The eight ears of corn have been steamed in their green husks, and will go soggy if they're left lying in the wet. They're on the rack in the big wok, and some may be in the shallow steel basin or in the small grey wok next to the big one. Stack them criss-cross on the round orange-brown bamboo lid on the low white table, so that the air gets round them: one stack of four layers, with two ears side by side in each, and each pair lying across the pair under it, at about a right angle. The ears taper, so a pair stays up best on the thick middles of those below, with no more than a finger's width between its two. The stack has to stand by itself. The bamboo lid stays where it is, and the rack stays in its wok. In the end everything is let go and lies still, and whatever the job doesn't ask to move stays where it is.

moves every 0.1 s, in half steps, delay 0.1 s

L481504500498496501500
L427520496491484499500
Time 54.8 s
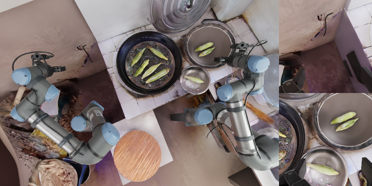C580 R631721348500588548600499501088 L361726333498589546600499505088

L349540485484468497500
L275562462477452493500
L228582424471442491500
L313560438479460495500
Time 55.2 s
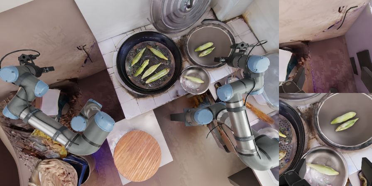C580 R631721348500588548600499501088 L333734329492593535597499525088

L308570404478456491500
L293584363475450488500
L315576372479454488500
L343578354481458488500
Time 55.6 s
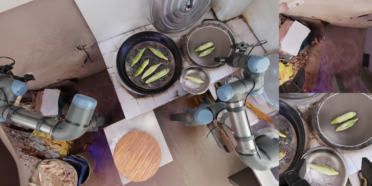C580 R631721348500588548600499501088 L295748310490598517584499554088

L357582332482458485500
L373574348483462487500
L409564362485468488500
L434554377488474491500
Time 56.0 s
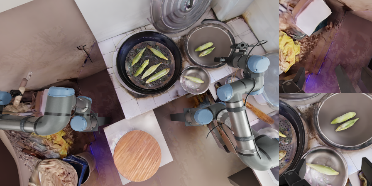C580 R631721348500588548600499501088 L271761284496600505570499572088

L434558373490474489500
L471524442496488495500
L493506486
hold
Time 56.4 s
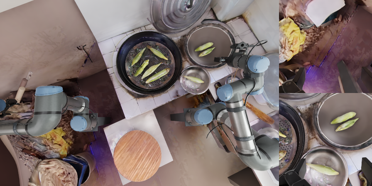C580 R631721348500588548600499501088 L263769267500600500560500580088

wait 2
R497502503
R485508512497504503500
R467516526496506506500
R445528543493510511500
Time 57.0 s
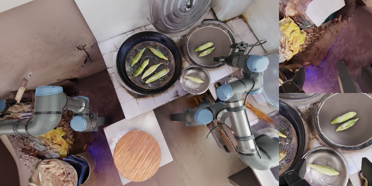C580 R630722349500588547600500500088 L263769267500600500560500580088

R426536554492514513500
R409548560488518515500
R393558563484520516500
R376566564484522516500
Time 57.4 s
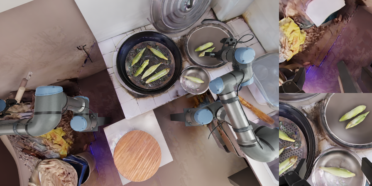C580 R616730358497591542599508491088 L263769267500600500560500580088

R362578561483526517500
R350588555482528515500
R343600547479530514500
R337608536479530512500
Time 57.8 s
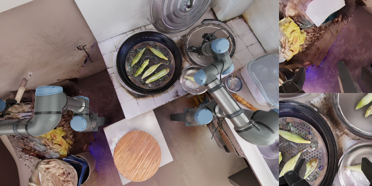C580 R592744369494594532595515473088 L263769267500600500560500580088

R334616522480532509500
R334620509481532507500
R337622495480532505500
R346624484482532504500
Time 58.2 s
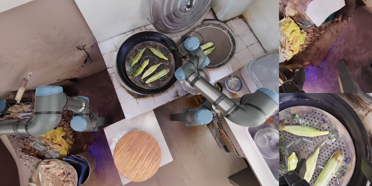C580 R562765372494598521587516453088 L263769267500600500560500580088

R357624472484532502500
R371620465485530499500
R386614459486528496500
R399602459489524498500
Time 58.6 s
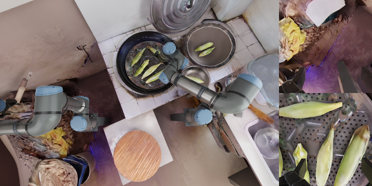C580 R537788367497599512576510436088 L263769267500600500560500580088

R416588459492520496500
R435572466493516498500
R452554472495512498500
R471534483497508499500
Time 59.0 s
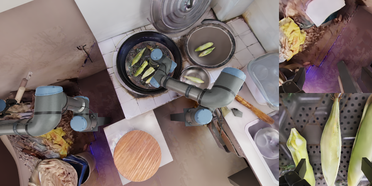C580 R523803360500600507567505426088 L263769267500600500560500580088

R485514493
R496502499
hold
hold
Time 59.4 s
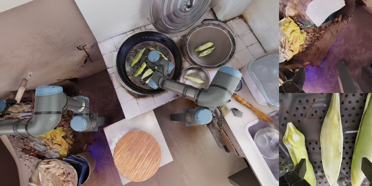C580 R520806359501600506566504425088 L263769267500600500560500580088

hold
R501510502500500500481
R503520503500500500481
R505528502500500500482
R508530504
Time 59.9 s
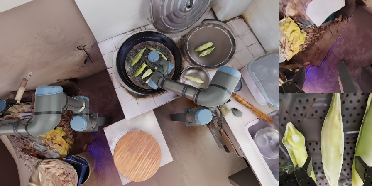C580 R520808359501600506566504425070 L263769267500600500560500580088

R505530502
R503530503
R503530501
R503530503
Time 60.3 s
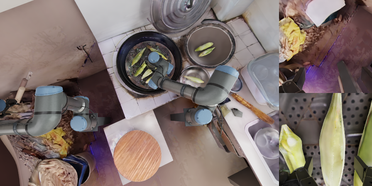C580 R521813360501600506566504425069 L263769267500600500560500580088

R503530503
R503530501
R503528501
R503526501
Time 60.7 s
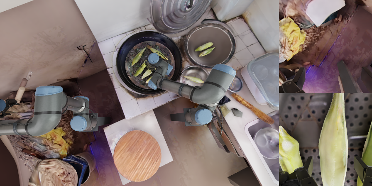C580 R521818360501600506566504425069 L263769267500600500560500580088

R503522501
R503520501
R503516501
R502514499
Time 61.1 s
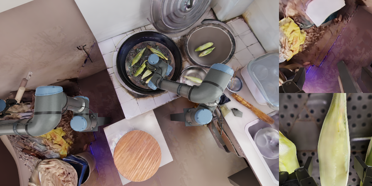C580 R521822360501600506566504425069 L263769267500600500560500580087

R502506499500498500488
R502502499500498500488
R500496500500498500460
R500494500500500500460
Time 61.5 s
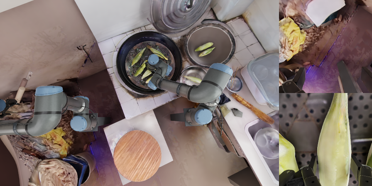C580 R521823360501600506566504425056 L263769267500600500560500580087

R502492499500500500460
R500490500500500500460
R498486501500500500460
R498486501500500500460
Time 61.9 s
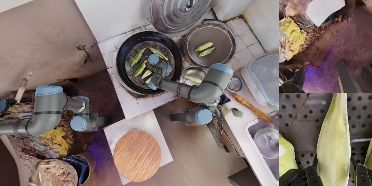C580 R522822360501600506566504425048 L263769267500600500560500580087

R497482503
R498480501
R498474501
R498470501
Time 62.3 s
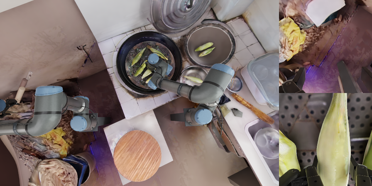C580 R522820360502600506566503425048 L263769267500600500560500580087

R497468503
R497468503
R498468501
R498466501
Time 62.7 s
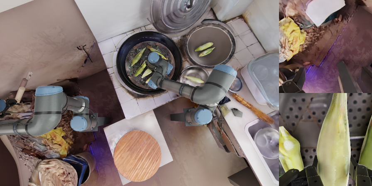C580 R522815360502600506566503425048 L263769267500600500560500580087

R498466501
R498468501
R498468501
R498468501
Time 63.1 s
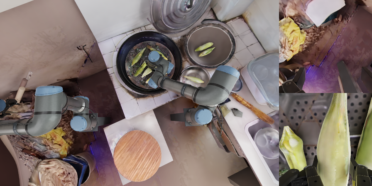C580 R522810360502600506566503425048 L263769267500600500560500580087

R498466501
R498468501
R498468501
R498468501
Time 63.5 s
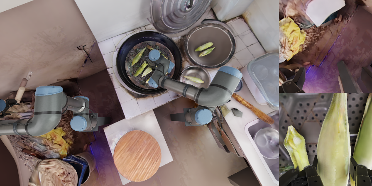C580 R522805360502600506566503425048 L263769267500600500560500580087

R498478501
R498488501
R498496501
R498496501
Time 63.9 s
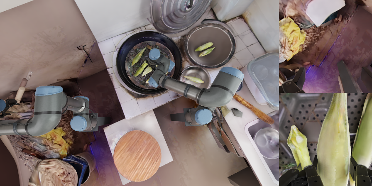C580 R522802360501600506566504425048 L263769267500600500560500580087

R498496501
R498496501
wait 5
R494500496500498500490
R478500480500488500490
R451500458500474500490
R426500433499458498490
R406500406497444499490
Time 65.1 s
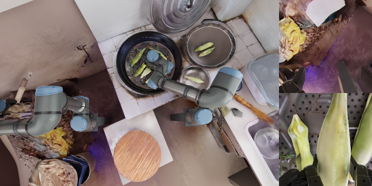C580 R516801356501600506573504432048 L263769267500600500560500580087

R390504380497432497490
R381504353497420497490
R377504329499412496490
R381504304499404496490
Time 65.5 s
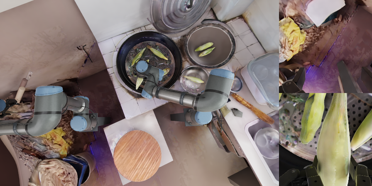C580 R496801333499600505595502470048 L263769267500600500560500580087

R385504282499398496490
R398504262499394496490
R413504246499390496490
R435504235499388496490
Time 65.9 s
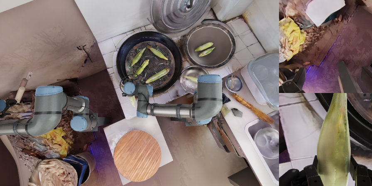C580 R476801293499600503594500533048 L263769267500600500560500580087

R456504227499386496490
R481504227499388496490
R502504232499390498490
R523504240499394498490
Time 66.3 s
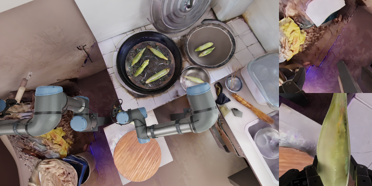C580 R469801245499600502550499586048 L263769267500600500560500580087

R539504253499398498490
R552504272501406497490
R562504296501414497490
R568504324501424497490
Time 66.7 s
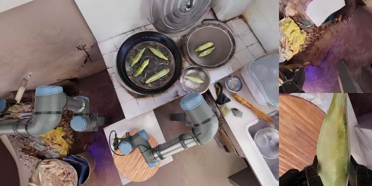C580 R476801201499600501490499599048 L263769267500600500560500580087

R565504352499434498490
R558504382499446498490
R546504414499460498490
R528504448499476498490
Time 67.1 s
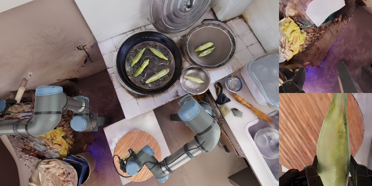C580 R487801175500600500452500588048 L263769267500600500560500580087

R514504478500490500490
R502504495
R500504500
hold
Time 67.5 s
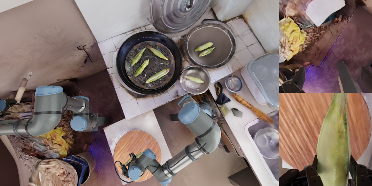C580 R489801170500600500446500584048 L263769267500600500560500580087

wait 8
R497524497
R490586491
R487666486
R490724491
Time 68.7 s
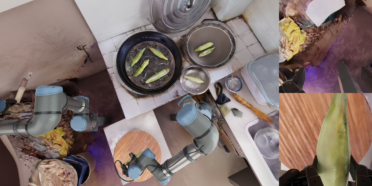C580 R488810169499600500446500584048 L263769267500600500560500580087

R503736501
R513710512
R516642516
R510566509
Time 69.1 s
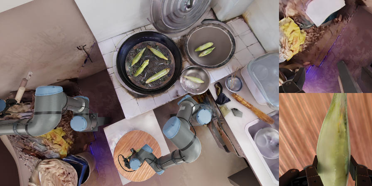C580 R489849169500600500446500584048 L263769267500600500560500580087

R503516503
hold
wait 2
R500510500
R500520500
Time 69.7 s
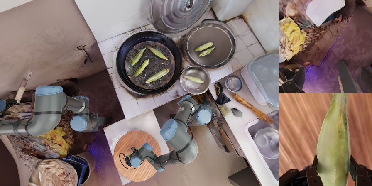C580 R489855170500600500446500584048 L263769267500600500560500580087

R500530500
R499530498
R499530498
R499526498
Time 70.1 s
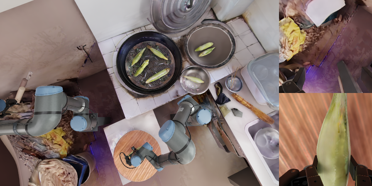C580 R490860170500600500446500584048 L263769267500600500560500580087

R499522498
R497518499
R497514497
R497510497
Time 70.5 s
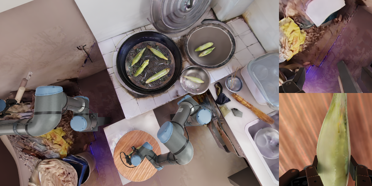C580 R490864170500600500446500584048 L263769267500600500560500580087

R499504498500500500514
R499500498500500500509
R499492498500500500509
R499484498
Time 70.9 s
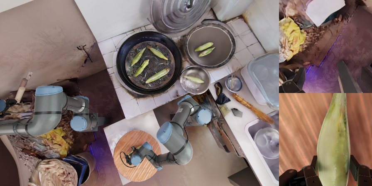C580 R490865170500600500446500584055 L263769267500600500560500580087

R499476498
R499474498
R500472500
R500472500
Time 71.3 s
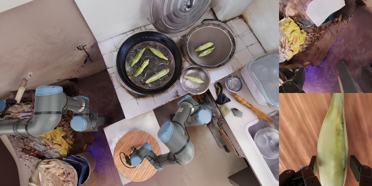C580 R489861170500600500446500584057 L263769267500600500560500580087

R500470500
R500472500
R500472500
R500472500
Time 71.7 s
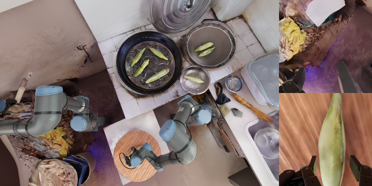C580 R489856170500600500446500584057 L263769267500600500560500580087

R500480500
R500490500
hold
hold
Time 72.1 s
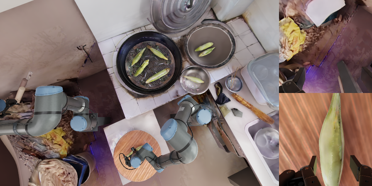C580 R489854170500600500446500584057 L263769267500600500560500580087

R499476496
R490418491
R486342484
R487284488
R499264498
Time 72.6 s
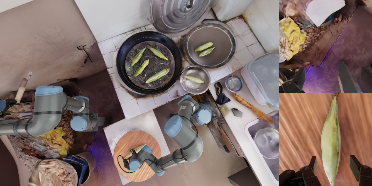C580 R488836169500600500446500584057 L263769267500600500560500580087

R510286509
R510350511
R506430506
R501482502
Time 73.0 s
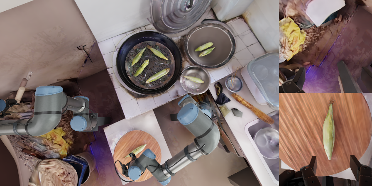C580 R489803170500600500446500584057 L263769267500600500560500580087

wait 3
R494498506500504500500
R478500529500514500500
R455502566500532500500
R434504608500550500500
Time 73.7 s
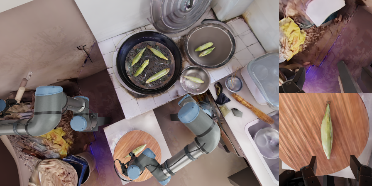C580 R487801173500600500450500587057 L263769267500600500560500580087

R417506645501566502500
R411508682501578502500
R410510716503590501500
R419510747501600502500
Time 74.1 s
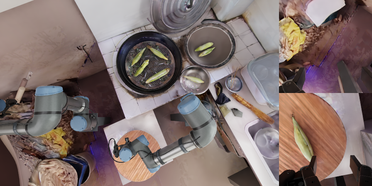C580 R473802200499600500490500599057 L263769267500600500560500580087

R432510772501608502500
R454510792501614502500
R478512806503618501500
R505510812503620501500
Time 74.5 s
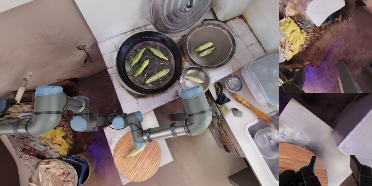C580 R461803250498600502555499584057 L263769267500600500560500580087

R511508702501576502500
R529508698501576502500
R547510714501584502500
R585512790503614501500
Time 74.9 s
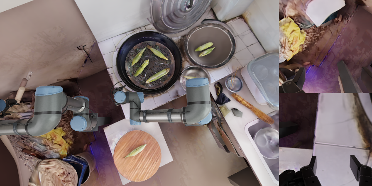C580 R464804292498600503591500542057 L263769267500600500560500580087

R600510768501606504500
R612510741503598503500
R614510710501588502500
R609508674503576501500
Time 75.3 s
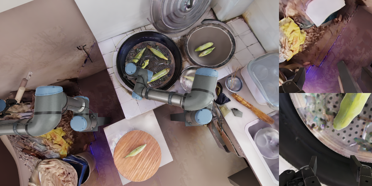C580 R482806339499600505597502477057 L263769267500600500560500580087

R597508638501562502500
R577506598503546501500
R550508559500528500500
R521504524500514500500
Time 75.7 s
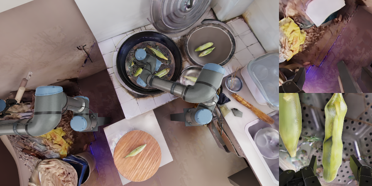C580 R498806363500600506582503443057 L263769267500600500560500580087

R505504507
hold
hold
hold
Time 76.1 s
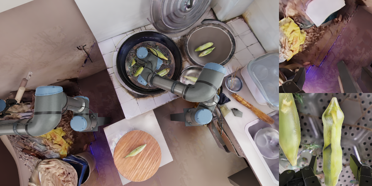C580 R500806365500600506580503440057 L263769267500600500560500580087

hold
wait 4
R502508499500500500507
R502516499500500500507
R503526501500500500507
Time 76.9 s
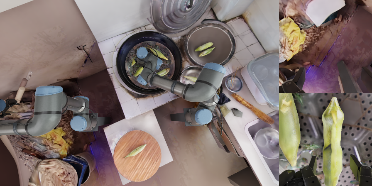C580 R500807365501600506580503440060 L263769267500600500560500580087

R503528501
R504530501
R504530499
R504532499
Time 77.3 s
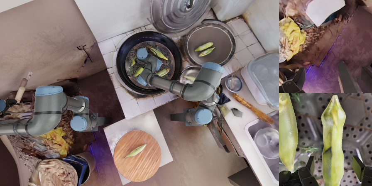C580 R500812365500600506580503440064 L263769267500600500560500580087

R502530499
R503530501
R501530502
R503528501
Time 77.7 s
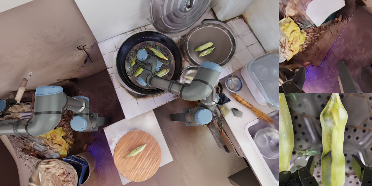C580 R500817365500600506580503440064 L263769267500600500560500580087

R502526499
R502522499
R502520499
R502516499
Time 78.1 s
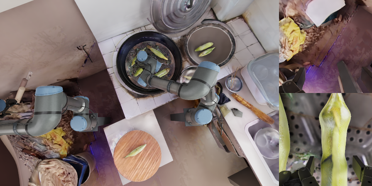C580 R500821366500600506580503440064 L263769267500600500560500580087

R502512499
R502506499500498500488
R502502499500498500488
R502498499500498500460
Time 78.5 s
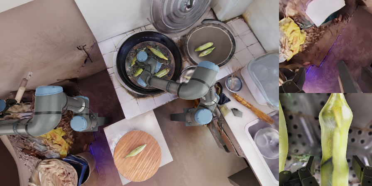C580 R500823366500600506580503440058 L263769267500600500560500580087

R500494500500500500460
R500492500500500500460
R500488500500500500460
R500486500500500500460
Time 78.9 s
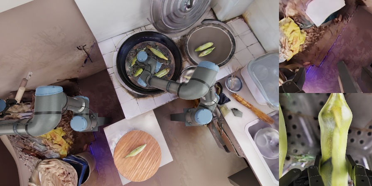C580 R501823366501600506580503440043 L263769267500600500560500580087

R498486501500500500460
R498482501
R498478501
R500472500
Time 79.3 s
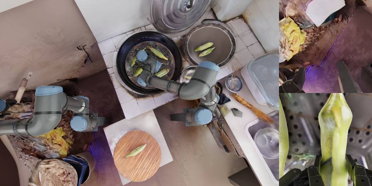C580 R501821366501600506580502440043 L263769267500600500560500580087

R498470501
R498466501
R498466501
R498466501
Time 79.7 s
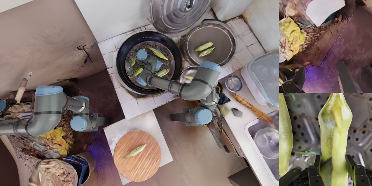C580 R501816366501600506580502440043 L263769267500600500560500580087

R498468501
R498468501
R500468500
R498466501
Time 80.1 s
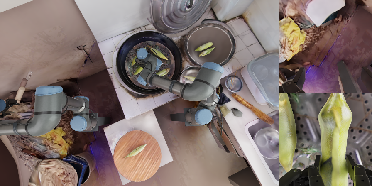C580 R501811366501600506580502440043 L263769267500600500560500580087

R498466501
R498466501
R500466500
R500466500
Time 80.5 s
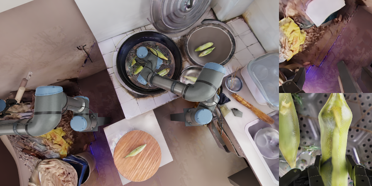C580 R501806366501600506580502440043 L263769267500600500560500580087

R498466501
R498478501
R498488501
R500496500
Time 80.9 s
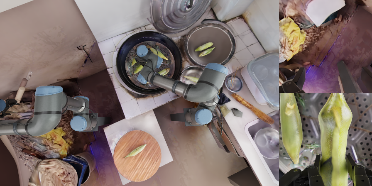C580 R501802366501600506580502440043 L263769267500600500560500580087

R500496500
R500496500
hold
hold
hold
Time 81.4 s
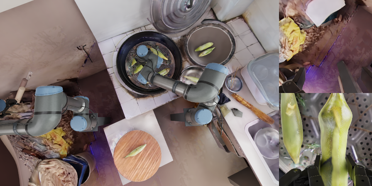C580 R501802366501600506580503440043 L263769267500600500560500580087

hold
R493500492500496500490
R472500468500486500490
R441500427500468500490
R412500380499450498490
R393500340499434498490
R381500300499420496490
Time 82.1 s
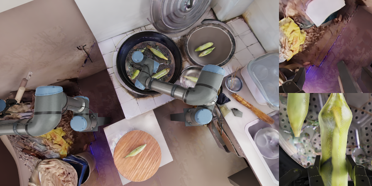C580 R490801351500600506591502459044 L263769267500600500560500580087

R381500264499410496490
R389500230497400497490
R409500203497392497490
R448500302497428499490
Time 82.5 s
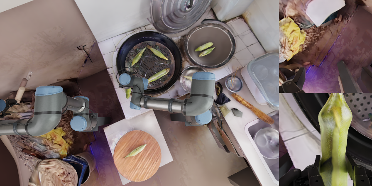C580 R469801308499600504599500515044 L263769267500600500560500580087

R465500292499426498490
R479500257499414498490
R484500279499422498490
R505500284499424498490
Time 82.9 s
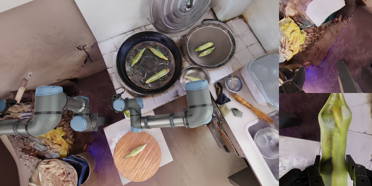C580 R462801265498600503578500563044 L263769267500600500560500580087

R527500262499414498490
R525500281499422498490
R546500298499426498490
R565500291499422498490
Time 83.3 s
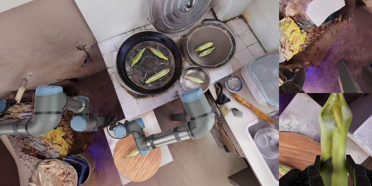C580 R466801228499600501541499591044 L263769267500600500560500580087

R560500309499428498490
R570500331500434500490
R585500332500430500490
R619500283499410498490
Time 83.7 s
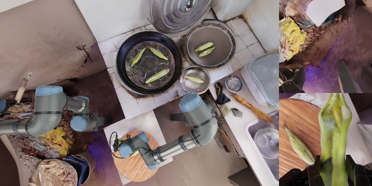C580 R477801195499600501498499600044 L263769267500600500560500580087

R613500325501424497490
R600500363501438497490
R580500402500454500490
R550502442500472500490
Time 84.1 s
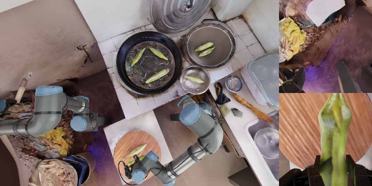C580 R496801164500600500453500588044 L263769267500600500560500580087

R523502475500488500490
R506500494
hold
hold
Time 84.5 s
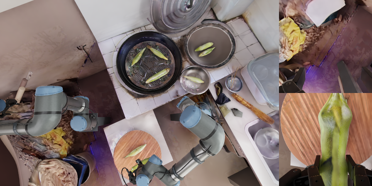C580 R501801159500600500446500584044 L263769267500600500560500580087

hold
R496524495
R491586486
R485670482
R492732490
R503744503
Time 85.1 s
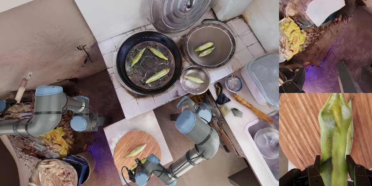C580 R499820157500600500446500584044 L263769267500600500560500580087

R514716516
R515648518
R510572511
R504520505
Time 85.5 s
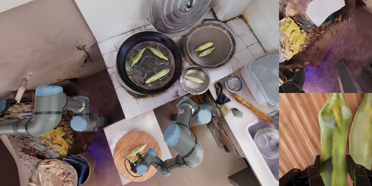C580 R501854159500600500446500584044 L263769267500600500560500580087

R501504502
hold
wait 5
R500508500
R500516500
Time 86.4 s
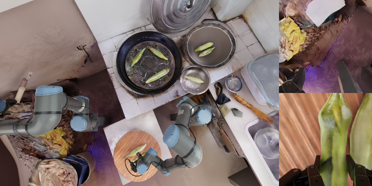C580 R501855159500600500446500584044 L263769267500600500560500580087

R500522500
R500524500
R500524500
R500526500
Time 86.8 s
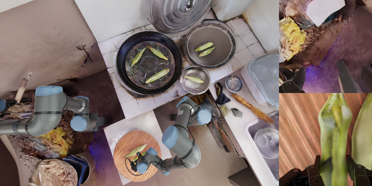C580 R501859159500600500446500584044 L263769267500600500560500580087

R499522498
R499520498
R499516498
R499516498
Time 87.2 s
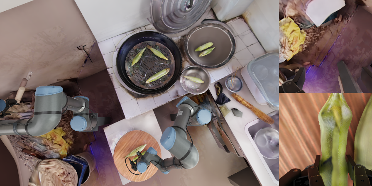C580 R501863159500600500446500584044 L263769267500600500560500580087

R499512498
R499508498
R501504497500500500514
R501502496500500500509
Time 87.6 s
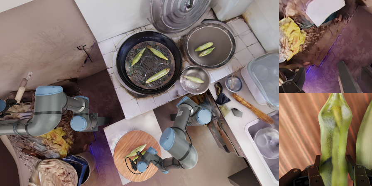C580 R501865159500600500446500584044 L263769267500600500560500580087

R501494496500500500509
R501486497500500500505
R502478499
R501474497
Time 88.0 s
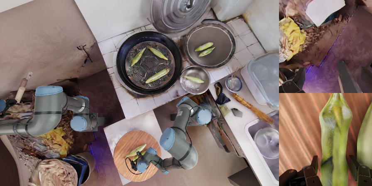C580 R501864159500600500446500584052 L263769267500600500560500580087

R502472499
R502472499
R500470500
R500472500
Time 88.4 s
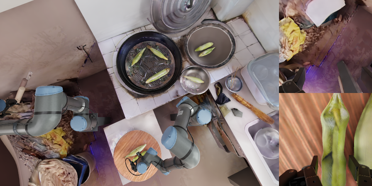C580 R501860159500600500446500584052 L263769267500600500560500580087

R500472500
R500472500
R501480502
R503490501
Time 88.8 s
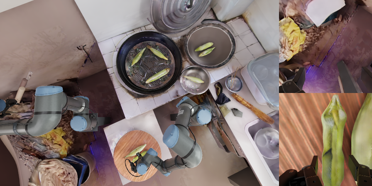C580 R501855158500600500446500584052 L263769267500600500560500580087

hold
hold
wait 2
R497484497
R492446490
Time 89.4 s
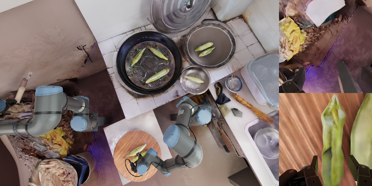C580 R501854159500600500446500584052 L263769267500600500560500580087

R488392485
R488340483
R492310490
R499300498
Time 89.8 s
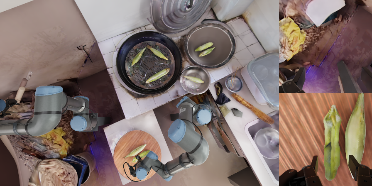C580 R500834157500600501446499584052 L263769267500600500560500580087

R507310508
R511342513
R510394511
R505452507
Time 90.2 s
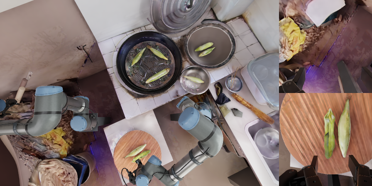C580 R501803158500600501446500584052 L263769267500600500560500580087

R501488502
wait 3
R495500504
R483498517
R464498538
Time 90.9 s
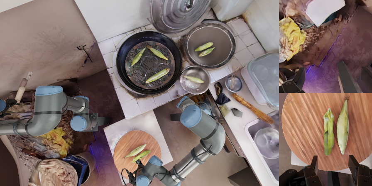C580 R501799159500600500446500584052 L263769267500600500560500580087

R446498563
R430500590
R418500616500502500500
R407498641
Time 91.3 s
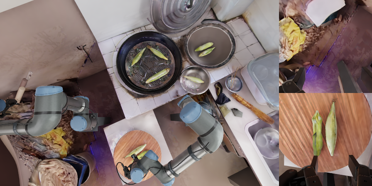C580 R491798171500600500446500584052 L263769267500600500560500580087

R403498665
R401496689500502500500
R408498715
R418498738499504498500
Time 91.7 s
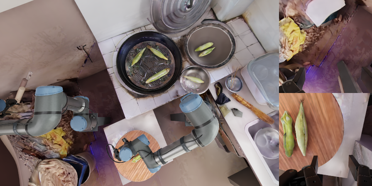C580 R473798202499600500447500585052 L263769267500600500560500580087

R432498761
R450496780500504500500
R473496798
R499496812502504499500
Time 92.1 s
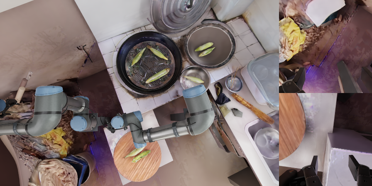C580 R462797249500600500448500586052 L263769267500600500560500580087

R509498702
R527498705
R551498732500502500500
R548500710
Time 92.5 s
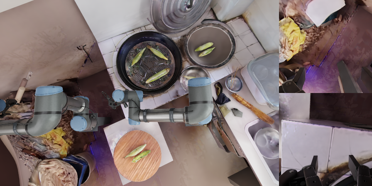C580 R464796292500600501450499586052 L263769267500600500560500580087

R569500705
R597498723499502498500
R590498702
R606498689
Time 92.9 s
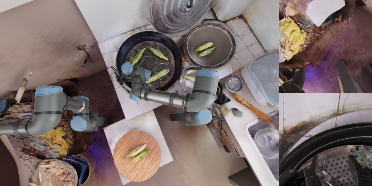C580 R478795334500600500451500587052 L263769267500600500560500580087

R636498702500502500500
R625498681
R638500664
R667500668499502498500
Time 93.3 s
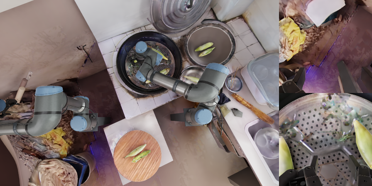C580 R499794366500600501452499588052 L263769267500600500560500580087

R655500651
R660498631500504500500
R685498628
R665498614
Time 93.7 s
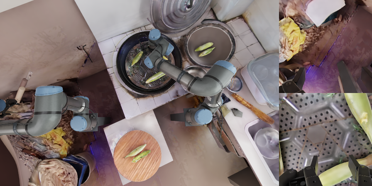C580 R528794392500600501454500589052 L263769267500600500560500580087

R662500594498502501500
R683500588
R755498610
R741498583499502498500
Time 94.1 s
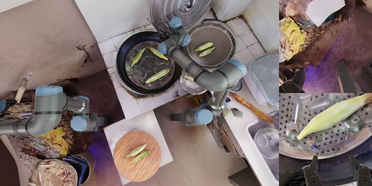C580 R562793412500600500455500589052 L263769267500600500560500580087

R725500561
R704500543
R682500530500502500500
R653500519
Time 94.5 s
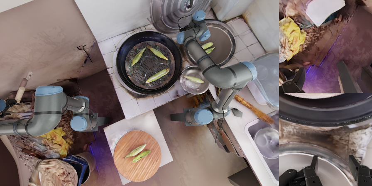C580 R602793423500600500456500590052 L263769267500600500560500580087

R622502510
R589502505
R556502502
R525502500
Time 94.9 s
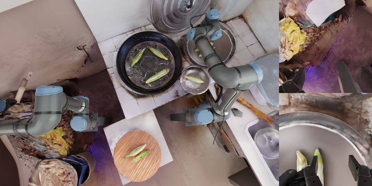C580 R623793425500600500457500590052 L263769267500600500560500580087

R506502500
hold
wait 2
R545542518499502498500
R649632550501502491500
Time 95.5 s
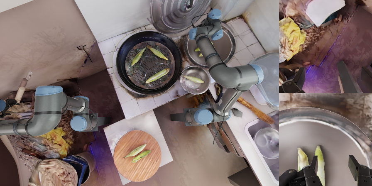C580 R626793425500600500457500590052 L263769267500600500560500580087

R748714562503502484500
R689662538502500487500
R632614513499500492500
R548542504
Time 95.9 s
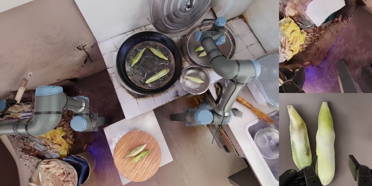C580 R658821433507600501457502590052 L263769267500600500560500580087

R539534503
R500498500
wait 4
R501510496501498502507
R500520494500498506507
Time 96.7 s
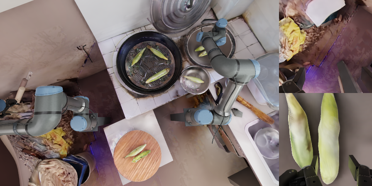C580 R663826433508600501457503590052 L263769267500600500560500580087

R500528494501496508507
R502532493501496508500
R502534493500496506500
R502534495
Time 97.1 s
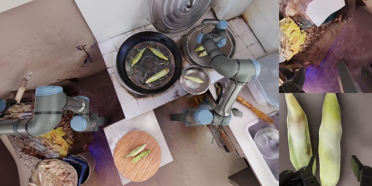C580 R663830432504600502455500589059 L263769267500600500560500580087

R503534497
R502534499
R502532499
R502530499
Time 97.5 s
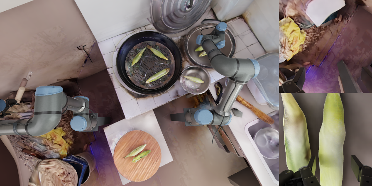C580 R663835432503600501455500589059 L263769267500600500560500580087

R501528497
R503524497
R504520499
R502516499
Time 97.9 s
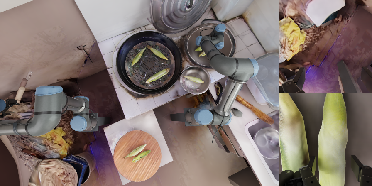C580 R663839432503600501455500589059 L263769267500600500560500580087

R502510499500500500492
R500502500500500500492
R501500497500500500460
R502496499500500500460
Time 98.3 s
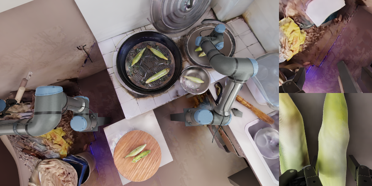C580 R663840432503600501455500589051 L263769267500600500560500580087

R502494499500500500460
R501492502500500500460
R501488502500500500460
R501488504502500499460
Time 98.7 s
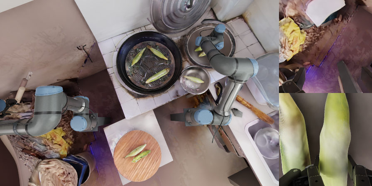C580 R663840431503600501455500589044 L263769267500600500560500580087

R501484502
R501482504
R500476500
R501474502
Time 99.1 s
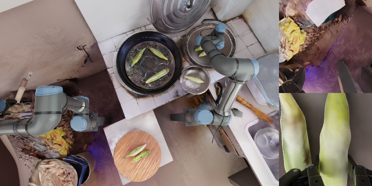C580 R663837432503600501455500589044 L263769267500600500560500580087

R501470502
R501472504
R501470502
R501470504
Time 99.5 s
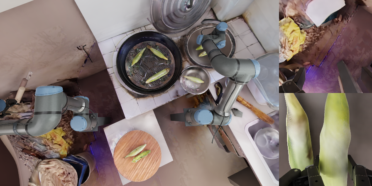C580 R663833431503600501455500589044 L263769267500600500560500580087

R501470502
R501470504
R501480502
R501490504
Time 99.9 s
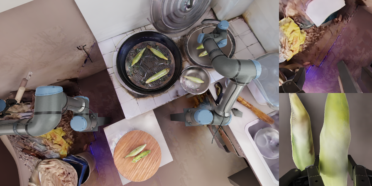C580 R663828431503600501455500589044 L263769267500600500560500580087

hold
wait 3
R450454503499500503490
R342358490
R350366489
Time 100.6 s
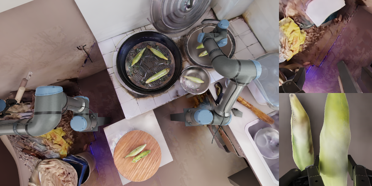C580 R659823432503600501455500589044 L263769267500600500560500580087

R311330462499500504490
R354370452
R371386458
R467470484
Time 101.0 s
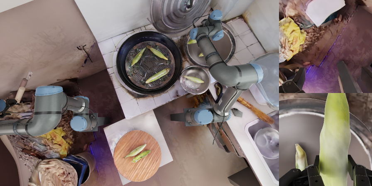C580 R627794426500600501455499589044 L263769267500600500560500580087

hold
R502504499
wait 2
R491502499
R468502499498496501490
R434502498498492501490
R394504495498486501490
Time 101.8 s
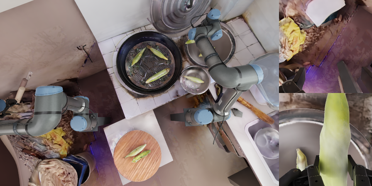C580 R622793425500600500454500589044 L263769267500600500560500580087

R357502491499482498490
R323504479499478498490
R297504465501474497490
R275504445500470500490
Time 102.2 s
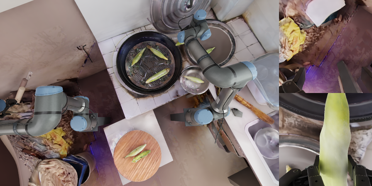C580 R596793423501600500444501583044 L263769267500600500560500580087

R253502425502468499490
R239502401501466497490
R227502373501462497490
R225502344501460497490
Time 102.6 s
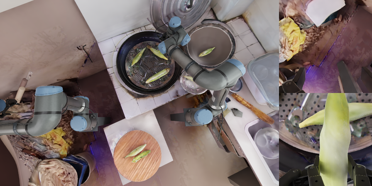C580 R551794408502600501428501570044 L263769267500600500560500580087

R326502389500474500490
R329502369502474499490
R317502335502468499490
R332500347502470499490
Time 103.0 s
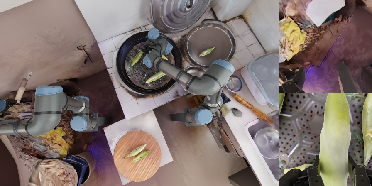C580 R515795385503600501416501554044 L263769267500600500560500580087

R350500332502470499490
R346502295502468499490
R360502312502470499490
R383502304502470499490
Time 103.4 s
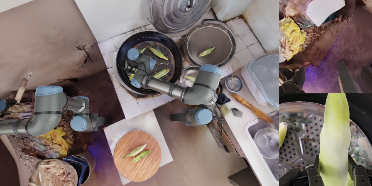C580 R484796350503600503407502536044 L263769267500600500560500580087

R387502268502466499490
R398502288502470499490
R423502285502470499490
R436502257503466501490
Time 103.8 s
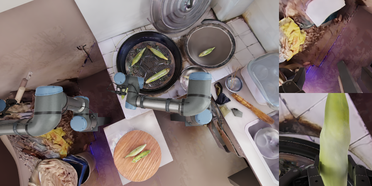C580 R466797314503600505402502518044 L263769267500600500560500580087

R443500276501470502490
R467500285503472501490
R485502262503470501490
R487502282502470499490
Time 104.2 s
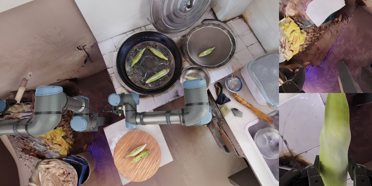C580 R457797275501600506400501499044 L263769267500600500560500580087

R507502296500474500490
R525500281501470502490
R526502300501474502490
R538500317503474501490
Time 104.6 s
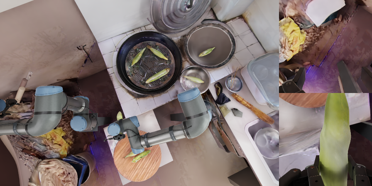C580 R458798233500600507402501480044 L263769267500600500560500580087

R551502313503474501490
R580502250503464501490
R589502282501468502490
R593500311501472502490
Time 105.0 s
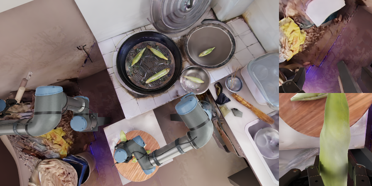C580 R468798197498600508407501463044 L263769267500600500560500580087

R590502339501476502490
R583502367501480502490
R568500398501484502490
R553500426500488500490
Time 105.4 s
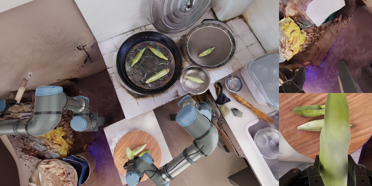C580 R484799168495600508414500449044 L263769267500600500560500580087

R533498455500492500490
R515498482
R504498494
hold
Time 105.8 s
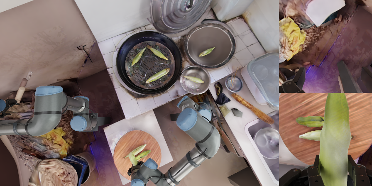C580 R489799161495600508416500445044 L263769267500600500560500580087

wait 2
R499520496
R493574492
R492648488
R495702493
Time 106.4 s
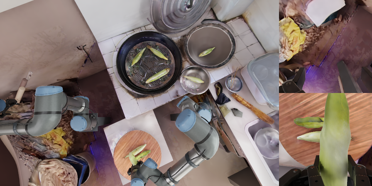C580 R488806160495600508416500445044 L263769267500600500560500580087

R503714503
R510688511
R511630513
R507564508
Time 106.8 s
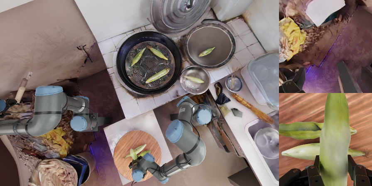C580 R489841160495600508416500445044 L263769267500600500560500580087

R503518503
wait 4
R500510500
R500516500
R500524500
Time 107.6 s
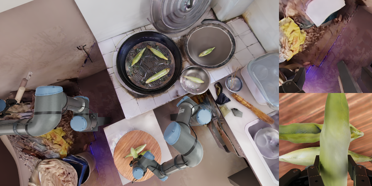C580 R489846161495600508416500445044 L263769267500600500560500580087

R500524500
R500524500
R500522500
R500518500
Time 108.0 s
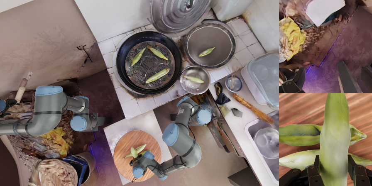C580 R489850161495600508416500445044 L263769267500600500560500580087

R500516500
R500512500
R502510499
R502506499500500500514
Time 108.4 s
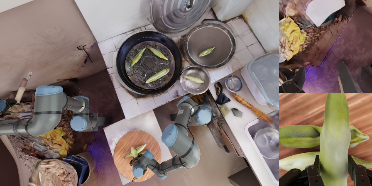C580 R489853161495600508416500445044 L263769267500600500560500580087

R500502500500500500509
R500494500500500500509
R500488500
R502480499
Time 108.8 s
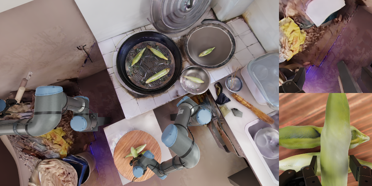C580 R489853161495600508416500445054 L263769267500600500560500580087

R502476499
R501472497
R501472497
R501472497
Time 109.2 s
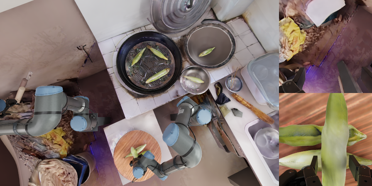C580 R490849161495600508416500445053 L263769267500600500560500580087

R501470496
R501470496
R499470496
R499480498
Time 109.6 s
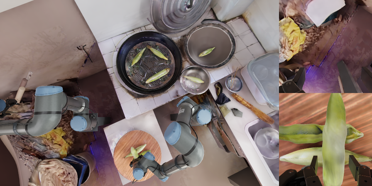C580 R490844160495600508416500445053 L263769267500600500560500580087

R499490498
hold
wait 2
R497476497
R493416492
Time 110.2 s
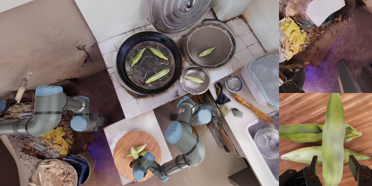C580 R490842160495600508416500445053 L263769267500600500560500580087

R492342490
R496294495
R504298505
R507354508
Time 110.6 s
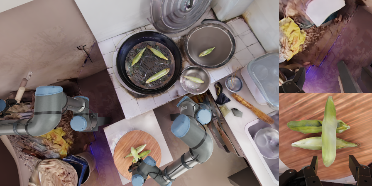C580 R489815159495600508416500445053 L263769267500600500560500580087

R505428507
R501482502
hold
hold
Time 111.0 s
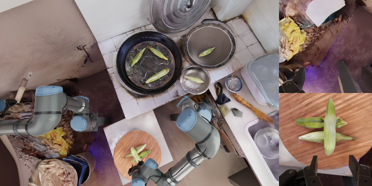C580 R490801160495600508416500445053 L263769267500600500560500580087

hold
R495500510500502500500
R480500539500510500500
R458502587500518500500
R440502637498530501500
R432502683498538501500
R432502723498546501500
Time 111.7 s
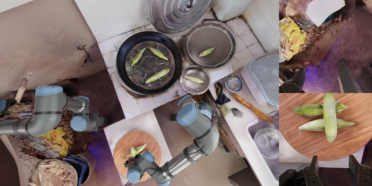C580 R482802177496600508410500456053 L263769267500600500560500580087

R442504758498552501500
R459504790496558501500
R487506808497564503500
R500504701498542501500
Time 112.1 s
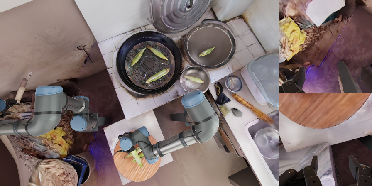C580 R473802224498600508401498488053 L263769267500600500560500580087

R521504707498544501500
R546504734498550501500
R544506711499546503500
R565506698499544503500
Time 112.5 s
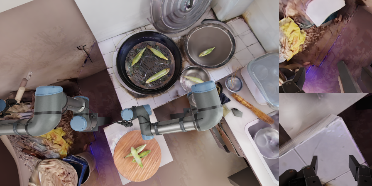C580 R477803266499600507402498520053 L263769267500600500560500580087

R593508711499550503500
R586506690500544500500
R599504667501544502500
R621506670499546503500
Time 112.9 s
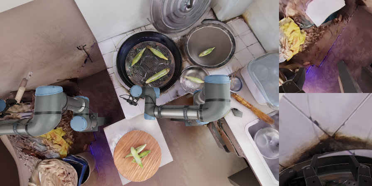C580 R491804299500600507411497545053 L263769267500600500560500580087

R675510721499564503500
R674510683499558503500
R668510647501552502500
R653508616501544502500
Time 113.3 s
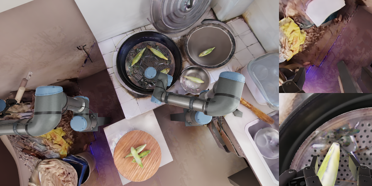C580 R518805333501600506431496573053 L263769267500600500560500580087

R630506586499536503500
R598506557499528503500
R562504531501518502500
R527502512500508500500
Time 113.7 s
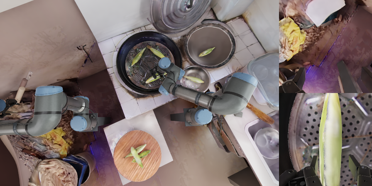C580 R540806348500600506449495586053 L263769267500600500560500580087

R508500504
hold
hold
hold
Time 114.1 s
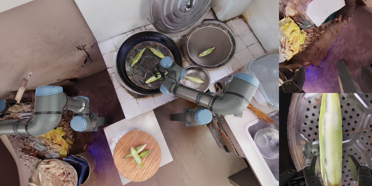C580 R542806349500600506451495587053 L263769267500600500560500580087

hold
R500510500500500500516
R500518500500500500516
R498526501500500500515
R500530500
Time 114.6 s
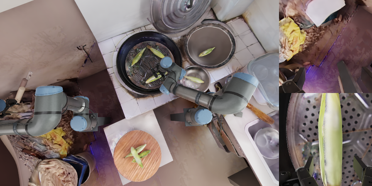C580 R542808349500600506451495587068 L263769267500600500560500580087

R500532500
R502532499
R502530499
R502530499
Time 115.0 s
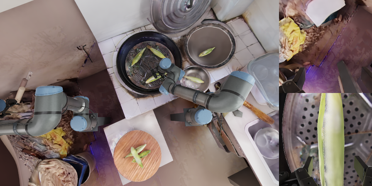C580 R542813349500600506451495587069 L263769267500600500560500580087

R503530501
R503530501
R503528501
R502526499
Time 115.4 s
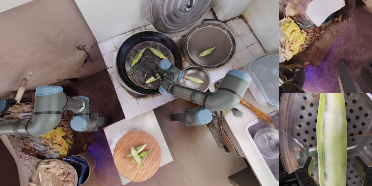C580 R542818349500600506451495587069 L263769267500600500560500580087

R502522499
R502520499
R503516501
R503514501
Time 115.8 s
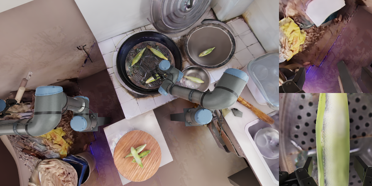C580 R542822350500600506451495587069 L263769267500600500560500580087

R502506499500498500488
R501502497500498500488
R501496497500500500460
R500494500500500500460
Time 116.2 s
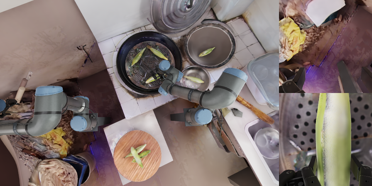C580 R542823350500600506450495586056 L263769267500600500560500580087

R500492500500500500460
R498492501502500499460
R500490500502500499460
R500488500500500500460
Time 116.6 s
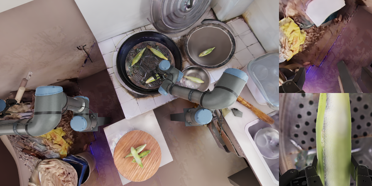C580 R542822350501600506450495587049 L263769267500600500560500580087

R500484500
R498480501
R498474501
R498472501
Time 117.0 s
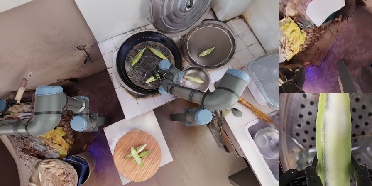C580 R542820350501600506450495587049 L263769267500600500560500580087

R498470501
R500470500
R500468500
R498468501
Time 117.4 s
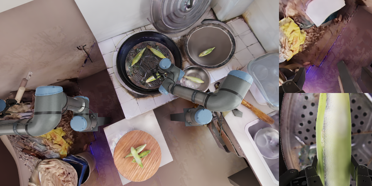C580 R542815350501600506450495587049 L263769267500600500560500580087

R498470501
R498470501
R500470500
R498468501
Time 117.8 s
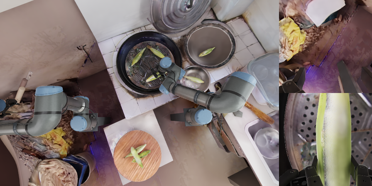C580 R542810350501600506450495587049 L263769267500600500560500580087

R500470500
R498470501
R500470500
R498468501
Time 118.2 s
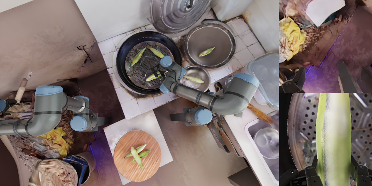C580 R542805350501600506450495587049 L263769267500600500560500580087

R500478500
R498490501
hold
hold
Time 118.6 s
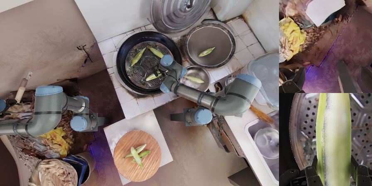C580 R542802350501600506450495586049 L263769267500600500560500580087

R492498494500498500490
R470498481500492500490
R436498457500482500490
R403500428500470500490
R376500399500462500490
R358500367498454501490
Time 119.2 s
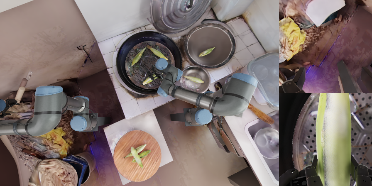C580 R530801341500600506440495580049 L263769267500600500560500580087

R350498336497448499490
R348498303497440499490
R355498273499436498490
R369500245497434499490
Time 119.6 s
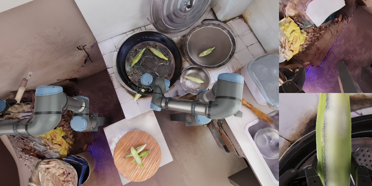C580 R504801311499600505417496555049 L263769267500600500560500580087

R390500223497432499490
R419502206497430499490
R449502198499430498490
R481502197499432496490
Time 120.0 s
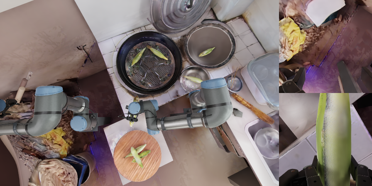C580 R485801261498600503401497515049 L263769267500600500560500580087

R511502204499434496490
R536502222499438498490
R557502245499442498490
R569502274499448498490
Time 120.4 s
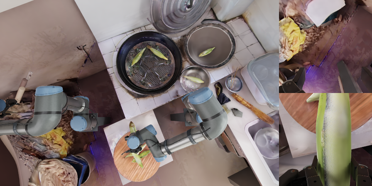C580 R487801208499600501403499475049 L263769267500600500560500580087

R575502309499456498490
R569502347500464500490
R558500387500472500490
R538500432502482499490
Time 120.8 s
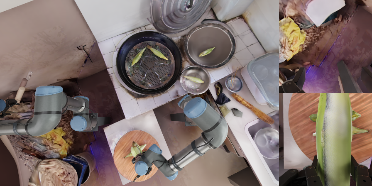C580 R499801175499600500413499450049 L263769267500600500560500580087

R517500471502492499490
R504502492
hold
hold
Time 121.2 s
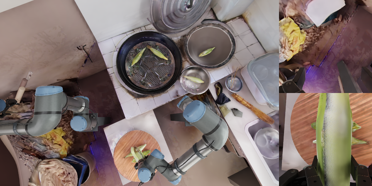C580 R503801169499600501416500445049 L263769267500600500560500580087

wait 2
R497520497
R493568492
R492632490
R496680495
R503690503
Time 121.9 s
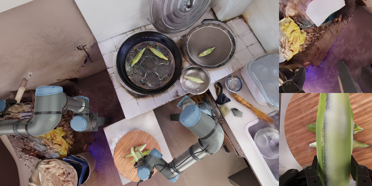C580 R501816167499600501416500445049 L263769267500600500560500580087

R510668511
R511614513
R507554508
R503514503
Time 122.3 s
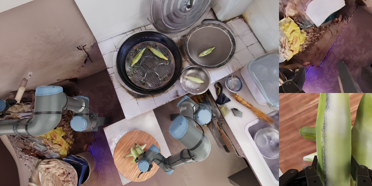C580 R502843169499600501416500445049 L263769267500600500560500580087

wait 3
R501510502
R500518500
R500526500
R500526500
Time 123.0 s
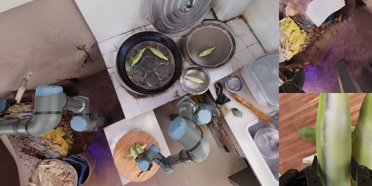C580 R503845169499600501416500445049 L263769267500600500560500580087

R500526500
R501526502
R501524502
R501522502
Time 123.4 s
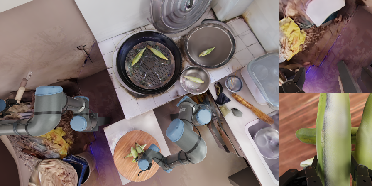C580 R502850169499600501416500445049 L263769267500600500560500580087

R500518500
R500516500
R500512500
R500510500
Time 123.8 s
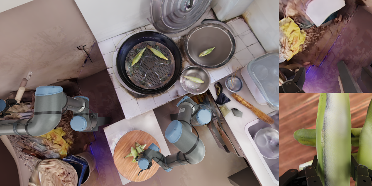C580 R503853169499600501416500445049 L263769267500600500560500580087

R501506502500500500514
R503502503500500500509
R503494503500500500509
R503486501
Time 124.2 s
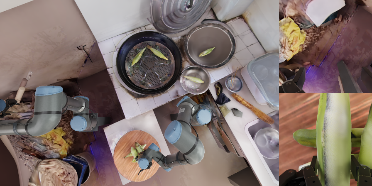C580 R503854169499600501416500445057 L263769267500600500560500580087

R500478500
R500474500
R500472500
R500472500
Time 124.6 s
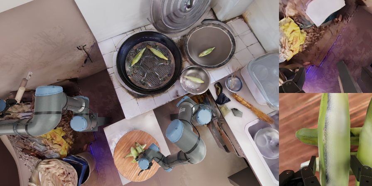C580 R503851169499600501416500445058 L263769267500600500560500580087

R499472498
R499472498
R499470498
R499470498
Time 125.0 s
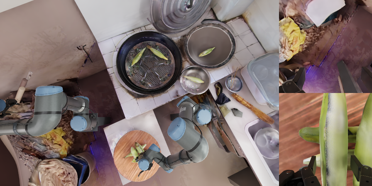C580 R503846169500600501416500445058 L263769267500600500560500580087

R499480498
R499490498
hold
hold
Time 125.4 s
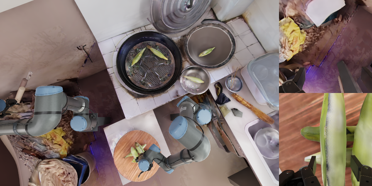C580 R503843169499600501416500445058 L263769267500600500560500580087

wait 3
R497482497
R493434492
R489370487
R493318492
R500302500
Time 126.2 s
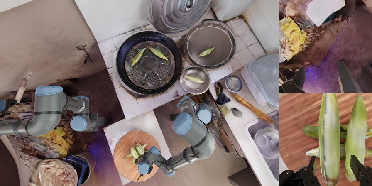C580 R502828168499600501416500445058 L263769267500600500560500580087

R508320512
R510376511
R507442508
R501488502
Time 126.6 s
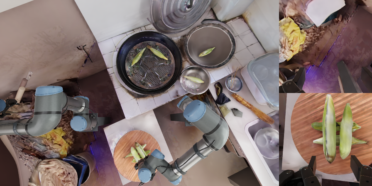C580 R503800169499600501416500445058 L263769267500600500560500580087

R500502500
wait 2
R496502506
R483500519500504500500
R464500542500508500500
R445500568500514500500
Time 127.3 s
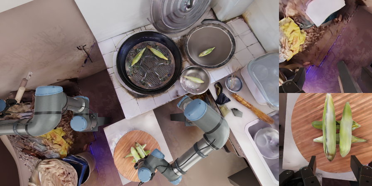C580 R501799171499600501416500446058 L263769267500600500560500580087

R430500597499518498500
R418498622499522498500
R410496648500526500500
R406496675500528500500
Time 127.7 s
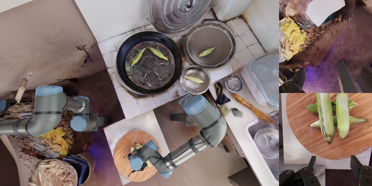C580 R489798189500600501410500457058 L263769267500600500560500580087

R409496701500532500500
R414496727499534498500
R429496752500538500500
R447496773500538500500
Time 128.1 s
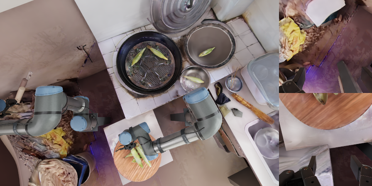C580 R473797226500600500403500476058 L263769267500600500560500580087

R471496792500540500500
R496496809499542498500
R506498699499528498500
R525498705500530500500
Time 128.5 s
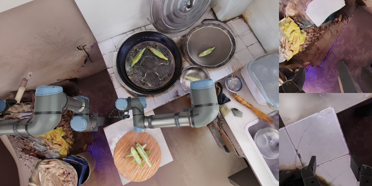C580 R468796277500600500400500500058 L263769267500600500560500580087

R550498733500532500500
R547498712500530500500
R568498707499528498500
R598496724500532500500
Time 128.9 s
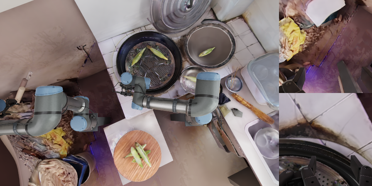C580 R475795313500600500402500518058 L263769267500600500560500580087

R590498704500530500500
R611498690500530500500
R641498703499532498500
R629498682500528500500
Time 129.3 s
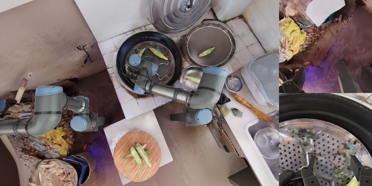C580 R493795349500600500407500536058 L263769267500600500560500580087

R642498664500528500500
R673498668500532500500
R658498650500528500500
R663500627500526500500
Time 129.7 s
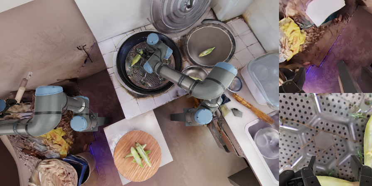C580 R522794383500600500416500554058 L263769267500600500560500580087

R688498625500528500500
R671498612499526498500
R668500592499524498500
R686500583500526500500
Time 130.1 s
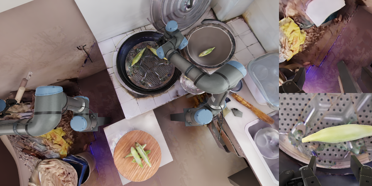C580 R551793403500600500426500567058 L263769267500600500560500580087

R756498603500536500500
R738498576500532500500
R716500554500528500500
R695500538500524500500
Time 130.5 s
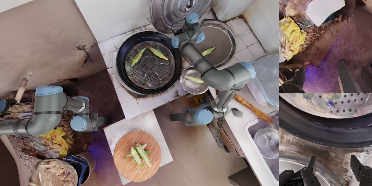C580 R591793418500600500440500580058 L263769267500600500560500580087

R667500524498520501500
R634500514498516501500
R597502506500512500500
R558502503500508500500
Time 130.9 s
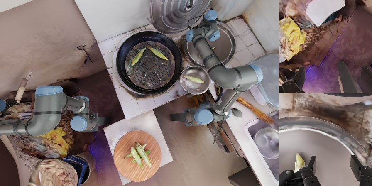C580 R620793423500600500450500587058 L263769267500600500560500580087

R526502502
R508502499
hold
hold
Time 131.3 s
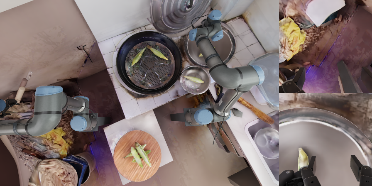C580 R625793423500600500452500588058 L263769267500600500560500580087

hold
R553544500
R671636491
R662628490
R709664461499500503500
R666630453
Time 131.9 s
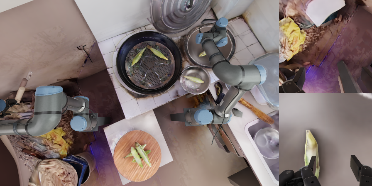C580 R648811421500600500452500588058 L263769267500600500560500580087

R643612454
R537530485
hold
hold
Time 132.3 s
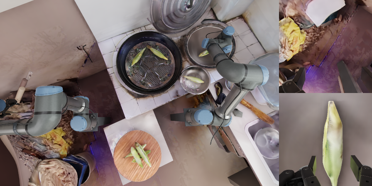C580 R668826416499600500452500588058 L263769267500600500560500580087

hold
R499510503499500503506
R499520504497500503506
R499528504495502504506
R501530504493502505500
R501530502495502504500
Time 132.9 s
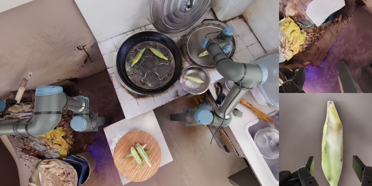C580 R667830416497600497452501588064 L263769267500600500560500580087

R501530502
R500530500
R500532500
R499530498
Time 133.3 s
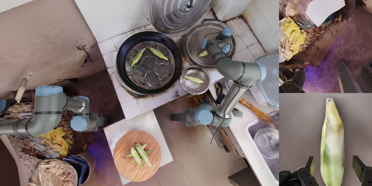C580 R667835416495600496453502588064 L263769267500600500560500580087

R499528498
R499524498
R500522500
R500516500
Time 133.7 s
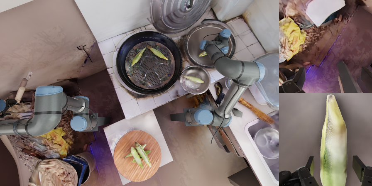C580 R667839416495600496453502588064 L263769267500600500560500580087

R500514500
R500506500500500500486
R500500500500500500486
R500496500500500500460
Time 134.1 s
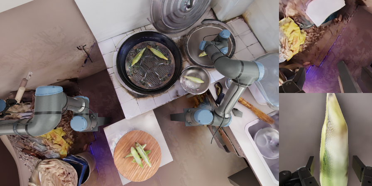C580 R667841416495600496453502588057 L263769267500600500560500580087

R500494500500500500460
R500490500500500500460
R498488501500500500460
R499488503500500500460
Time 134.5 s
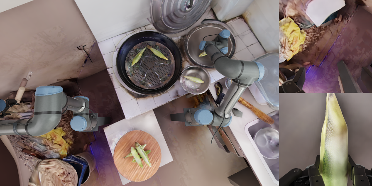C580 R667841416495600495453502588042 L263769267500600500560500580087

R499486503502500499460
R501482504
R501478504
R501476502
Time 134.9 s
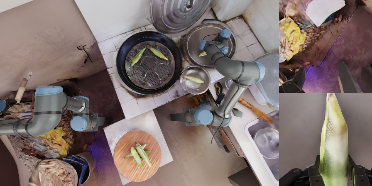C580 R667839416496600496453502588042 L263769267500600500560500580087

R501472504
R501468504
R501468504
R501468504
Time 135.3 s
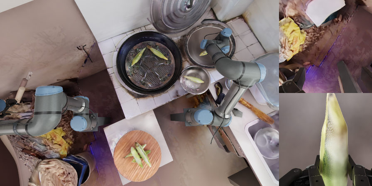C580 R667835415496600495453502588042 L263769267500600500560500580087

R501468504
R501468504
R501468504
R501478504
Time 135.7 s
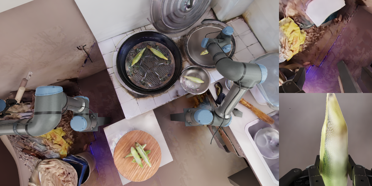C580 R667830416496600495453502588042 L263769267500600500560500580087

R501488504
R501494502
R501494502
R501496502
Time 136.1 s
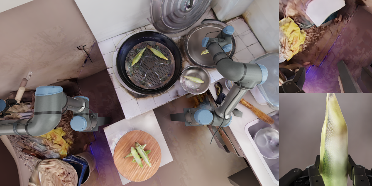C580 R667828416496600496453502588042 L263769267500600500560500580087

hold
hold
R450456520
R334360547504500494490
R343368542504500494490
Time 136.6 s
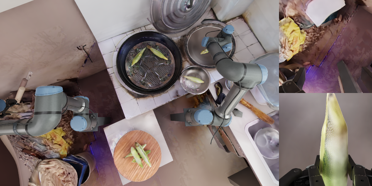C580 R662824418496600496453502588042 L263769267500600500560500580087

R294328530506500494490
R335362507505500496490
R354380507
R463468496
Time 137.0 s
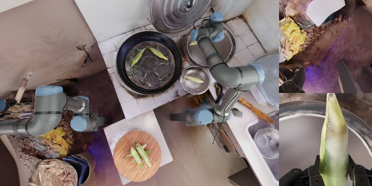C580 R627795423499600500453500588042 L263769267500600500560500580087

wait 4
R494502500498498501490
R470502500497492499490
R432502498497484499490
R390504494500474500490
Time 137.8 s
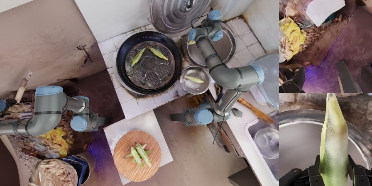C580 R622793423500600500451500587042 L263769267500600500560500580087

R356504487500466500490
R324504477498458501490
R296502463498450501490
R273504444498444501490
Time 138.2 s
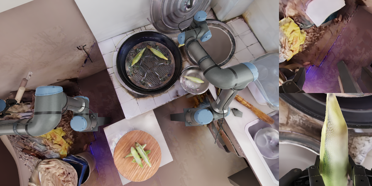C580 R596793420500600499433501574042 L263769267500600500560500580087

R250506420498438501490
R237506395497432499490
R229504366497426499490
R228504334497422499490
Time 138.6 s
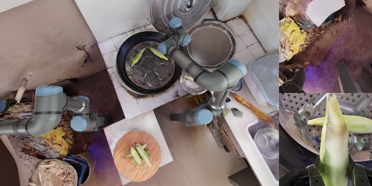C580 R551794405501600498409501542042 L263769267500600500560500580087

R328504384498450501490
R332504364498448501490
R319504328498438501490
R336504341499444498490
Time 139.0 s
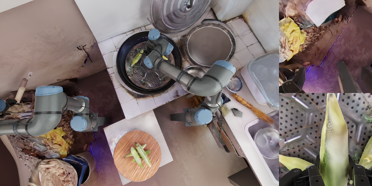C580 R515795381501600497400502506042 L263769267500600500560500580087

R355504326499444498490
R353504291499436498490
R367504307497442499490
R387504298497442499490
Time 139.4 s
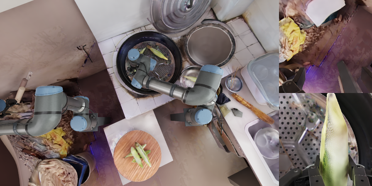C580 R485795345503600498406502467042 L263769267500600500560500580087

R396504263497436499490
R408504284497442499490
R432504280497444499490
R446504254497436499490
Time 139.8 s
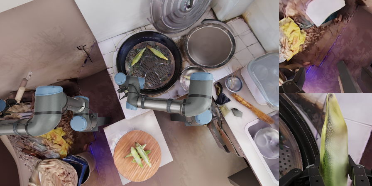C580 R468796308505600498423502436042 L263769267500600500560500580087

R454504277497442499490
R478504281499444498490
R495504260499440498490
R498504282499446498490
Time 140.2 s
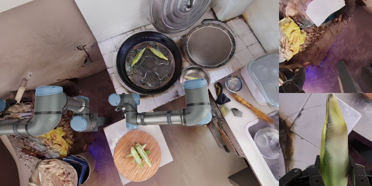C580 R461797268506600499451502413042 L263769267500600500560500580087

R518504297499446498490
R539504283499442498490
R565506208499422498490
R582506236499428498490
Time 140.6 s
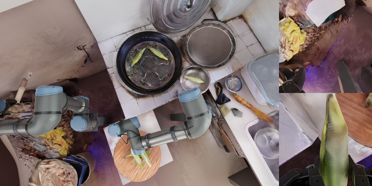C580 R464798225507600501487502401042 L263769267500600500560500580087

R593504262499434498490
R600504289499440496490
R603504316499446496490
R601504346499452498490
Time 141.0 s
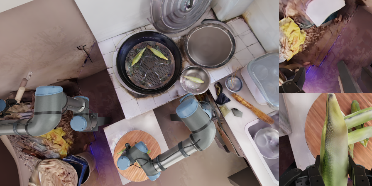C580 R481798183508600503528501404042 L263769267500600500560500580087

R592504375499458498490
R576502403500466500490
R556502430499476498490
R536502458500486500490
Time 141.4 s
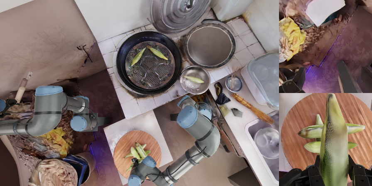C580 R496799161508600505551500414042 L263769267500600500560500580087

R515500482
R504500494
hold
hold
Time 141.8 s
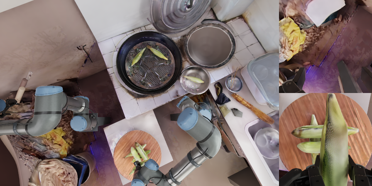C580 R499799157507600505555500416042 L263769267500600500560500580087

hold
R499522498
R495578493
R495646491
R499688498
R506680506
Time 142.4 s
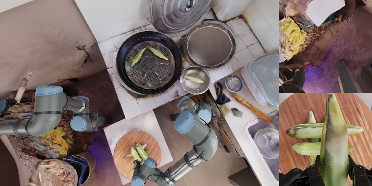C580 R498815156507600505555500416042 L263769267500600500560500580087

R508628510
R504562505
R503518501
R500504500
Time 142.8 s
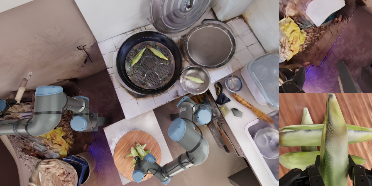C580 R499835157507600505555500416042 L263769267500600500560500580087

hold
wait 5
R500508500
R500516500
R500522500
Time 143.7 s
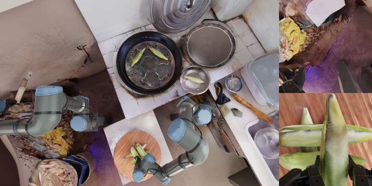C580 R499836157507600505555500416042 L263769267500600500560500580087

R503524501
R503524501
R503522501
R503518501
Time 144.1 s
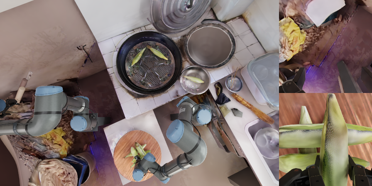C580 R499840157507600505555500416042 L263769267500600500560500580087

R503516501
R503512501
R503510501
R503506501500500500514
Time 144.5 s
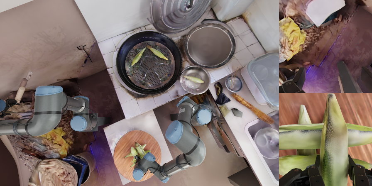C580 R499842157507600505555500416042 L263769267500600500560500580087

R501502502500500500509
R501494502500500500509
R500488500
R500478500
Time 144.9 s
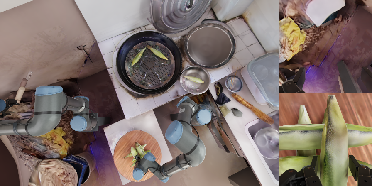C580 R499842157507600505555500416052 L263769267500600500560500580087

R497474499
R497470499
R497470497
R497470499
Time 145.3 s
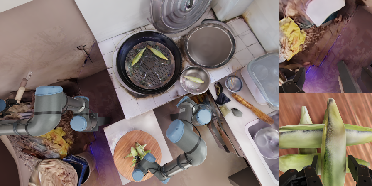C580 R499838157508600505555500416051 L263769267500600500560500580087

R497470499
R497470499
R497470499
R497480499
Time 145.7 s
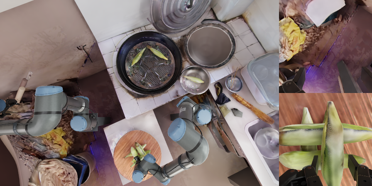C580 R499834157508600505555500416051 L263769267500600500560500580087

R498490501
R498496501
hold
hold
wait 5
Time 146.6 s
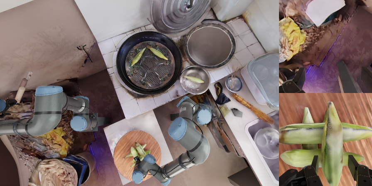C580 R499832157507600505555500416051 L263769267500600500560500580087

R499464496
R496382495
R496304495
R502310499
R503396503
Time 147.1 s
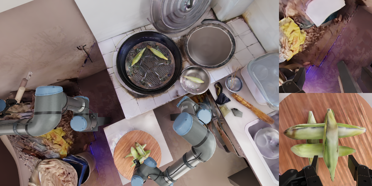C580 R498810157508600505555500416051 L263769267500600500560500580087

R503470501
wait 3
R493500505500504500500
R472502523500512500500
R443502554501526502500
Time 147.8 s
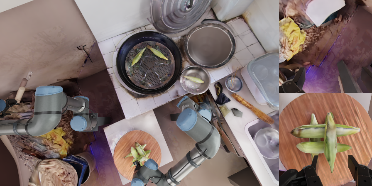C580 R498801158507600505554500416051 L263769267500600500560500580087

R414504587501542502500
R392502620501556504500
R372504655501568504500
R364504692502576506500
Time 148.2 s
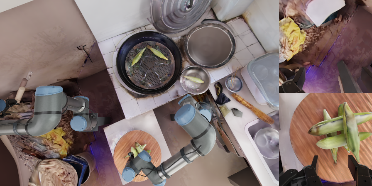C580 R482801175507600503529501404051 L263769267500600500560500580087

R363506726502586506500
R372504757504594505500
R385506788504600505500
R432504693503564503500
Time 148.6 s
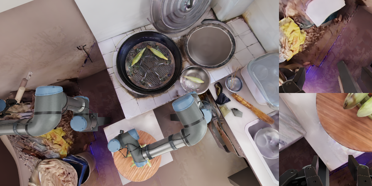C580 R458802216505600502475503403051 L263769267500600500560500580087

R449506711502566506500
R459506747502578506500
R464506724501570504500
R486506727503570503500
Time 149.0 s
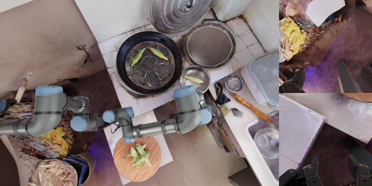C580 R448803259502600501433503426051 L263769267500600500560500580087

R509506755503578503500
R510506729503570503500
R529506723503568503500
R551508743503574503500
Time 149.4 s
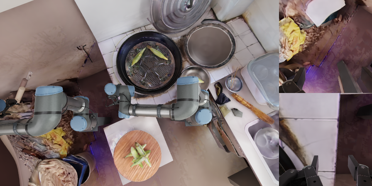C580 R449803299501600502408502460051 L263769267500600500560500580087

R549506718503566503500
R564508700501560504500
R583506706503564503500
R577506685503558503500
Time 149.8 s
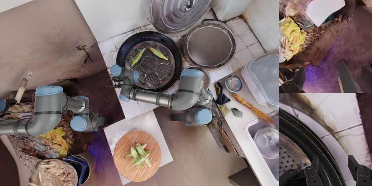C580 R459804337501600504400501500051 L263769267500600500560500580087

R581506660503552503500
R593508656503552503500
R622506697503566503500
R604506652503552501500
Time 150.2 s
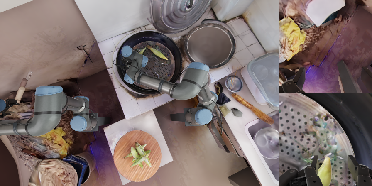C580 R477805371500600506407498537051 L263769267500600500560500580087

R583506611501538502500
R553506566501524502500
R523504528500510500500
R503502508
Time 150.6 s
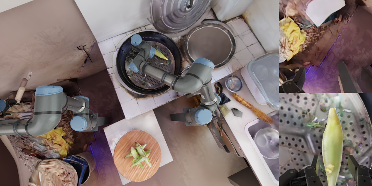C580 R490805389500600506418497556051 L263769267500600500560500580087

hold
hold
hold
hold
hold
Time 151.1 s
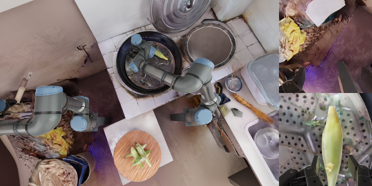C580 R490805390501600506418497557051 L263769267500600500560500580087

hold
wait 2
R500508500500500500513
R501516502500500500513
R499526503500500500512
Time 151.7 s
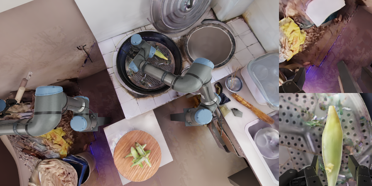C580 R490806390501600506418497557057 L263769267500600500560500580087

R501530504
R501530504
R501530504
R501530502
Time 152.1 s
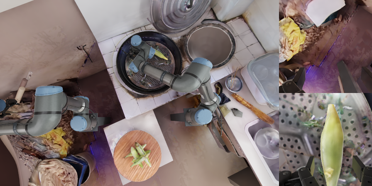C580 R490811391501600506418497557064 L263769267500600500560500580087

R503530501
R503530501
R503530501
R503528501
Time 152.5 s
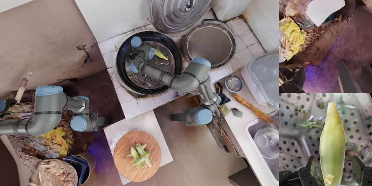C580 R490816391501600506418497557064 L263769267500600500560500580087

R503526501
R503522501
R503520501
R503516501
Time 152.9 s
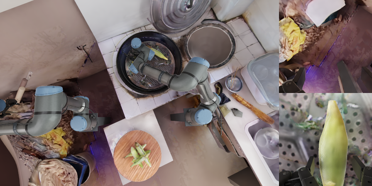C580 R490820391501600506418497557064 L263769267500600500560500580087

R503514501
R503506501500500500488
R502502499500500500488
R502496499500500500460
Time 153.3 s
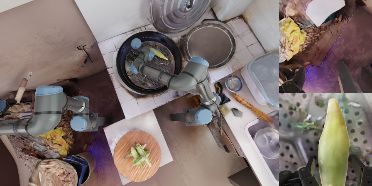C580 R490821392501600506418497557057 L263769267500600500560500580087

R502494499500500500460
R502492499500500500460
R500488500500500500460
R500486500500500500460
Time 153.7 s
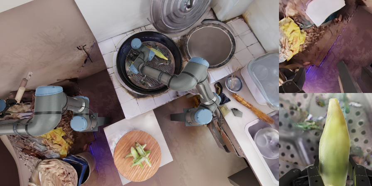C580 R491821391501600506418498556044 L263769267500600500560500580087

R498484501501500502460
R498480501
R498476501
R500472500
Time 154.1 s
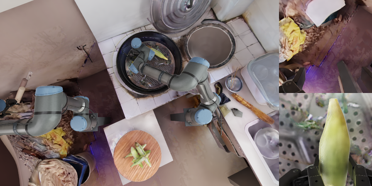C580 R490819391501600506417497556044 L263769267500600500560500580087

R501468502
R501464502
R500464500
R498464501
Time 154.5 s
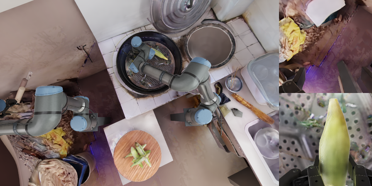C580 R491815391501600506417497556044 L263769267500600500560500580087

R498466501
R498466501
R498464501
R498464501
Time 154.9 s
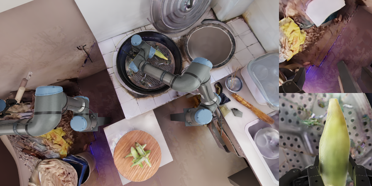C580 R491809391501600506417497556044 L263769267500600500560500580087

R498464501
R500464500
R500464500
R500474500
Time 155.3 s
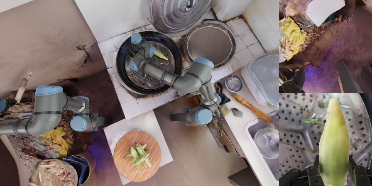C580 R491804391501600506417497556044 L263769267500600500560500580087

R498486501
R500494500
R500494500
R500496500
R500496500
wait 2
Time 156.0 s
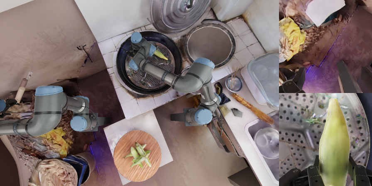C580 R490802392501600506418497556044 L263769267500600500560500580087

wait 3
R495500493
R479500476
R456500448500502500490
R432500416500504500490
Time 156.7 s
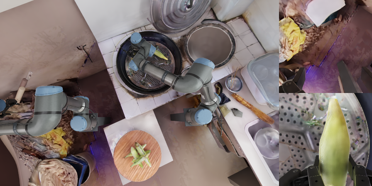C580 R489802389501600506418497557044 L263769267500600500560500580087

R418498387498506501490
R404498360498508501490
R396498331498508501490
R395500304498510501490
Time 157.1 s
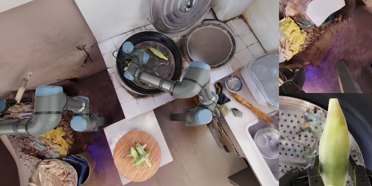C580 R474801368500600505420497560044 L263769267500600500560500580087

R398498281498510501490
R404498260498512501490
R417498243498512501490
R435500228498512501490
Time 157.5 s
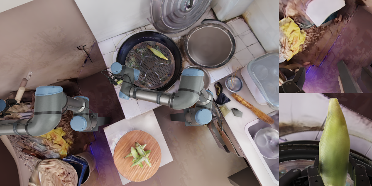C580 R456801329500600504424497565044 L263769267500600500560500580087

R454500217498512501490
R474500213497512499490
R495500212497514499490
R517500214497514499490
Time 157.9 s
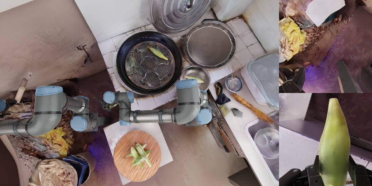C580 R448801278501600503430498571044 L263769267500600500560500580087

R538500222499514498490
R558500236499512498490
R572500252499512498490
R587502270499512498490
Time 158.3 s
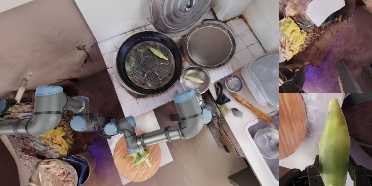C580 R455801229502600502436500577044 L263769267500600500560500580087

R592502292501512497490
R599502315501510497490
R596502339501510497490
R592502364501508497490
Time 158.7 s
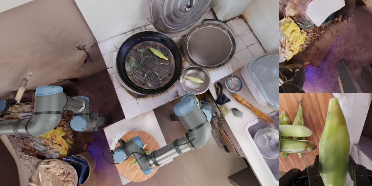C580 R472801192503600502441500581044 L263769267500600500560500580087

R581502387502508499490
R571500412
R554500437
R534500463500502500490
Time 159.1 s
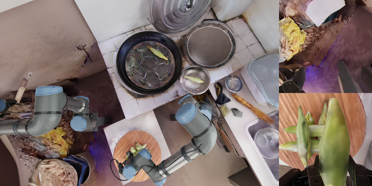C580 R486801172504600503445500583044 L263769267500600500560500580087

R513502483
R504502494
hold
hold
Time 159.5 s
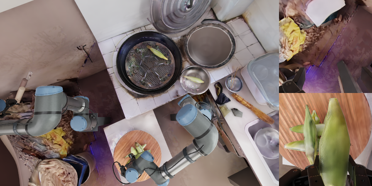C580 R489801169504600503446500584044 L263769267500600500560500580087

hold
R497540497
R495626493
R499704498
R506692504
R506604506
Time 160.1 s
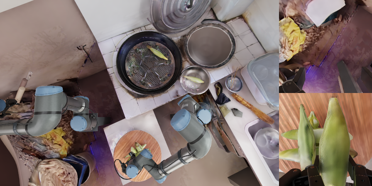C580 R488824169504600502446500584044 L263769267500600500560500580087

R503530503
hold
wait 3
R500510500
R500518500
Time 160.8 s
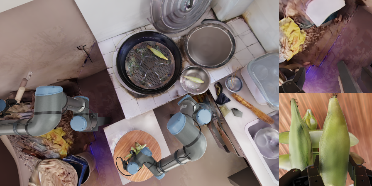C580 R489832169504600503446500584044 L263769267500600500560500580087

R500524500
R500526500
R500526500
R500526500
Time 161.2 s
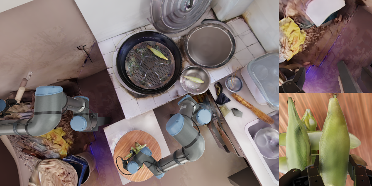C580 R489836169504600503446500584044 L263769267500600500560500580087

R502524499
R500522500
R500520500
R500516500
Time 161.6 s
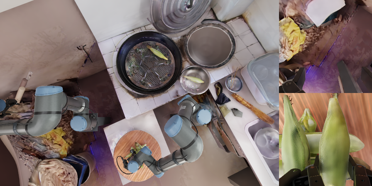C580 R489840169504600503446500584044 L263769267500600500560500580087

R501512502
R501510502
R499508503500500500514
R497504503500500500509
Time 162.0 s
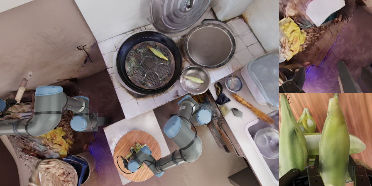C580 R489842169504600503446500584044 L263769267500600500560500580087

R497494503500500500509
R497488503500500500505
R498478501
R496472499
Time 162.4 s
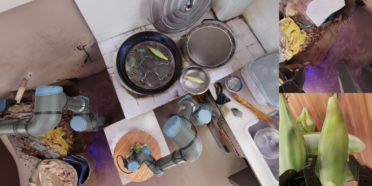C580 R489842170504600503446500584053 L263769267500600500560500580087

R495470498
R495470498
R496470499
R497468499
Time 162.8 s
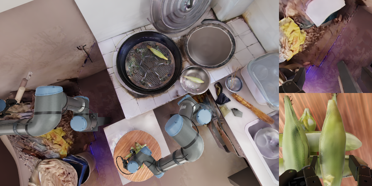C580 R489837169504600503446500584053 L263769267500600500560500580087

R497470499
R497470499
R497480499
R497488499
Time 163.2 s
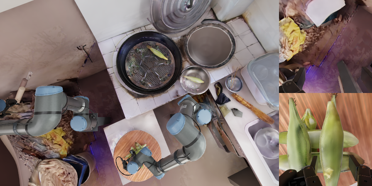C580 R489833169504600503446500584053 L263769267500600500560500580087

R497496499
R497496499
R497496499
hold
hold
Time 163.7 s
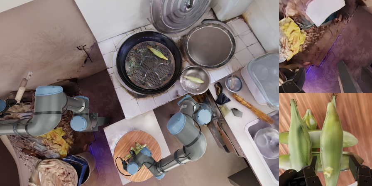C580 R488832169504600503446500584053 L263769267500600500560500580087

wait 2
R497460497
R494372494
R497288497
R503298503
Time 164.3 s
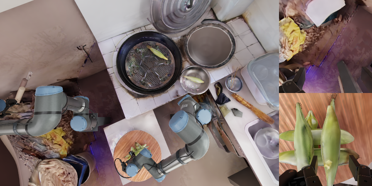C580 R488819169504600503446500584053 L263769267500600500560500580087

R506390504
R503470503
hold
hold
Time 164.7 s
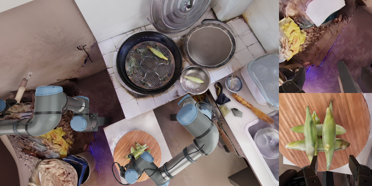C580 R488799169504600503446500584053 L263769267500600500560500580087

hold
R498502507
R489500529500502500500
R478498565500506500500
R466494603500508500500
R462492638500510500500
R461490673498512501500
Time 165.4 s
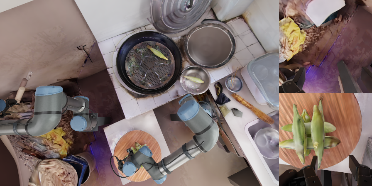C580 R484798182504600502449500586053 L263769267500600500560500580087

R467490702498516501500
R478488728498518501500
R493488748498520501500
R517488765498520501500
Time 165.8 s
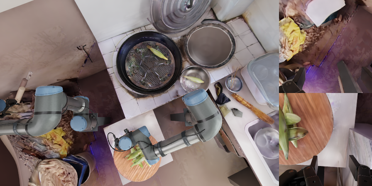C580 R478796219504600501457501590053 L263769267500600500560500580087

R543490775499522503500
R572492780501522502500
R601494778501524502500
R632496768498524501500
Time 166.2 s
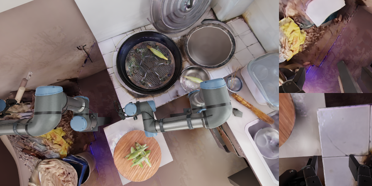C580 R487794269503600500470501595053 L263769267500600500560500580087

R660498751499526503500
R684502730499526503500
R705504704501526502500
R720508675501526502500
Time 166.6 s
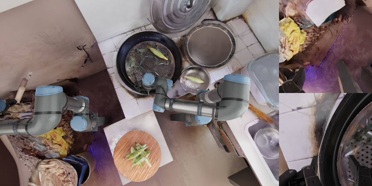C580 R516794313502600499486501599053 L263769267500600500560500580087

R730508644501524502500
R733512616501524502500
R730512583501524502500
R725514555503524501500
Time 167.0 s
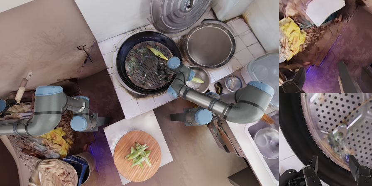C580 R558795339500600499501501600053 L263769267500600500560500580087

R712514530503522501500
R696516510502520499500
R676518494500518500500
R657518481500516500500
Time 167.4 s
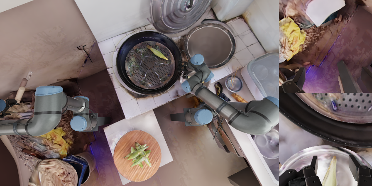C580 R595798344500600500515500599053 L263769267500600500560500580087

R633516475500514500500
R611514472502512499500
R586512474502510499500
R562510478500508500500
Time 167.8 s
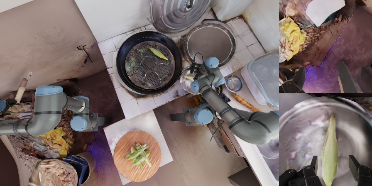C580 R619800340500600501524499597053 L263769267500600500560500580087

R535506486
R514504493
R503502497
hold
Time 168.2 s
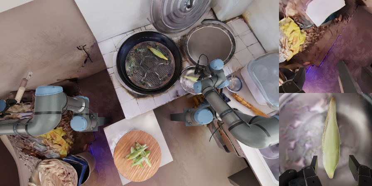C580 R625801338500600501526500596053 L263769267500600500560500580087

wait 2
R500510500501500502508
R500520500499502503508
R501528502499502504508
R502530499
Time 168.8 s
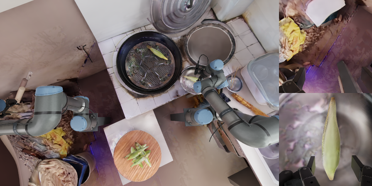C580 R625803338499600500527500596061 L263769267500600500560500580087

R502530499499502504500
R502530499498502505500
R501530502498502505500
R500530500498500505500
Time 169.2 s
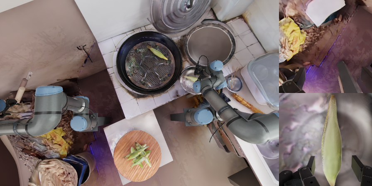C580 R625808338496600500528501596061 L263769267500600500560500580087

R497530499
R499530498
R498530501
R498530501
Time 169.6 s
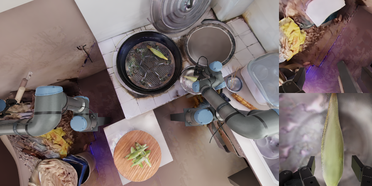C580 R625814338494600499528503596061 L263769267500600500560500580087

R498528501
R499526498
R499522498
R497520499
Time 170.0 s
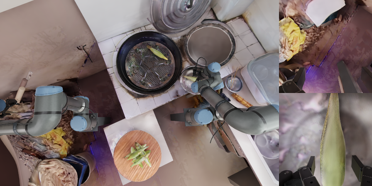C580 R625818338494600499528503596061 L263769267500600500560500580087

R498514501
R498512501
R500506500500500500488
R499502498500500500488
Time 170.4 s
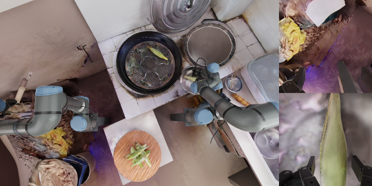C580 R625821338494600499528503596061 L263769267500600500560500580087

R500496500500500500460
R500494500500500500460
R500492500500500500460
R499492503502500499460
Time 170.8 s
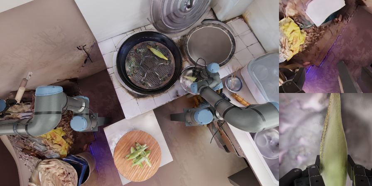C580 R625820338494600499528503596042 L263769267500600500560500580087

R499490503502500499460
R499490503500500500460
R500484500
R499480503
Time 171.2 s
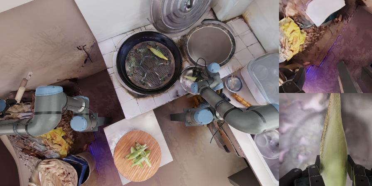C580 R625819338494600499528503596042 L263769267500600500560500580087

R501474502
R499472503
R499468503
R499468503
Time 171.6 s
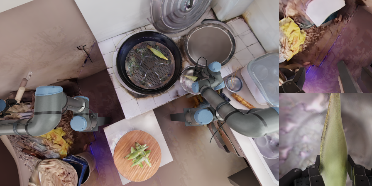C580 R625814338494600499528503596042 L263769267500600500560500580087

R499468503
R499470503
R499470503
R499468503
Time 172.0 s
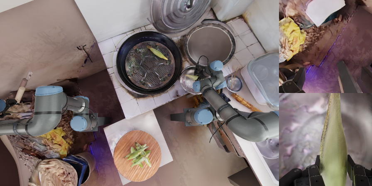C580 R625809338494600499528503596042 L263769267500600500560500580087

R499468503
R499468503
R498468501
R498468501
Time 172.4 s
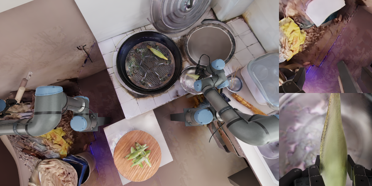C580 R625804338494600499528503596042 L263769267500600500560500580087

R499480503
R499490503
hold
hold
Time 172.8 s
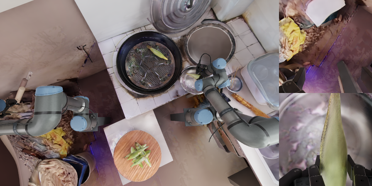C580 R625800338494600499528503596042 L263769267500600500560500580087

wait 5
R496500501
R484498508500496500490
R465496514501488497490
R442494522501480497490
R422492525501472497490
R400490529499466498490
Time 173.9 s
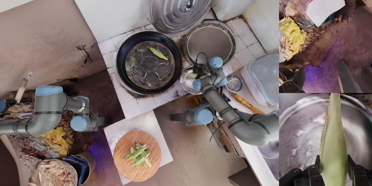C580 R617799341495600499520502598042 L263769267500600500560500580087

R378490528501460496490
R357488522501456496490
R339488512501450496490
R322488499501446497490
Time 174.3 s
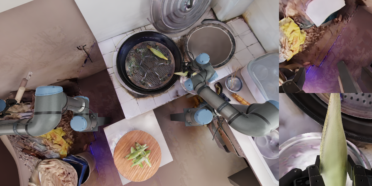C580 R595797345497600498495501600042 L263769267500600500560500580087

R305490481503442497490
R291490461503440497490
R278490436502436495490
R277492408502434495490
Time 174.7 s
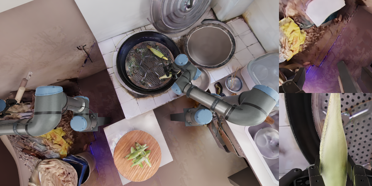C580 R559795341500600499460500591042 L263769267500600500560500580087

R276494379505432496490
R280496350505430496490
R289498322505430496490
R307502294505430496490
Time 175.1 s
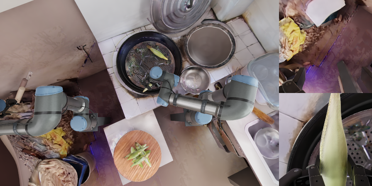C580 R518794318502600502425500566042 L263769267500600500560500580087

R327504270506430498490
R351506249506432498490
R376506236506432498490
R406508226506434498490
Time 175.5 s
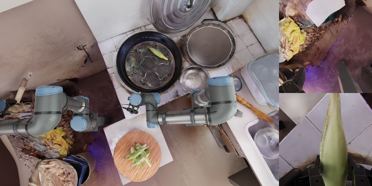C580 R488794276501600506404499529042 L263769267500600500560500580087

R433510225504436499490
R461512225504440499490
R486514236504444501490
R508512249504448501490
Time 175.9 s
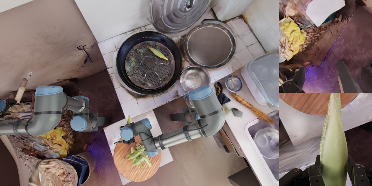C580 R476795227499600509401500489042 L263769267500600500560500580087

R525514269504452501490
R535512291504456501490
R543512320504460501490
R546510346503466501490
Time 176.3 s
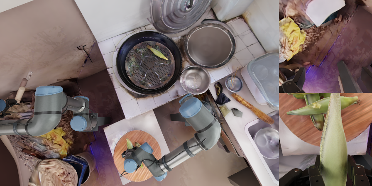C580 R480797185495599510408500461042 L263769267500600500560500580087

R543510379503474501490
R533508412503482501490
R520506448502488499490
R509504478
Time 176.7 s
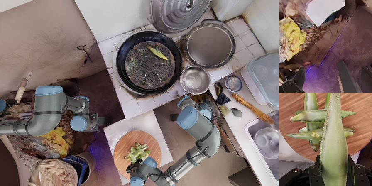C580 R487799164493599511415500447042 L263769267500600500560500580087

R503504497
hold
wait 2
R499534498
R497606497
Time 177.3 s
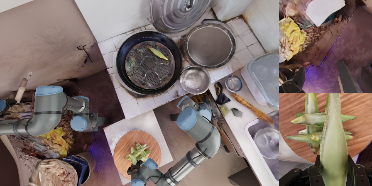C580 R488799163493599511416500445042 L263769267500600500560500580087

R499668498
R503656503
R504584505
R501524504
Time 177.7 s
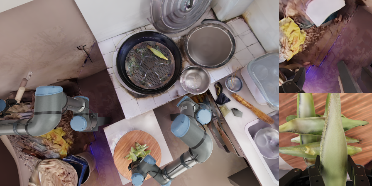C580 R488823162493599511416500445042 L263769267500600500560500580087

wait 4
R500508500
R500516500
R500524500
R500524500
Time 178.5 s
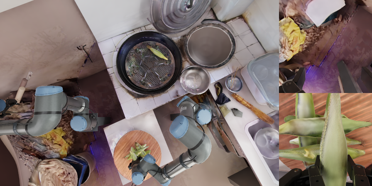C580 R488826163493599511416500445042 L263769267500600500560500580087

R500522500
R500520500
R500516500
R500514500
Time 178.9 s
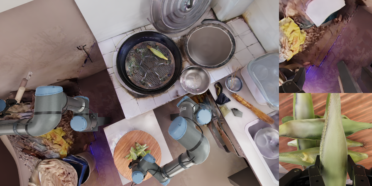C580 R488830163493599511416501445042 L263769267500600500560500580087

R500510500
R501510502
R500504500501500502514
R500502500501500502509
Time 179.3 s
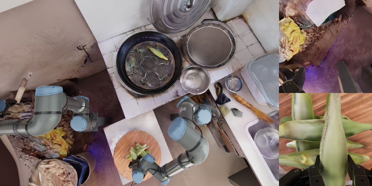C580 R488832163493599511416500445042 L263769267500600500560500580087

R501492497500500500509
R501486497
R503476497
R501472496
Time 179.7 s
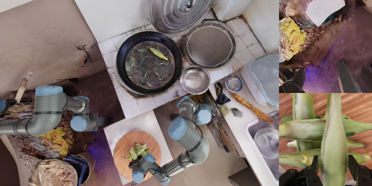C580 R488831163493599511416501445050 L263769267500600500560500580087

R501468496
R500470494
R502468493
R502470493
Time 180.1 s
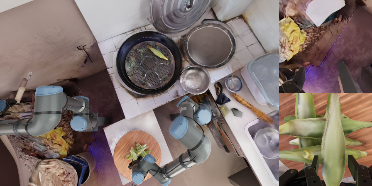C580 R488826163493599511416501445050 L263769267500600500560500580087

R502468493
R500470494
R501478496
R499488496
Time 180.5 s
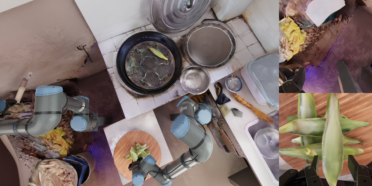C580 R489822162493599511416501445050 L263769267500600500560500580087

R501494496
R501496497
R501496497
R499496498
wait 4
R499460498
R499386498
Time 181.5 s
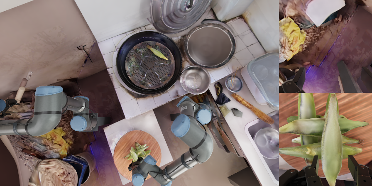C580 R489820162493599511416501445050 L263769267500600500560500580087

R500352500
R501400502
R501470502
hold
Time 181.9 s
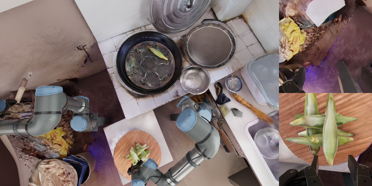C580 R489801162493599511416500445050 L263769267500600500560500580087

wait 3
R494502508500504500500
R480502528500510500500
R459502559498522501500
R437502594499534503500
R420502630497546503500
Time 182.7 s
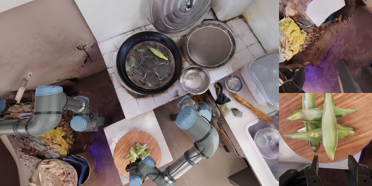C580 R484801168494599511412500452050 L263769267500600500560500580087

R409504665497554503500
R405504696497562503500
R410504726497570503500
R418504755495578504500
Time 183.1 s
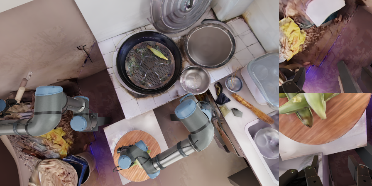C580 R468802199496599511401497485050 L263769267500600500560500580087

R433504780495584504500
R454504800496588506500
R479502817498592505500
R494502708497560503500
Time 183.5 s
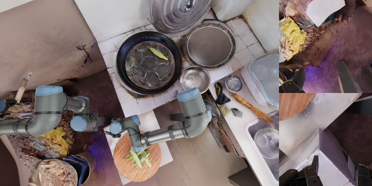C580 R457803250498600510407495537050 L263769267500600500560500580087

R515504713497562503500
R537504739498570505500
R536502718499562504500
R556504709499560503500
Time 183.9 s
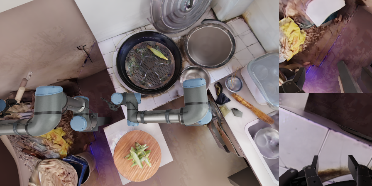C580 R460803293500600509432493573050 L263769267500600500560500580087

R582502728498568505500
R576502704499562503500
R589502689499560504500
R615504697499564503500
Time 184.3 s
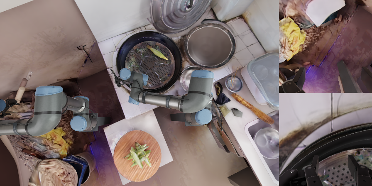C580 R473804329500600508463493593050 L263769267500600500560500580087

R605502679499558504500
R614504657499554503500
R630502660499558504500
R685504707499578504500
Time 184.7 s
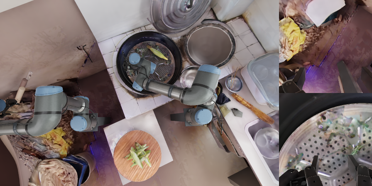C580 R492804360501600507498493600050 L263769267500600500560500580087

R680502674499570504500
R668502642501562504500
R650502615501552504500
R625502585501542504500
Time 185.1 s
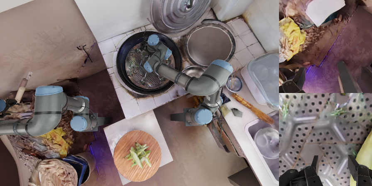C580 R524805391501600507541494591050 L263769267500600500560500580087

R598502561499532503500
R557500535501520502500
R526500514500508500500
R506500504
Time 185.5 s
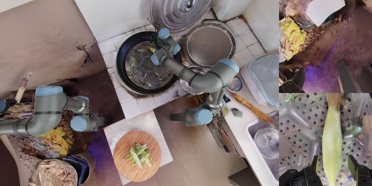C580 R540805401501600507557494582050 L263769267500600500560500580087

hold
hold
hold
R502510499500500500511
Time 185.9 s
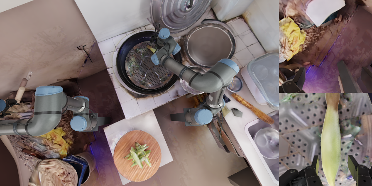C580 R540805401501600507557494582050 L263769267500600500560500580087

R500518500500500500511
R500526500500500500511
R502528499
R501530497
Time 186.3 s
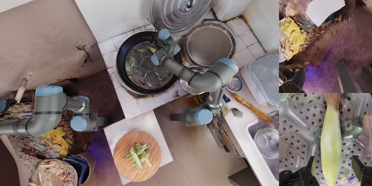C580 R540808401501600507557494582062 L263769267500600500560500580087

R502530499
R500530500
R500528500
R502528499
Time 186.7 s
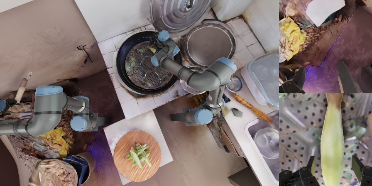C580 R540813402501600507557494582062 L263769267500600500560500580087

R503528501
R503528501
R503526501
R502522499
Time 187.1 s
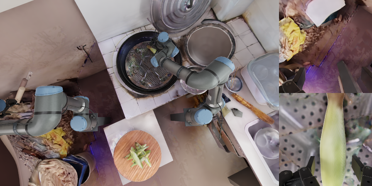C580 R540817402501600507557494582062 L263769267500600500560500580087

R502518499
R500514500
R500512500
R500506500500500500488
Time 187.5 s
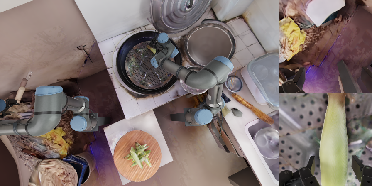C580 R540820402501600507557494582062 L263769267500600500560500580087

R502500499500500500488
R502496499500500500460
R502494499500500500460
R502492499500500500460
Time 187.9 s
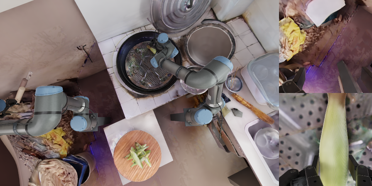C580 R540821402501600507557494582046 L263769267500600500560500580087

R500490500500500500460
R500488500500500500460
R498486501500500500460
R498482501
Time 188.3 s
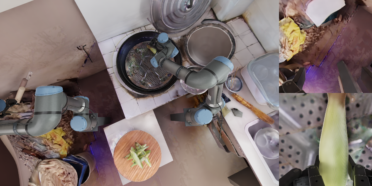C580 R541820402501600506557494582043 L263769267500600500560500580087

R498478501
R498472501
R498468501
R498466501
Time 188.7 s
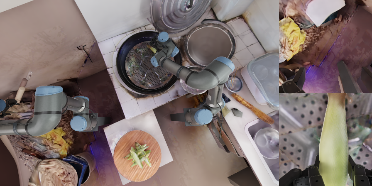C580 R541816402501600506557494582043 L263769267500600500560500580087

R498468501
R498468501
R498468501
R498466501
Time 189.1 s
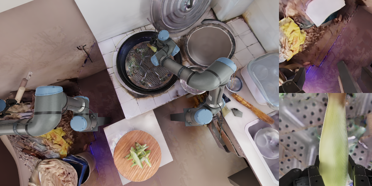C580 R541811402501600506557494582043 L263769267500600500560500580087

R498468501
R498466501
R498468501
R498466501
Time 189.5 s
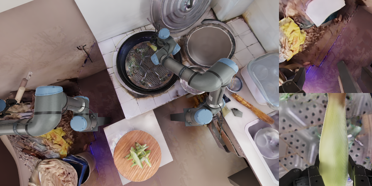C580 R540806402501600506557494582043 L263769267500600500560500580087

R498468501
R500476500
R500488500
R500494500
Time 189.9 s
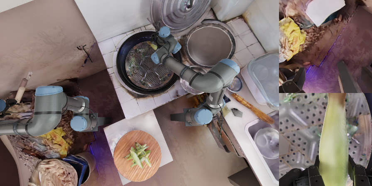C580 R540802402501600506557494582043 L263769267500600500560500580087

hold
hold
hold
hold
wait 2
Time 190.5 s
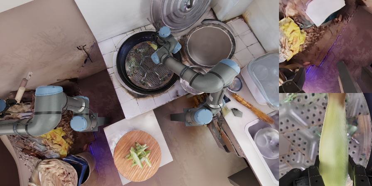C580 R540801402501600506557494582043 L263769267500600500560500580087

hold
R494500496
R478500486
R453500470501502502490
R428502451501504502490
R408502430499506503490
R389502412499506503490
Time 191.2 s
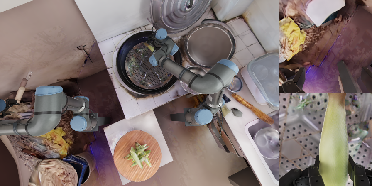C580 R532801396500600507558494581043 L263769267500600500560500580087

R375502391497506503490
R364502372497506503490
R357500351497508503490
R357500328497508503490
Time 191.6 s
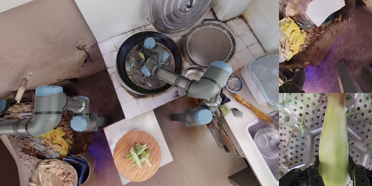C580 R509801376498600505561497579043 L263769267500600500560500580087

R359500308495510504490
R365502289494510502490
R376502272494510502490
R389502255494510502490
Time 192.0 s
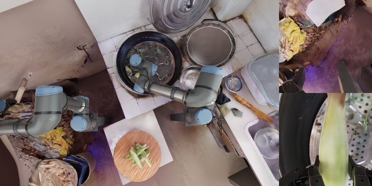C580 R484801341497600502566500575043 L263769267500600500560500580087

R408500244494510502490
R427500235494512500490
R447502228495510498490
R468502227493512498490
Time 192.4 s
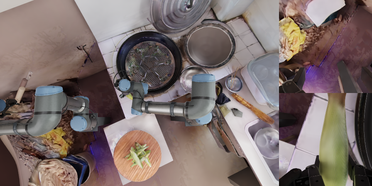C580 R467801295496600499571503571043 L263769267500600500560500580087

R492502228495510498490
R513502235494512496490
R532502241496510495490
R550502256496510495490
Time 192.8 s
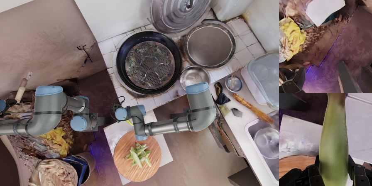C580 R466801246498600496576504565043 L263769267500600500560500580087

R566502269496510495490
R577502284496510495490
R586502303496510495490
R591502324498508494490
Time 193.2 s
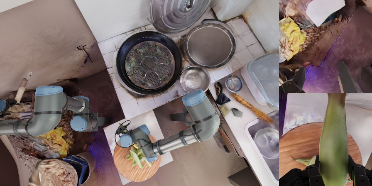C580 R478801205501600493580503560043 L263769267500600500560500580087

R592502345499508496490
R588502365501506496490
R583502386501506496490
R573502407501504496490
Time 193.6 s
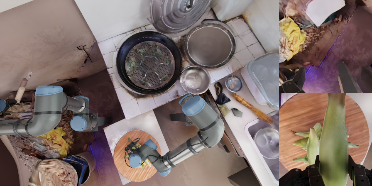C580 R494801178503600493582502557043 L263769267500600500560500580087

R563502427
R548502449499502498490
R530502470
R512502487
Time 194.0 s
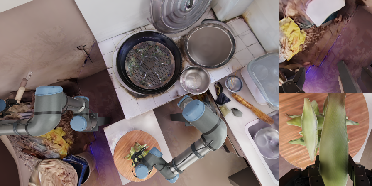C580 R504801165505600492583500555043 L263769267500600500560500580087

R505502496
hold
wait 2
R499530498
R499590496
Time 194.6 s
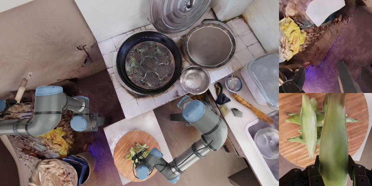C580 R505802164505600492584500555043 L263769267500600500560500580087

R499644498
R503634503
R503574503
R503522503
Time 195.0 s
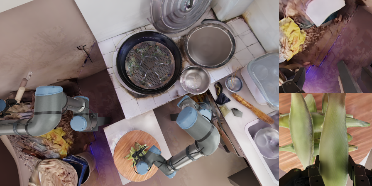C580 R505821164505600492584500555043 L263769267500600500560500580087

R501504502
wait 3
R500510500
R500518500
R500524500
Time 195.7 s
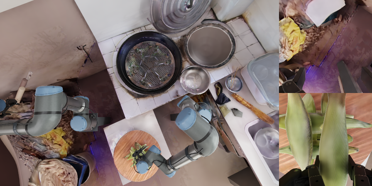C580 R505824164505600492584500555043 L263769267500600500560500580087

R500526500
R500526500
R501528502
R501524502
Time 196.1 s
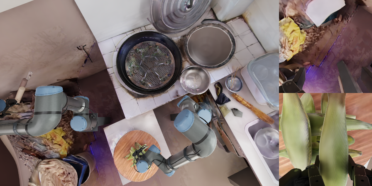C580 R505828164505600492584500555043 L263769267500600500560500580087

R501522502
R500518500
R501518502
R501514502
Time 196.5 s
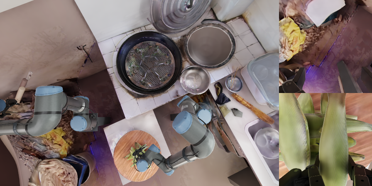C580 R505832164505600492584500555043 L263769267500600500560500580087

R501510502
R503506501502502499514
R503504503502502499509
R503494503500500500509
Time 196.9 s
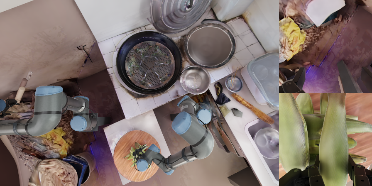C580 R505833164505600492584500554045 L263769267500600500560500580087

R501486504
R501476502
R499472503
R498470501
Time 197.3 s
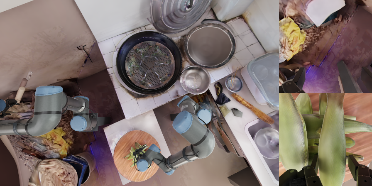C580 R506831165505600492584500555051 L263769267500600500560500580087

R496468501
R496468501
R496468501
R498468501
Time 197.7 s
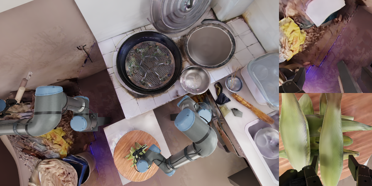C580 R505826165505600492584500555051 L263769267500600500560500580087

R500468500
R498466501500500500509
R497468499500500500509
R497468499500500500515
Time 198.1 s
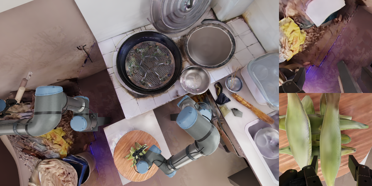C580 R505821165505600493584500555056 L263769267500600500560500580087

R499468498500500500508
R499468498500500500514
R499468498500500500508
R499468498500500500514
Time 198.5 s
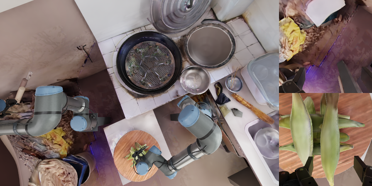C580 R505816165505600493584499555071 L263769267500600500560500580087

R500468500500500500506
R500468500498500501513
R499468498498500501507
R497478499498500501507
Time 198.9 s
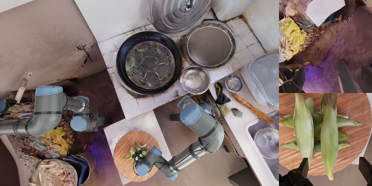C580 R505811165505600493584500555085 L263769267500600500560500580087

R497488499
hold
hold
hold
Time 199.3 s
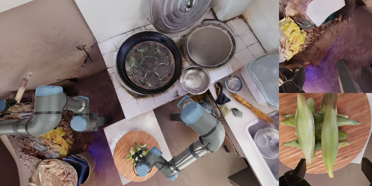C580 R505809165505600492584500555088 L263769267500600500560500580087

hold
hold
hold
hold
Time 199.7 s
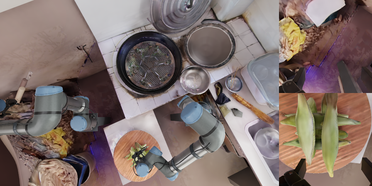C580 R505808165505600492584500555088 L263769267500600500560500580087

hold
hold
hold
hold
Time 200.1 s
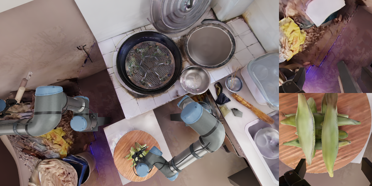C580 R505808165505600492584500555088 L263769267500600500560500580087

hold
hold
hold
hold
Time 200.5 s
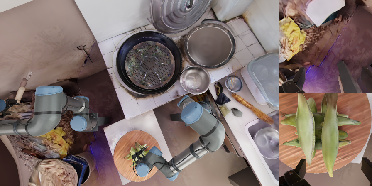C580 R505808165505600492584500555088 L263769267500600500560500580087

done
